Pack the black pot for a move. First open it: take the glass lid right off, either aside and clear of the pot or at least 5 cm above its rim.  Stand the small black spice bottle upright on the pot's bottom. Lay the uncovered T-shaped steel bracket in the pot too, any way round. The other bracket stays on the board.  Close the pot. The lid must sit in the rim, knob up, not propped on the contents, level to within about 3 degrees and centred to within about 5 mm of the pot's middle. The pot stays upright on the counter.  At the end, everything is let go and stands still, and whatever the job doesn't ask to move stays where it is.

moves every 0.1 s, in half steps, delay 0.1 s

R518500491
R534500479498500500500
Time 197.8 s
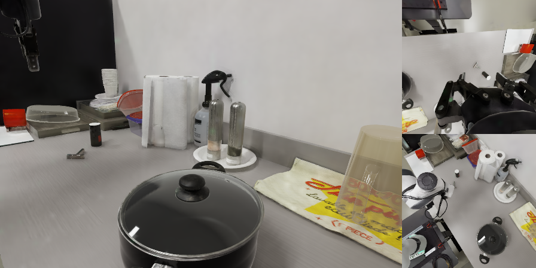C517 R392511413486596526440471575084e342411300

R568502458494500497500
R595502440493498495500
R624506421491498494500
R640506411488496496500
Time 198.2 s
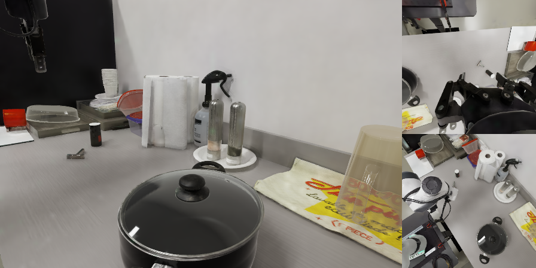C517 R398511409487596525440473576084e343411300

R651508407486496496500
R657510408486496496500
R656514410486496496500
R656518412486496498500
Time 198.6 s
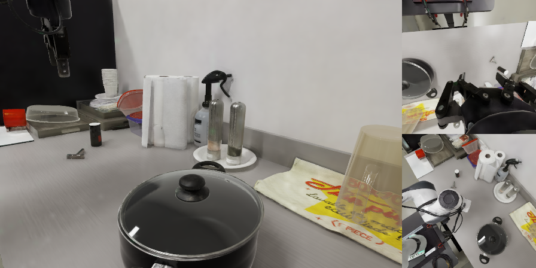C517 R419513395491597520440478577084e346410302

R656524412486494498500
R658526412486494498500
R658532412484494497493
R658536412484496497493
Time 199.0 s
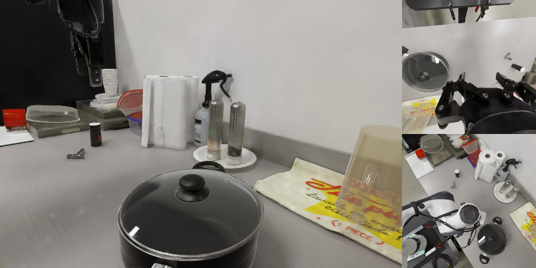C517 R444517380494599515439485578083e355410308

R658542412484496497491
R660546414485496495500
R660552414485496495494
R661558417487496494500
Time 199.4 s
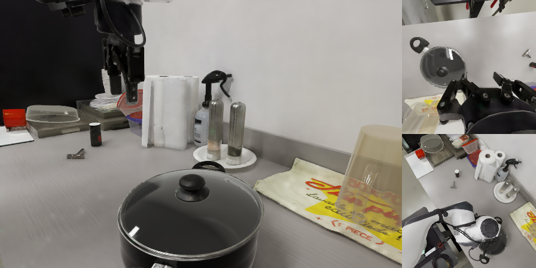C517 R465523366496600508439491579073e367412314

R650558425487494494500
R639556431489494494500
R613546449490496496500
R593536462492496497500
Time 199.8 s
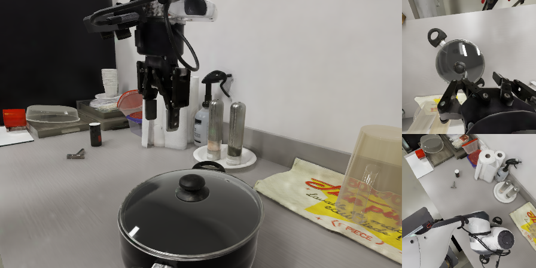C517 R484531354498600503439497579070e380417321

R564520480494496497500
R542506491
R525498498
R516494499
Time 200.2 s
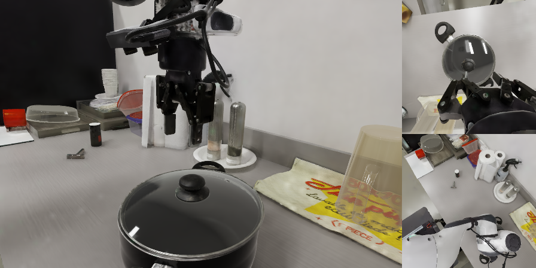C517 R492535351499600500438499579070e387421324

R515494496
R513494496
R511496496
R507500495
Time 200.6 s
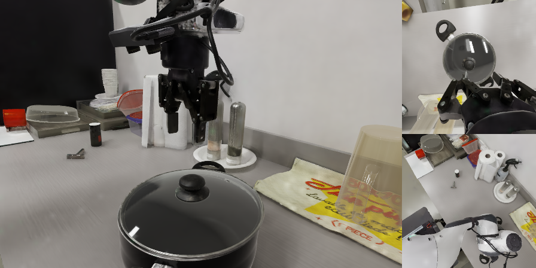C517 R493535351500600500438500578070e387421324

R503502496
hold
hold
hold
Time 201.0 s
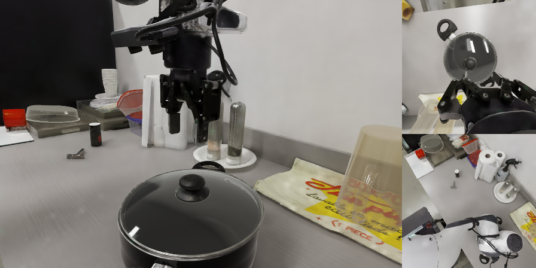C517 R494535351500600500437500578070e388421324

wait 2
R507508483
R513518468
R519548460
R520576461
R518590479
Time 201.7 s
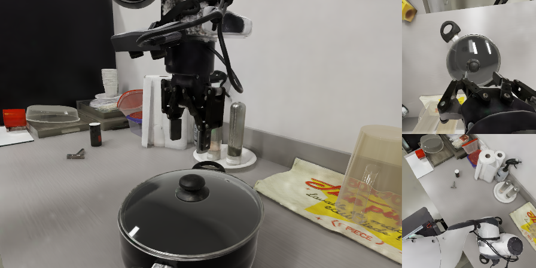C517 R495537347499600499437500578070e389422324

R511596494
R505578507
R500558512507502497500
R498532514507502497500
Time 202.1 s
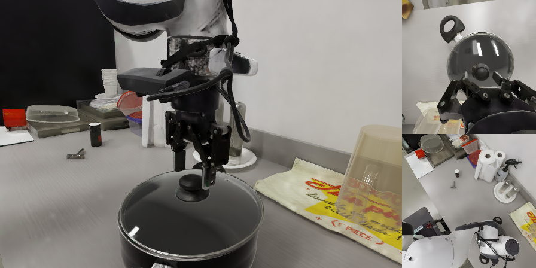C517 R497551342499600497437501577070e396427326

R498514514507502497500
R496504512507502497500
R496500512506502499500
R494500511506502499500
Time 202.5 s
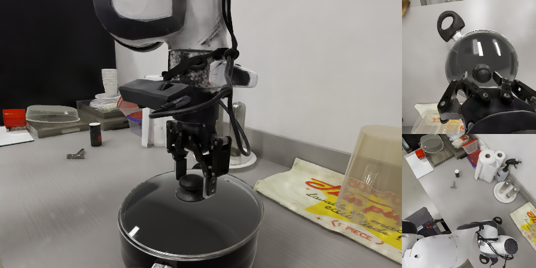C517 R498553343499600497437502577070e397428327

R494500511506502499500
R494500509506502499500
R495500505
R494500501
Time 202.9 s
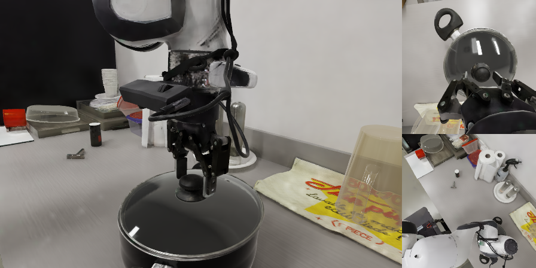C517 R498554344500600499437500578070e397428327

R494498499
R494496501
R496494501
R496494501
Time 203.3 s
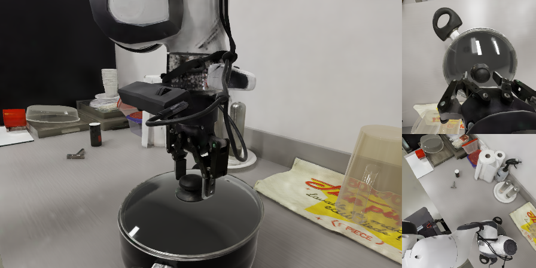C517 R497554344500600500437500578070e397428327

R498496500
hold
hold
hold
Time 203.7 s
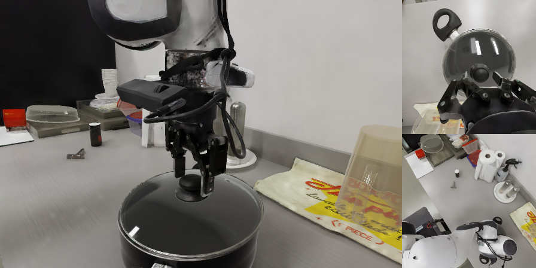C517 R497553344500600501437499578070e396428326

hold
R500500500498500500460
R502500500498500500460
R502500500498500500460
R502500500498500500460
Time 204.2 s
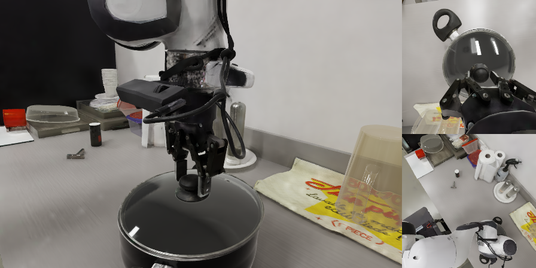C517 R497553344500600501437499578053e396427326

R502500500498500500460
R500498500500500500460
R500484500498500500460
R500470500498500500460
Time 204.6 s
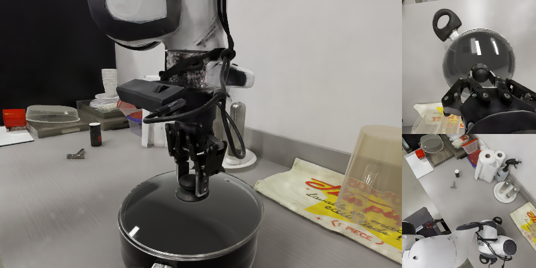C517 R497553344500600501437499578046e396427326

R500436502
R497402504
R481376519
R466362533
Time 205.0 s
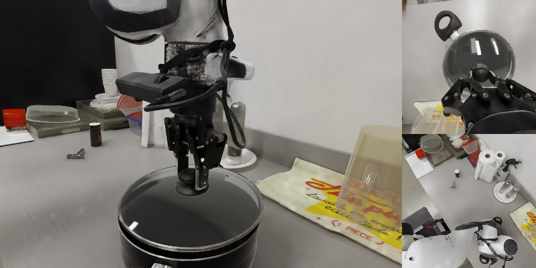C517 R496549345500600500436500577046e394426326

R435388562498502502490
R407422586
R382456607
R366478616497504504490
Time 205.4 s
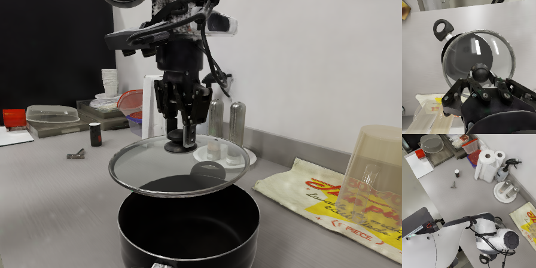C517 R489535355500600500436499577046e385420324

R361482619
R366480618498504502490
R375476611
R384474607
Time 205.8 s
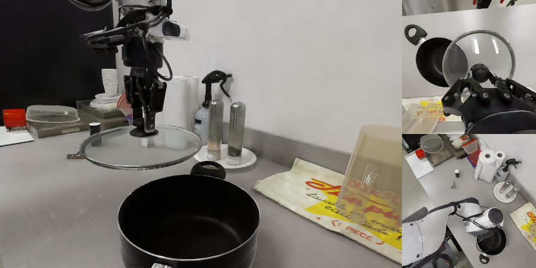C517 R468536375496600499436498577046e377417325

R403490588
R421506574499504496490
R447554550
R466594537
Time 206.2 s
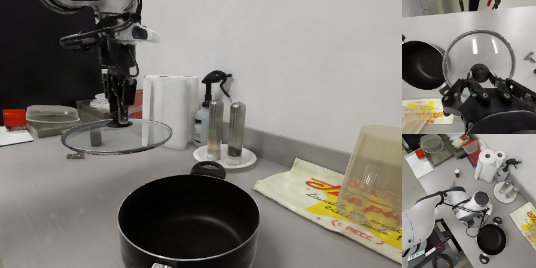C517 R451537390495600499436498577046e373416327

R484636524498504498490
R495664517
R504662515498504502490
R510652516
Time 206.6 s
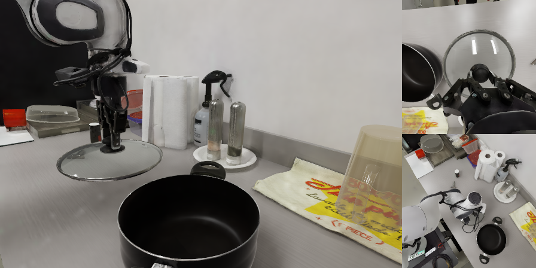C517 R446557392496600497435500576046e378419333

R513616518
R519584519
R523548522
R526524525
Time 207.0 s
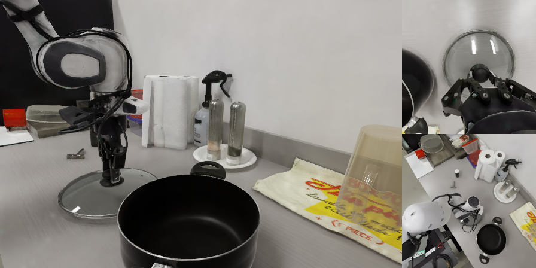C517 R445576392495600496436500577046e386427343

R525510522
R521504520
R518504515
R515504510
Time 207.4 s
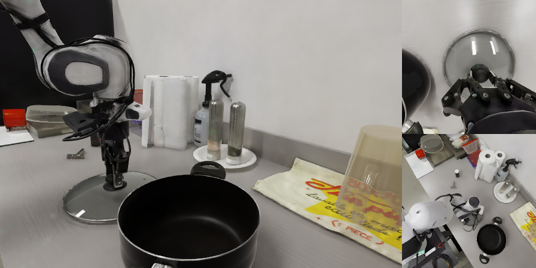C517 R446579393496600496436500577046e388430345

R513504510
R511504508
R509502508502502500521
R507500505502502500521
R507500505502502500521
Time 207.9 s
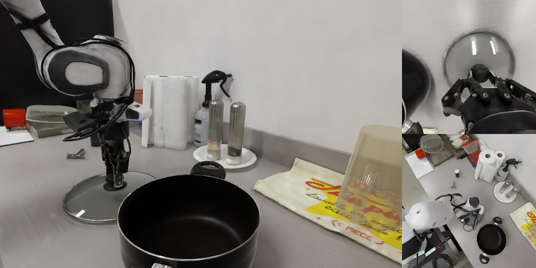C517 R446579393496600496436500577049e388430345

R507500505502502500514
R507500505502502500505
R507500505
R506502503
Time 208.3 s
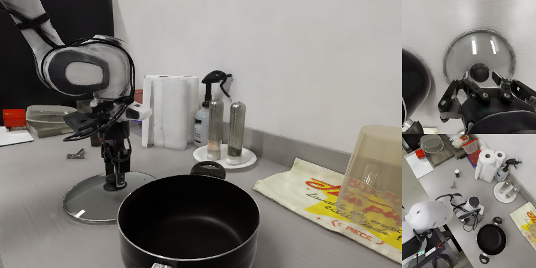C517 R446579394496600496436500577067e388430345

R504502503
R502504500
R502504502
hold
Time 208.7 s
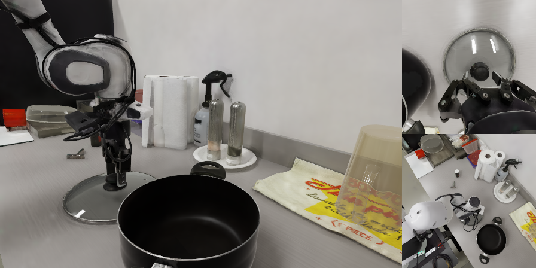C517 R447579394496600497437500578067e388430345

hold
R500504500
hold
hold
hold
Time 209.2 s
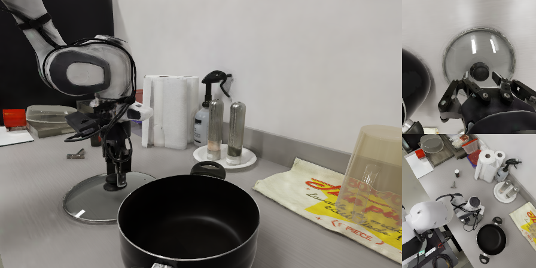C517 R447579394496600497437499578067e388430345

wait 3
R500480500
R500460500500498500500
R488438510500490500500
R472418520500480500500
R441418551500466500500
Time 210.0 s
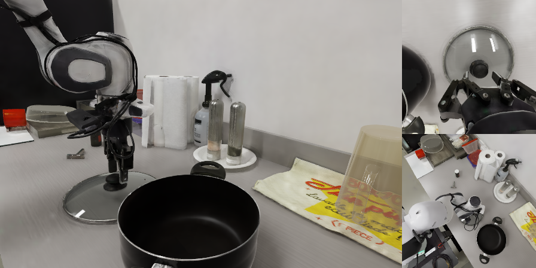C517 R447576396496600498435499576067e387429344

R415424575500454500500
R391446598498446498500
R380464606498440498500
R379480610497438495492
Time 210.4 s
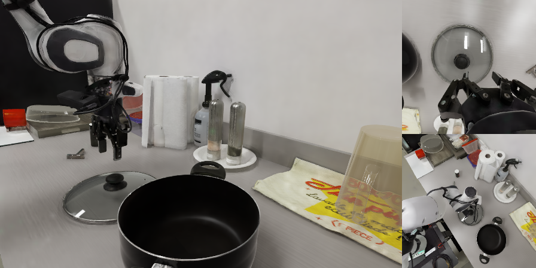C517 R439568407496600500423497564067e382425343

R385490611497438495492
R390496614497438495488
R396504617497436495494
R400512620497436495488
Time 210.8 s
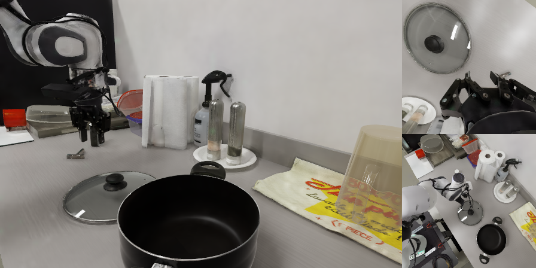C517 R419565426497600501407497537057e377425347

R401518622497438495493
R413522612497444495490
R423522603497448495500
R445520580497460495500
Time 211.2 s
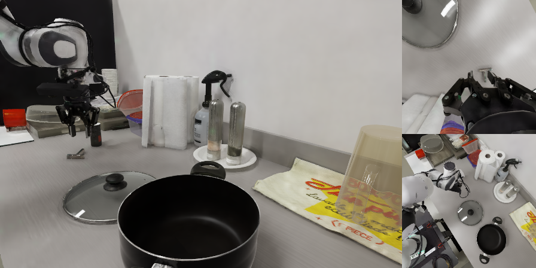C517 R401566446498600502400498503042e374430356

R462518561497470495500
R482512536497482495500
R497508516497490495500
R505502505495494495500
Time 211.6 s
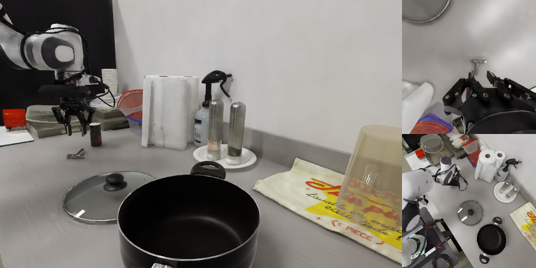C517 R393569455497600502401498489040e374435361

R506500499495496495500
R505498497495496495500
R505500495495498495500
R503500496497498495500
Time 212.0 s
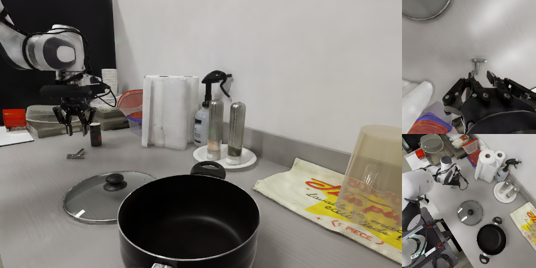C517 R394569456498600501401498488040e374435362

hold
hold
hold
hold
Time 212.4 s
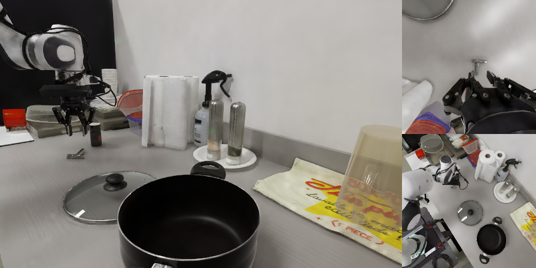C517 R394569456499600500401499486040e374435362

hold
hold
hold
hold
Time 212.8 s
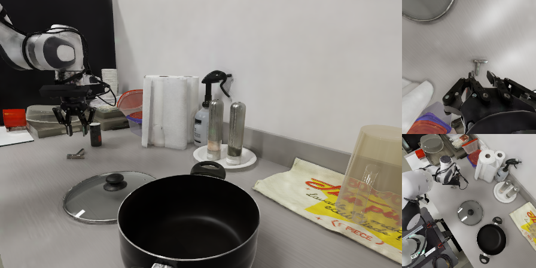C517 R394569456500600500401500487040e374435362

hold
R500516500500502500500
R500532500
R500560502500506500500
R499580508502508500500
R498584512504508501500
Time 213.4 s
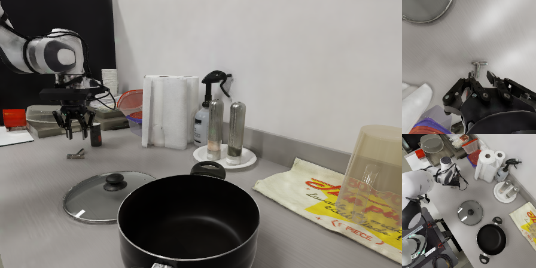C517 R394573455500600499401500489040e374437364

R500580514504506501500
R502560514504506499500
R502544514504504499500
R502524514
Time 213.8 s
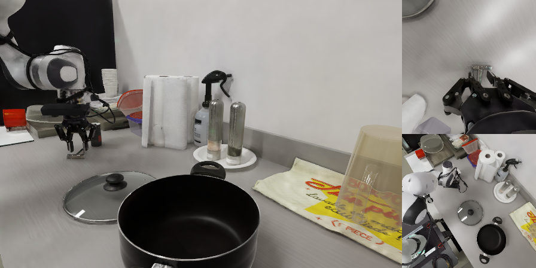C517 R394584455499600498400499493040e375443368

R502510512
R502502511
R503500509
R501500506
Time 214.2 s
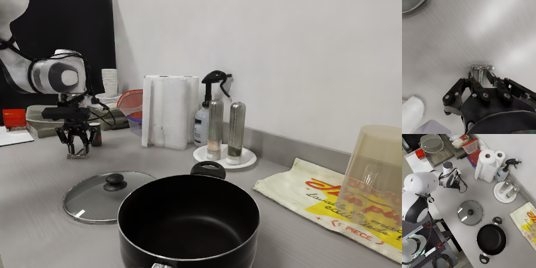C517 R394586455500600498400500493040e375445370

R501502504
hold
hold
hold
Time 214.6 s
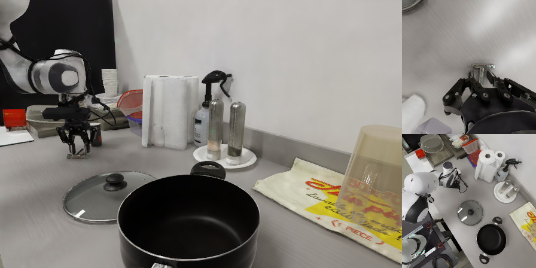C517 R394586456500600500400500493040e376445370

hold
hold
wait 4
R498498498500500500460
R498498498500500500460
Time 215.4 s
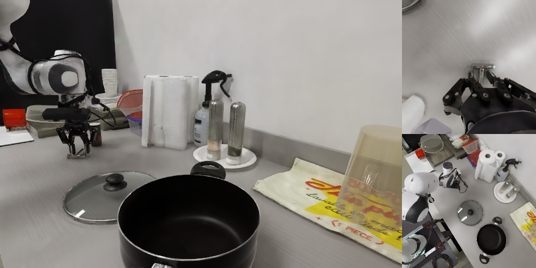C517 R394587456500600500400500493039e376445370

R500496498500500500463
R500496500500500500473
R500496500500500500482
R500494500500500500492
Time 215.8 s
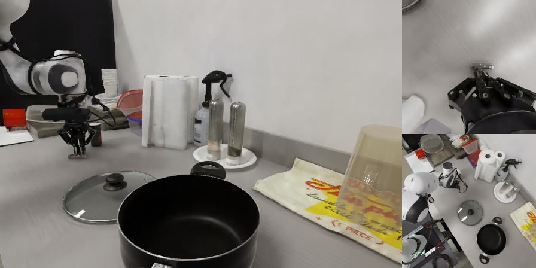C517 R394587456500600500400500493009e376445370

R500476500500502500492
R500456498500502500492
R508418489
R516388476498506502492
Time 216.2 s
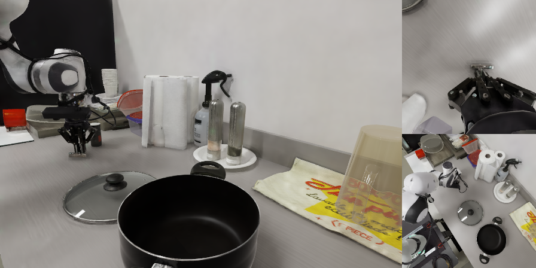C517 R394585457500600501400501494009e375444369

R539370444498508502492
R560362415497512504492
R581380385497512506492
R592398367497510506492
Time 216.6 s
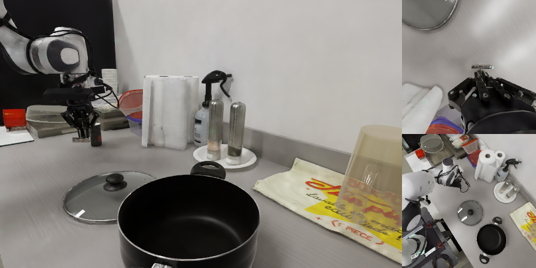C517 R401570454503600502400503498009e374436362

R598424358497510508492
R598440356497508508492
R600456358497508508492
R601464360499508506492
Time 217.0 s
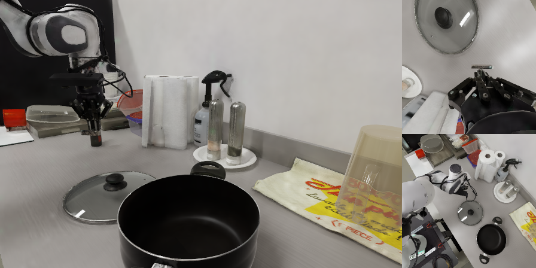C517 R421557433503600501400502506009e376425347

R603472365499508506492
R604476367501508506492
R606480371501508506492
R607484373503508507492
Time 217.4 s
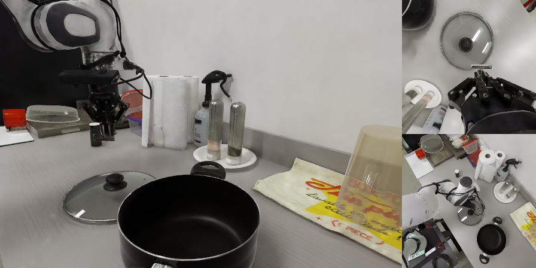C517 R439554412502600499401502512009e378421338

R607488375503508505492
R609490378503508505492
R610492380503506505492
R612492382503506505492
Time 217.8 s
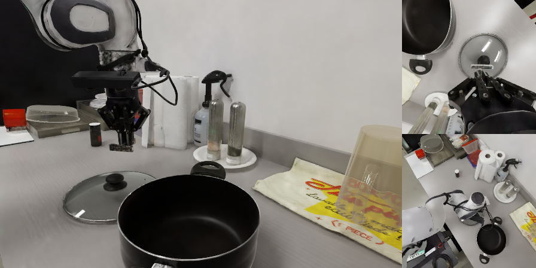C517 R457554391502600499402502519009e381420332

R618492385503506505492
R623492390503508505492
R627498393503508507492
R629502393503508507492
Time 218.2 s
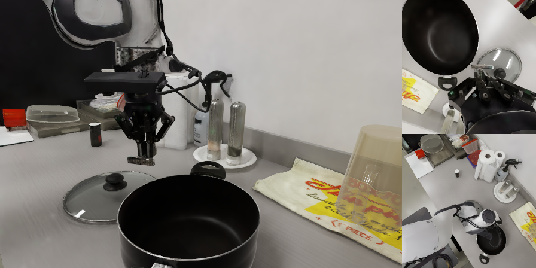C517 R474552371503600499403503525009e385421328

R620506406503506507492
R613508417503504507492
R590508442503502507492
R573508461505500507492
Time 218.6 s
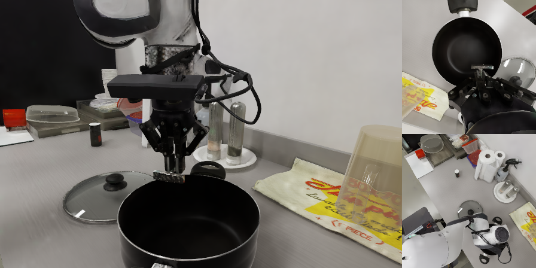C517 R490552353503600498405503530009e392424325

R549508488505498507492
R530506503505496507492
R518504513505496507492
R512504516505494505492
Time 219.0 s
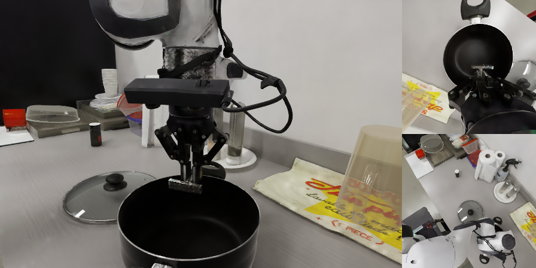C517 R497552348502600498405503531009e396427324

R510502516505496505492
R508502513505496505492
R508502511503496505492
R507504509
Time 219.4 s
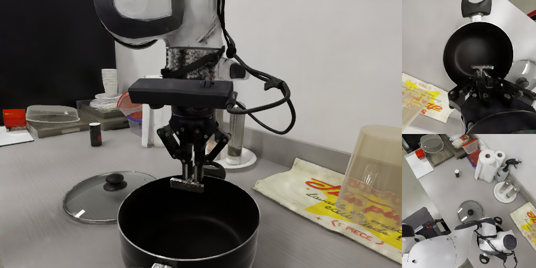C517 R498552349501600500405501530009e397428325

R503504505
hold
hold
hold
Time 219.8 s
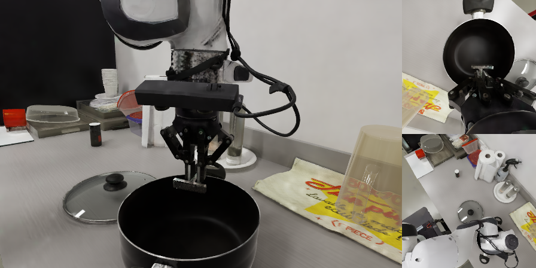C517 R498553350500600500404500529009e398429325

R498496500
R498496498
R498496500
R498496500
R498496500
R498496500
R498498500
R498518498
R498540498
R498582498
R500620498
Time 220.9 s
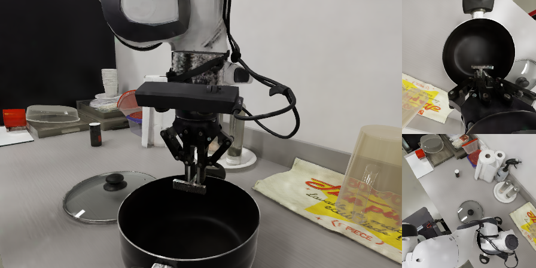C517 R498554350499600500404499529009e400430325

R504646499
R506658499
R510636500
R512608500
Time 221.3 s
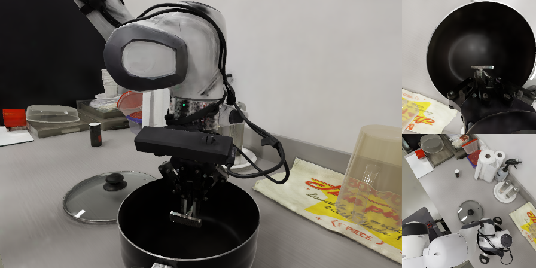C517 R497573349498600500404498530009e406436328

R520572503
R523546506
R521528505
R519522505
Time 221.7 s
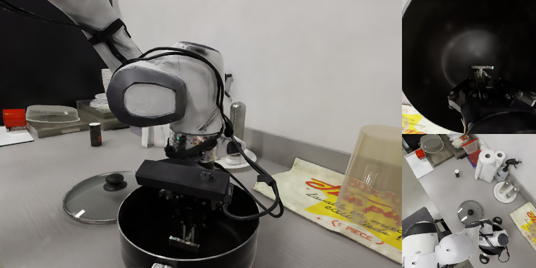C517 R497583349498600500405498530009e411442329

R514518504
R512518504
R508516501
R506514501
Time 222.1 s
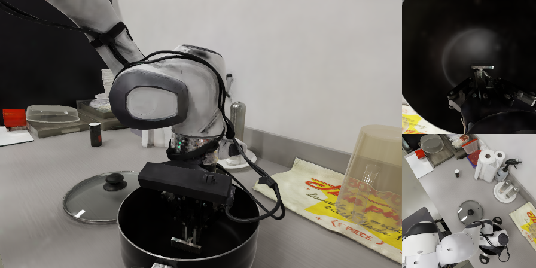C517 R497584349498600500405498530009e412443329

R504512501501500496526
R502510500501500496526
R502510500501500496525
R502510500501500496515
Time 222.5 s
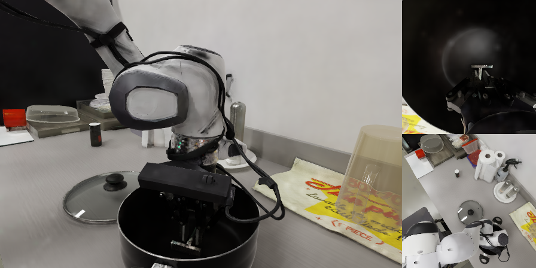C517 R497584349498600500405498530024e412443329

R502510500501500496506
R502510500
R500512500
R498510498
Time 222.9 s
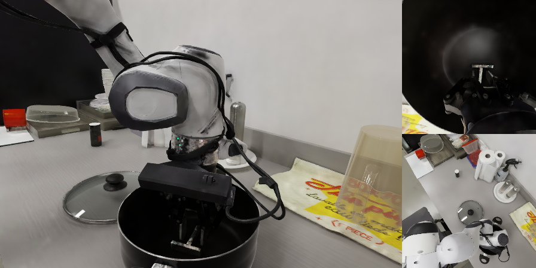C517 R498584350499600500405499530034e412444330

R498508500
hold
hold
hold
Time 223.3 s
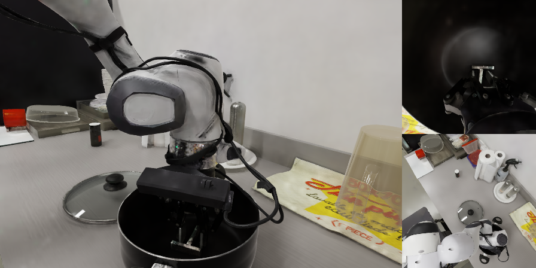C517 R498586349499600500405499530034e412444330

hold
R500478500
R500456500
R498416502
R493378503
R471346520
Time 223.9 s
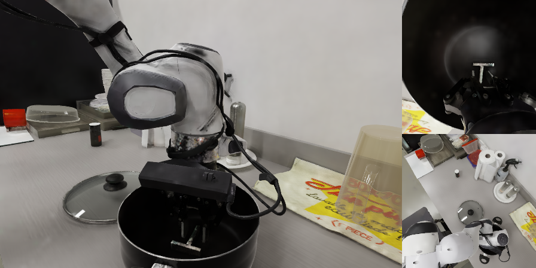C517 R499583350501600501404500529034e411443330

R452326535
R423336563
R402352581495502503500
R385386597493502503500
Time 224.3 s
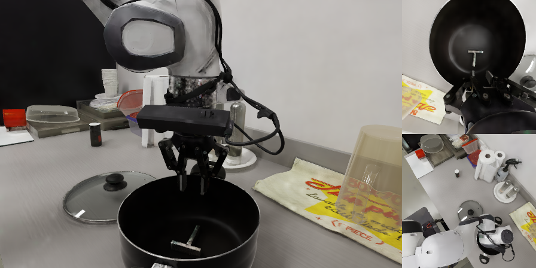C517 R496559359501600503404500528034e400431328

R378412604493504503500
R375438611491504503500
R376454614491504503500
R378466614492504501500
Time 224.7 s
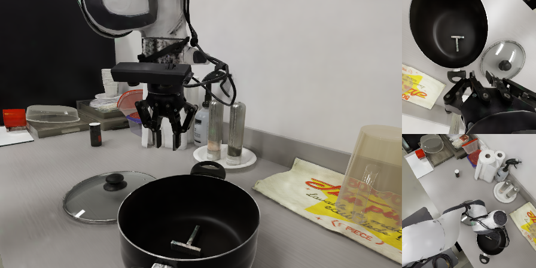C517 R480547380500600504404499527034e388423330

R382474615492506501500
R384482615492506501506
R388486616492506499506
R392492616492504499508
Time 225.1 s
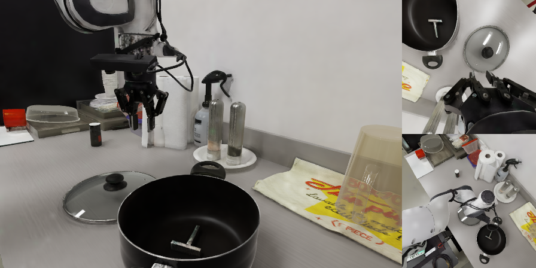C517 R462544402499600503404499527038e382421334

R396494617492504499500
R399498622492504499506
R405502626492506499500
R410510631492506499508
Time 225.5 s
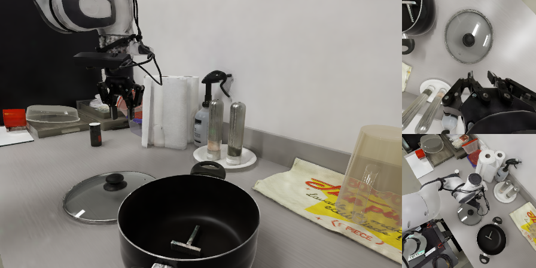C517 R443544422499600504404498527046e378422339

R414516634492506499500
R417520637492506499507
R419524639492506497500
R418526643492506497507
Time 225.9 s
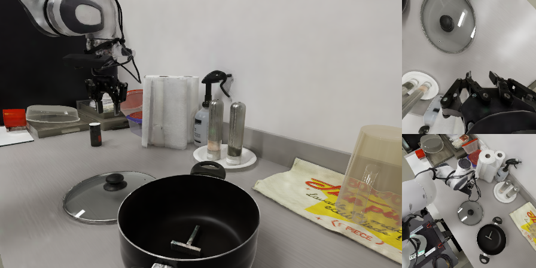C517 R426546442499600504404498527054e376426348

R418530645490504496500
R420532645490504496507
R422536645492506497500
R432536635492506497505
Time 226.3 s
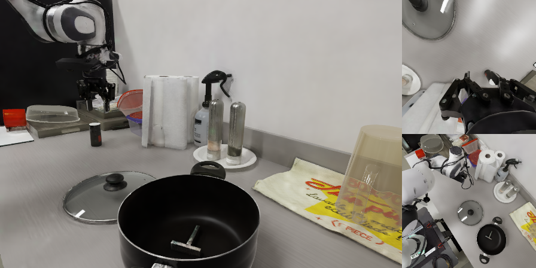C517 R411549461498600503404497527060e375432358

R441538624493506495500
R462532599493506495500
R477526579493506495500
R500516549493506495500
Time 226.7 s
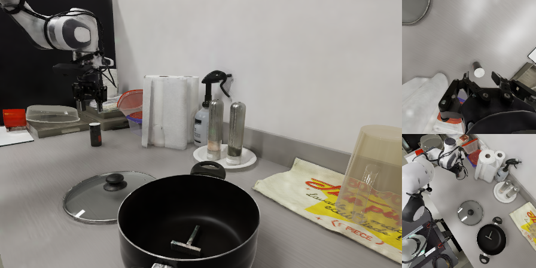C517 R397554480498600503404497527065e372444370

R514506527493506495500
R522500512493506495500
R522496503493506493500
R520496499493506493500
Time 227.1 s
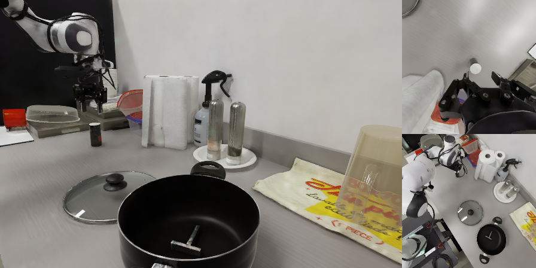C517 R395556485497600503404497527065e372449374

R519498497493506493500
R515500496495506495500
R510502500
R504502499
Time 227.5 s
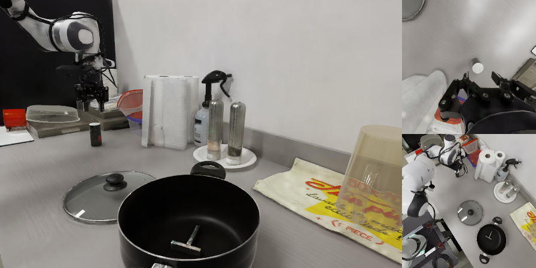C517 R397556485500600500404500529065e372450375

hold
hold
hold
hold
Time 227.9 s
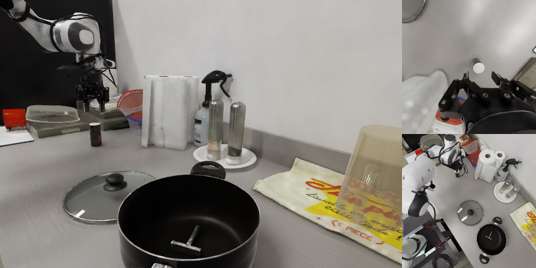C517 R397556485500600500405500530065e372451375

R498514498
R498530498
R498558500
R498580502
R499584504
R499580506
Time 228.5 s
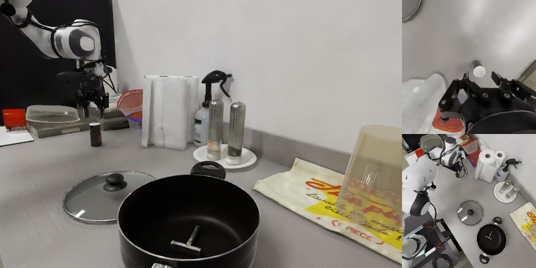C517 R397563484500600498405500530065e372454377

R501560508
R501542508
R502520511
R504508511
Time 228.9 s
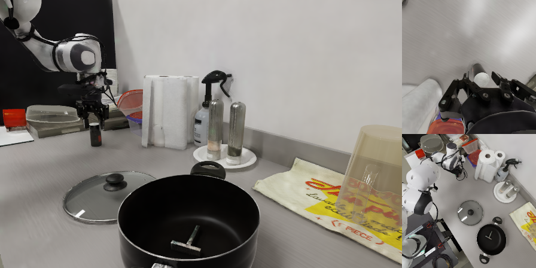C517 R396573484499600498405500530065e373458379

R504502511
R504500511
R503502509
R501502506
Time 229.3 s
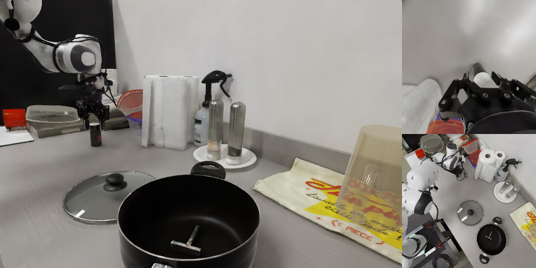C517 R397573484499600499405500530065e373459379

R501502504
R500502500
hold
hold
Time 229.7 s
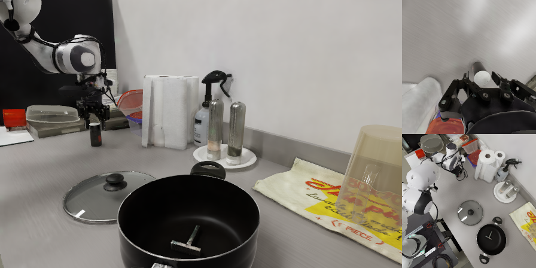C517 R397573485500600500405500530065e373459379

hold
hold
R498500498500500502460
R498500498500500502460
R498500498500500502460
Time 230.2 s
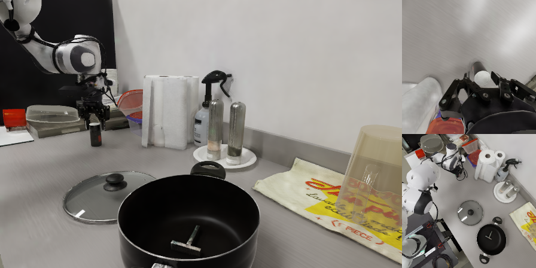C517 R397573485500600500405500530062e373459379

R498500498500500502460
R498498498500500502460
R498498498500500502460
R498478498500500502460
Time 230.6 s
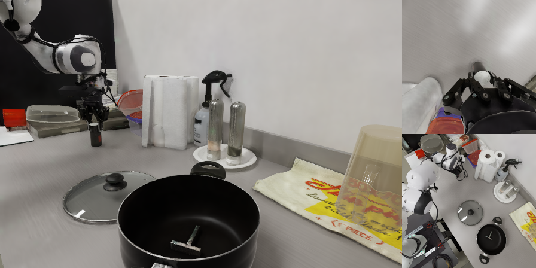C517 R397573485501600500405500530041e373459379

R498458498500500502460
R504418486
R510382475
R531360436
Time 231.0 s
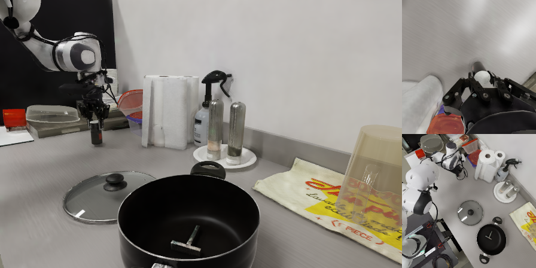C517 R398569486501600501405501530041e373456378

R546352400
R563372362
R573394338497496504490
R575420322497496504490
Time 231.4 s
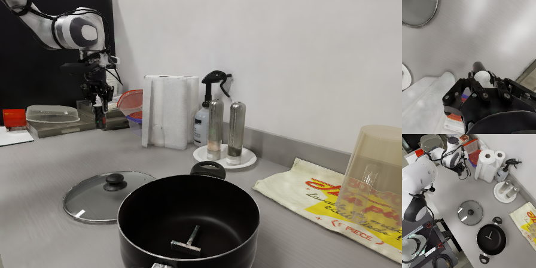C517 R407551477502600501405501532041e374443369

R574438317497494504490
R576452320
R575460322
R577468326
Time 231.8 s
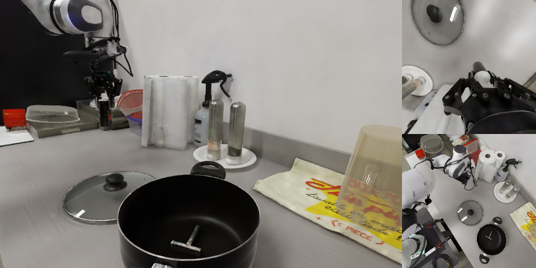C517 R420544456500600499405501531041e376431356

R576472328
R578478332504496501490
R577480336504496501490
R578482340506496501490
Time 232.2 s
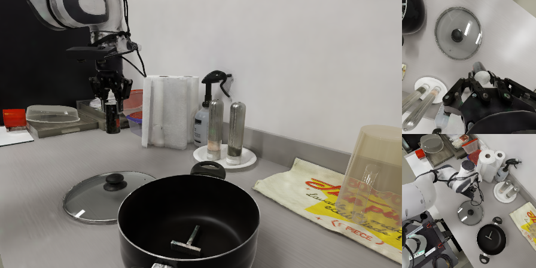C517 R437542427500600498405501531041e376422342

R578482342506496501490
R580482345506494499490
R581482347504494499490
R583482349504494499490
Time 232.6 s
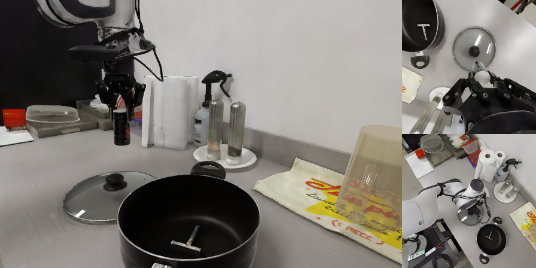C517 R451541403499600498405500532041e376418333

R585484352504494499490
R586484354506494499490
R588484356506494499490
R588484356506494499490
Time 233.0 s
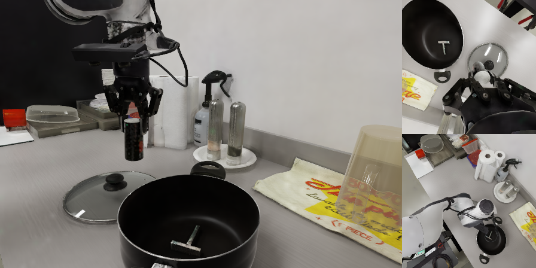C517 R463541381499600498405500532041e377417327

R590484358504496499490
R593484361504496499490
R599484364504494499490
R597488378504494499490
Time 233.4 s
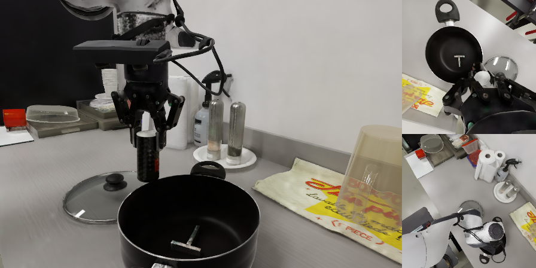C517 R478540354500600499405500532041e380417321

R593492389502494500490
R576496417502494502490
R562496441502494502490
R543496472502494502490
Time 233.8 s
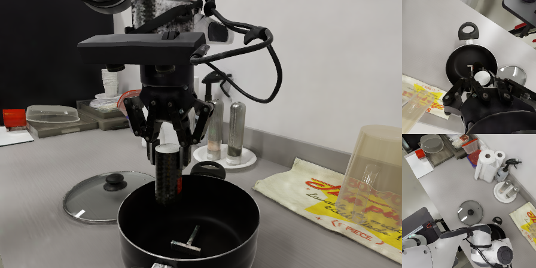C517 R489540336501600500405501532041e385419318

R527494494502494502490
R517494507502494502490
R513492510502494502490
R511490510502494502490
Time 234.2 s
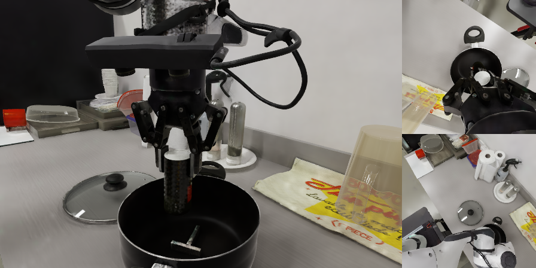C517 R492540333501600500405501532041e387420318

R509492508
R507496507
R503500505
hold
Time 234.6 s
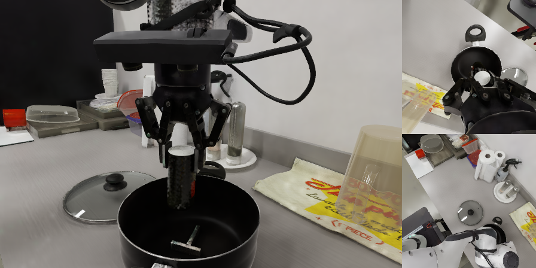C517 R494539333500600500404500529041e388420319

hold
hold
hold
hold
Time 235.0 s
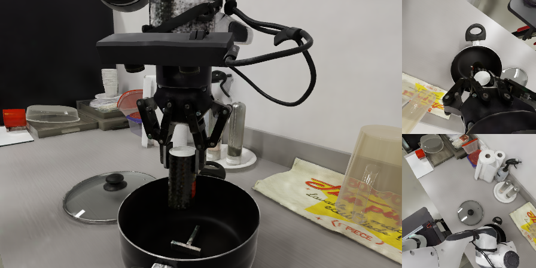C517 R494540334500600500404500529041e389421319

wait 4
R498518498
R498540500
R498582500
R500620500
R500644498
R502652498
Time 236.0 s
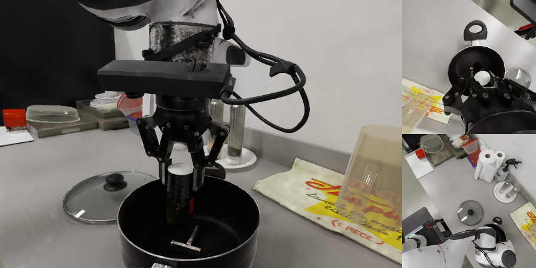C517 R493546334499600501404499530041e391423320

R504628499
R506600499
R510564500
R514538500
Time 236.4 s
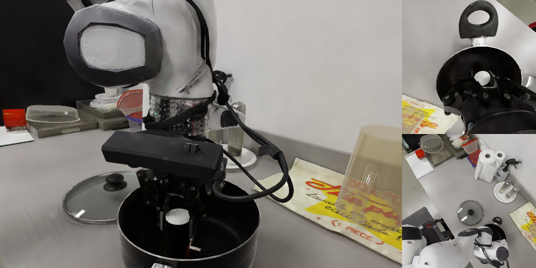C517 R492567333498600500405498530041e401430324

R514520502
R514512502
R512510502
R508510501
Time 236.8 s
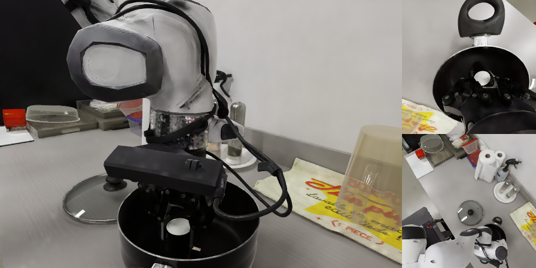C517 R493572333498600500405498530041e403432324

R506508501
R504508501
R502504500501500496526
R500502500501500496526
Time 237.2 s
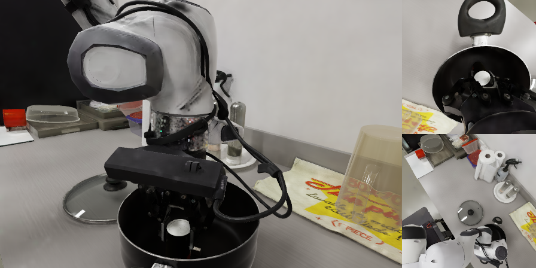C517 R493572334498600500405498530041e403433324

R500502500501500496526
R500502498501500496519
R500502498501500496510
hold
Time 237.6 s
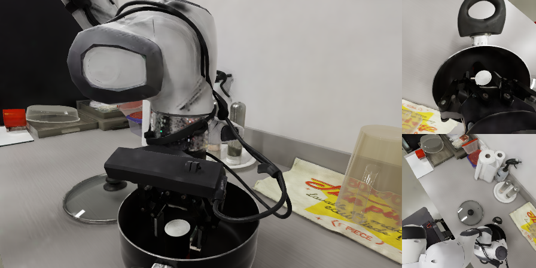C517 R493572334499600500405499530066e403433324

hold
R496502499
R496502501
hold
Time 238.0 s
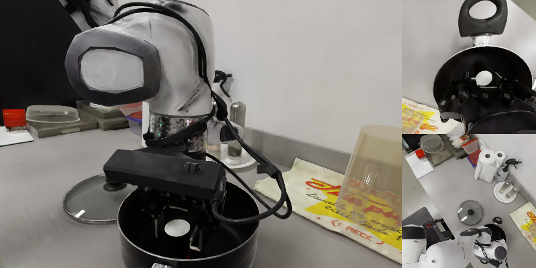C517 R493572333500600501405500530067e403433324

hold
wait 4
R498478500
R498460500
R493430505
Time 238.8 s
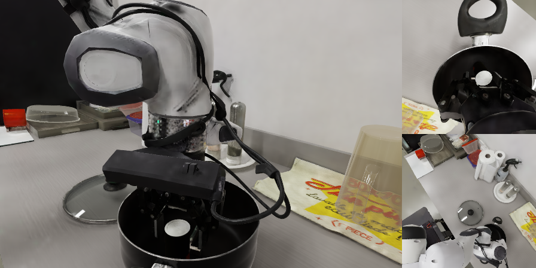C517 R493573334500600501405500530067e403433324

R484408512
R455404541
R430410568495500505500
R403436598493500505500
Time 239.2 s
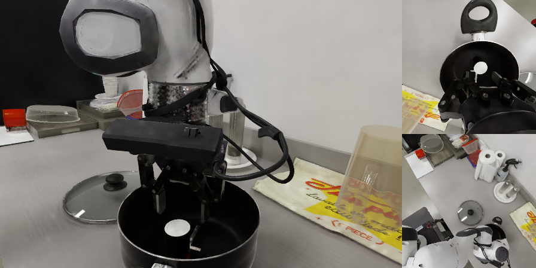C517 R493561338502600503404501529067e397427323

R388460616493502505500
R383482623493502503500
R383496623493504503500
R388504620494504501500
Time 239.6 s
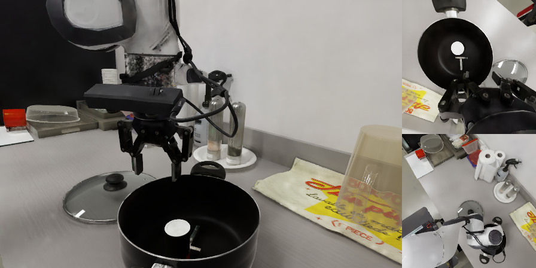C517 R478555357500600503404499528067e387421325

R394510619494504499500
R400518616494504497500
R404522616494504497500
R416526604494504497500
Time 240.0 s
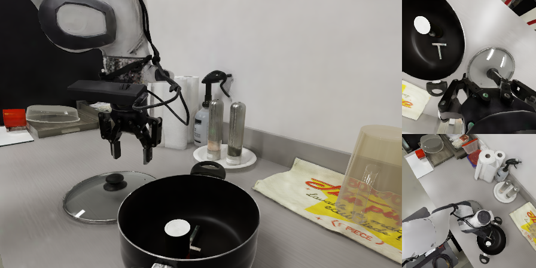C517 R461557377498600502404498528067e382420329

R426526593496504497500
R448526571496504497500
R465528551494504497500
R487522528494504497500
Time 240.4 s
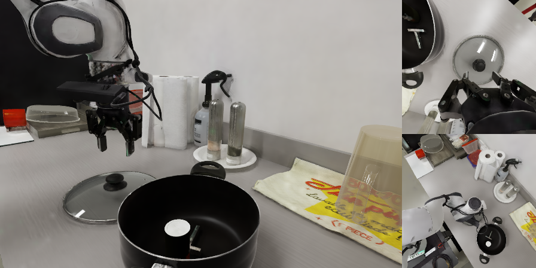C517 R448559392498600503404498528067e379420333

R502518512494504497500
R510514504494504497500
R512510500494504497500
R512510500494504497500
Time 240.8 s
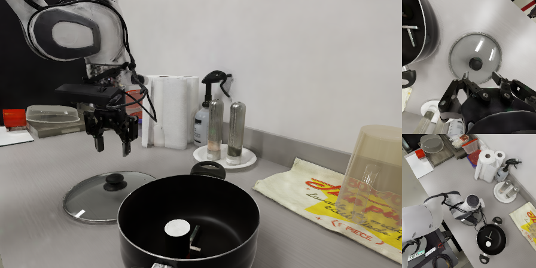C517 R446560394498600502404498528067e379420335

R512510500496504497500
R512508502
R512506504
R510504504
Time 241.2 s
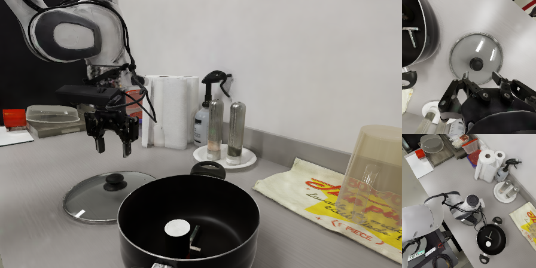C517 R447561394499600501404499529067e380421335

R506502501
hold
hold
R496498499
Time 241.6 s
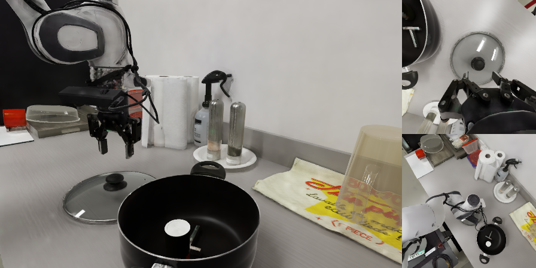C517 R448562394500600501405499530067e381422336

R496498499
R498498500
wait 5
R496514497
R494530497
R493558495
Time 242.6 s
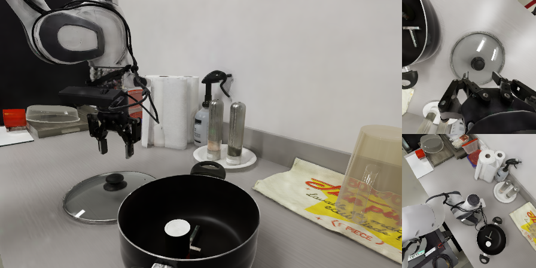C517 R448562395500600500404499530067e381422336

R491582494
R490588496
R492584497
R494566501
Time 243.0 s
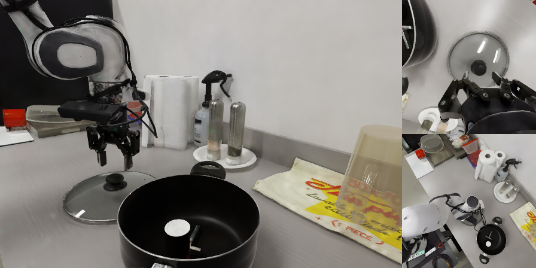C517 R447571393500600500404500530067e384425340

R495550503
R497530506
R499516508
R498508510
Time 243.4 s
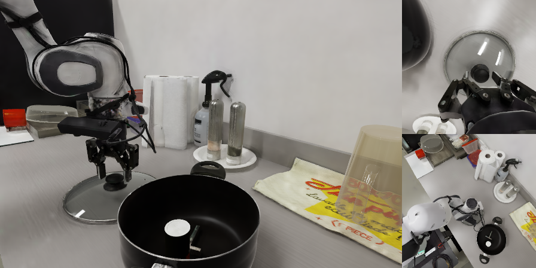C517 R446578392500600499404500529067e387428343

R498504510
R499506508
R499506504
R502504502
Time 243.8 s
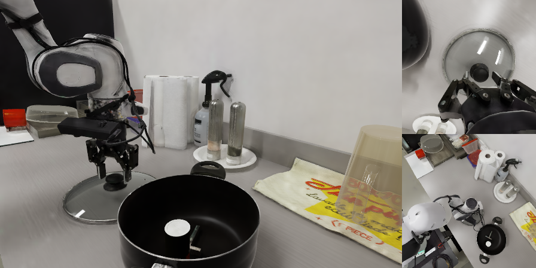C517 R446579393500600500405500530067e387428343

hold
hold
hold
hold
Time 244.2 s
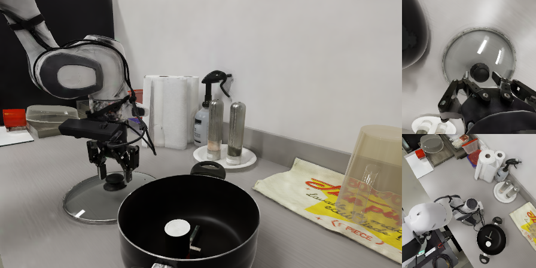C517 R446579394500600501405499530067e388429343

hold
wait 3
R498500498498500500460
R498500498498500500460
R498498498498500500460
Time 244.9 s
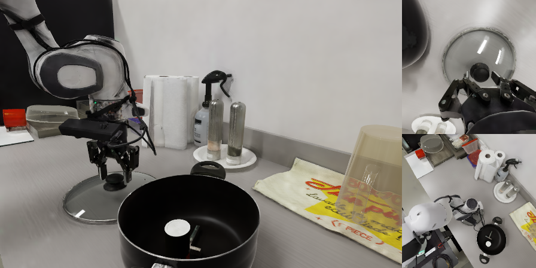C517 R446579394499600501404499530059e388429343

R498498498498500500460
R498480498498500500460
R498462498498500500460
R498424498498500500460
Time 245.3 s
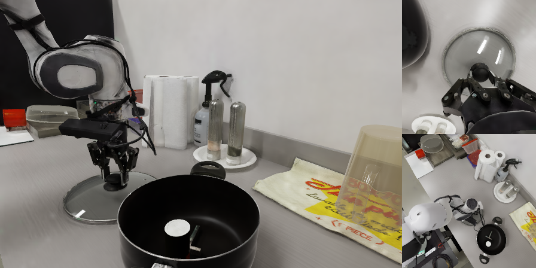C517 R446579394499600501404499530046e388429343

R500386498
R508340491
R515308484
R528298464
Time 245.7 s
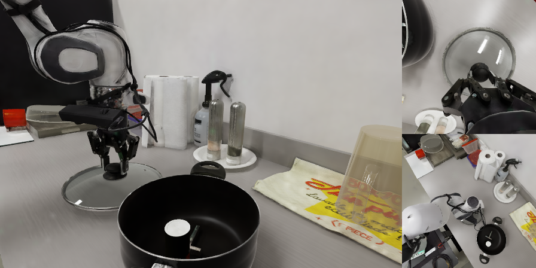C517 R447569394498600500404498529046e384424339

R539300446
R564334419
R586366396
R607414379
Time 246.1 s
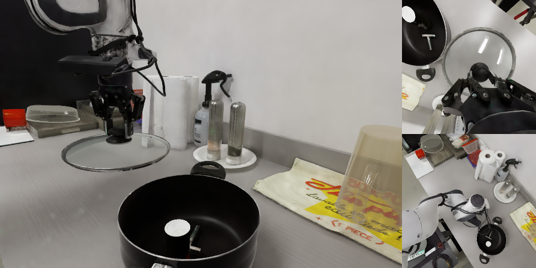C517 R454544388499600501405499530046e375417328

R618450371
R624478372
R625494376
R626506385
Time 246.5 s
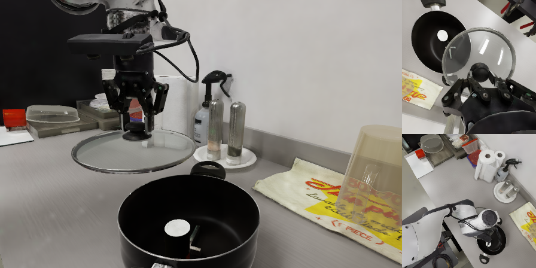C517 R470538369500600501405500530046e376416323

R629514391
R619516406
R611516417
R589510439
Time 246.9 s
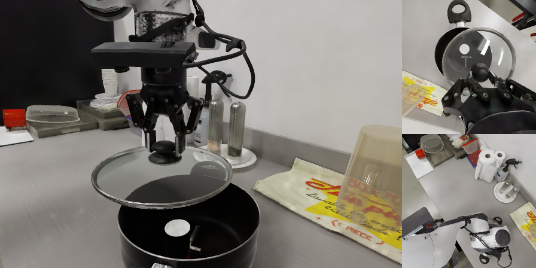C517 R486542351500600500405500530046e385420323

R572504457
R548494479
R530486493
R518480501
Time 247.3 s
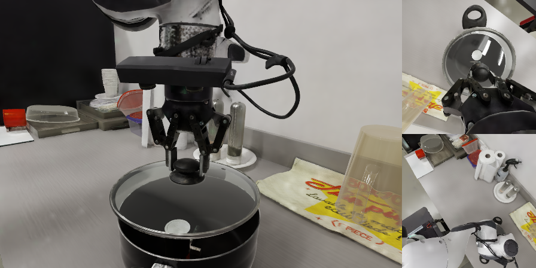C517 R495546343500600499405500530046e392424324

R512478502
R510478502
R508478501
R506480499
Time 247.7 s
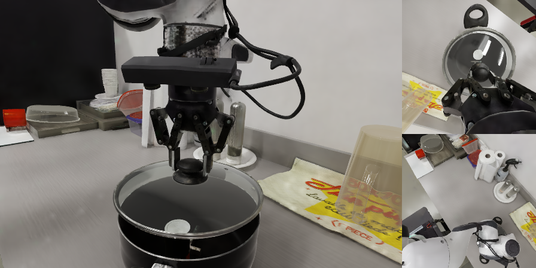C517 R496545344500600499404500529046e393425324

R504486499
R500492498
R496496497
R496498499
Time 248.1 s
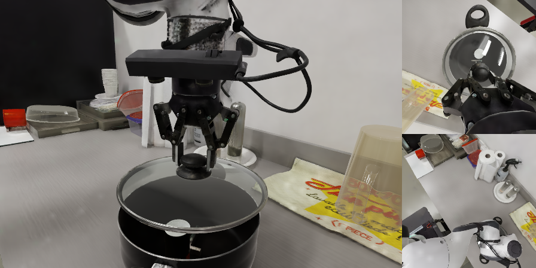C517 R498543344500600500404500529046e393425324

R496498499
R496498499
R496498499
R496498499
R496498499
R496498499
R496500499
R496500499
R496502499
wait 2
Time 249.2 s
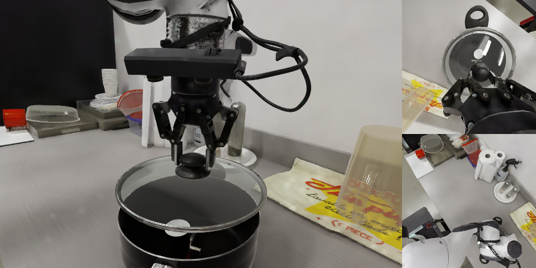C517 R497543344499600500404499530046e393424324

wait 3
R502514502
R502530502
R501540504
R505548505
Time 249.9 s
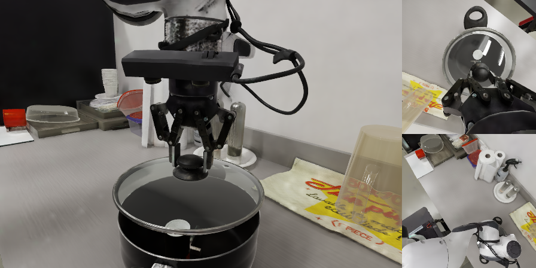C517 R496544343499600500404499530046e393424324

R509546508
R511542508
R513536508
R513532508
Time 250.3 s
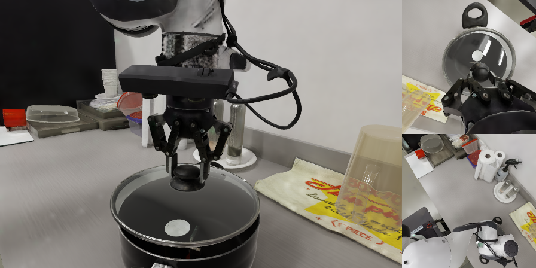C517 R495549343498600500405499530046e394425325

R513526506
R513522506
R513518506
R513514506
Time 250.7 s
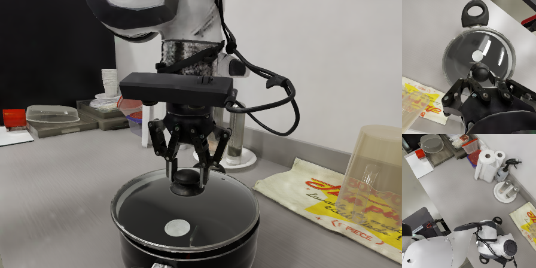C517 R495551343498600500405499530046e395426325

R513514506
R512512504
R510510504
R508506501
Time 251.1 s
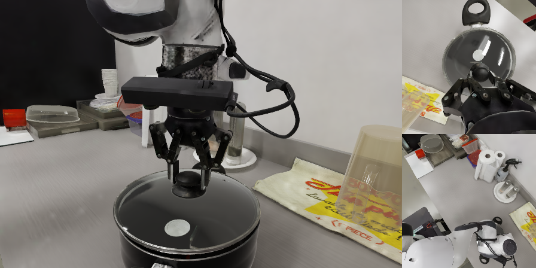C517 R496552344499600500404499530046e395426326

R508500501
R508496501
R504496501
hold
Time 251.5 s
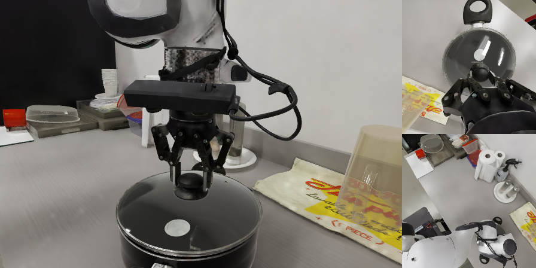C517 R497553344500600500404500530046e396427326

hold
hold
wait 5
R498500500500500500530
R498500500500500500530
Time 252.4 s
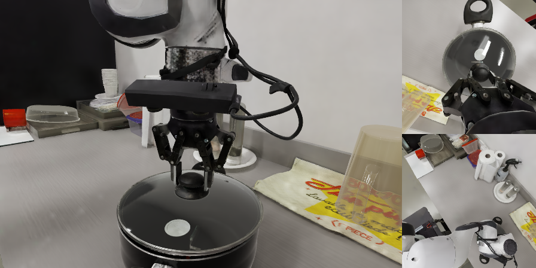C517 R497552344500600500404500530046e396427326

R498498500500500500530
R496502499500500500522
R490482496500500502513
R490460496500500502505
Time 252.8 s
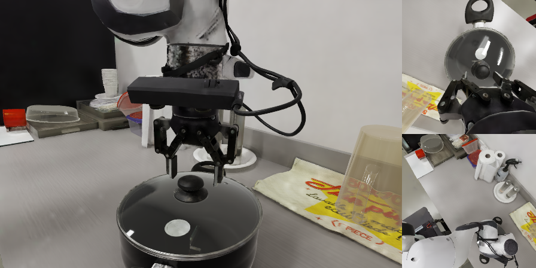C517 R498551345500600500404500529073e396427326

R492420497
R495388495
R495388493
R494400489
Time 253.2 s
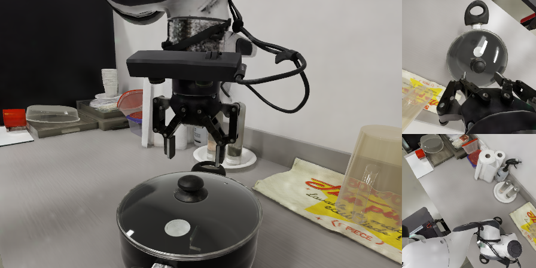C517 R498541346499600502404499529076e392424324

R494442487
R494478487494502499500
R496502487494502499500
R498512488492502501500
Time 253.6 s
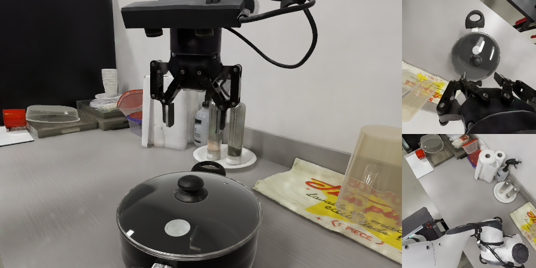C517 R497529346500600503404499528076e388421321

R498512488492502501500
R498512488492502501500
R499512492494504499500
R501510496
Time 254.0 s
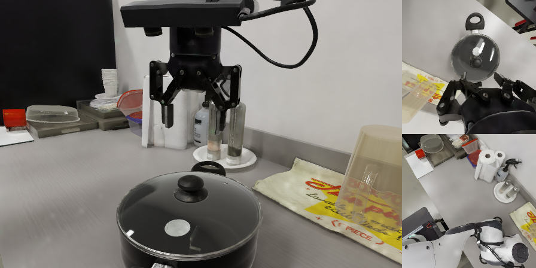C517 R497530344500600501404499528076e388421321

R500508500
R502504502
R504502503
R504500501
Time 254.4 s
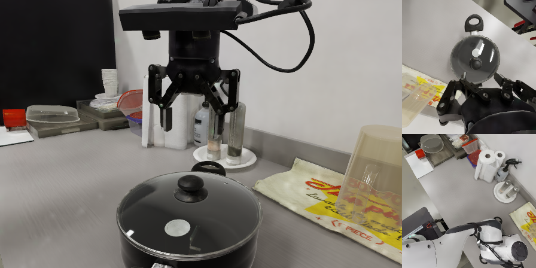C517 R496531344499600500405499530076e388421322

R504500501
hold
hold
hold
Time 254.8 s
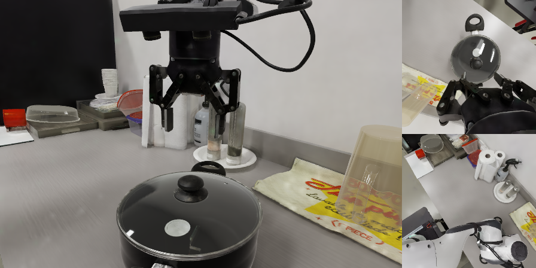C517 R497531344500600500405500530076e388421322

hold
hold
hold
hold
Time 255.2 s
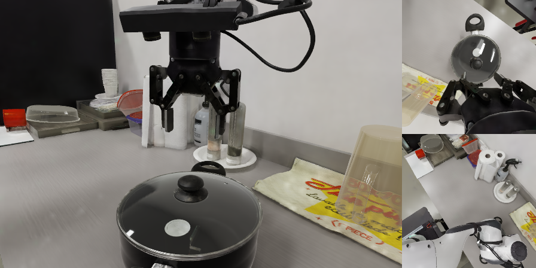C517 R497531344500600500405500530076e388421322

hold
hold
hold
hold
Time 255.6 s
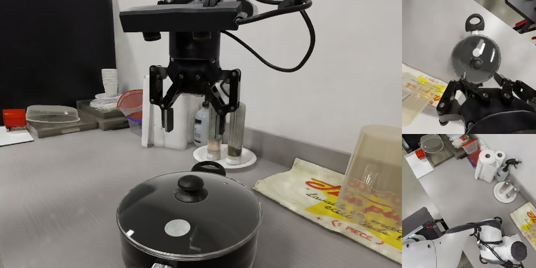C517 R497531344500600500405500530076e388421322

hold
hold
hold
hold
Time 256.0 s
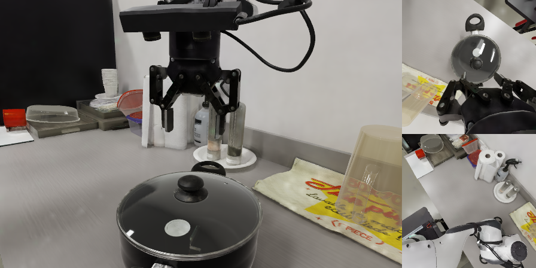C517 R497531344500600500405500530076e388421322

done
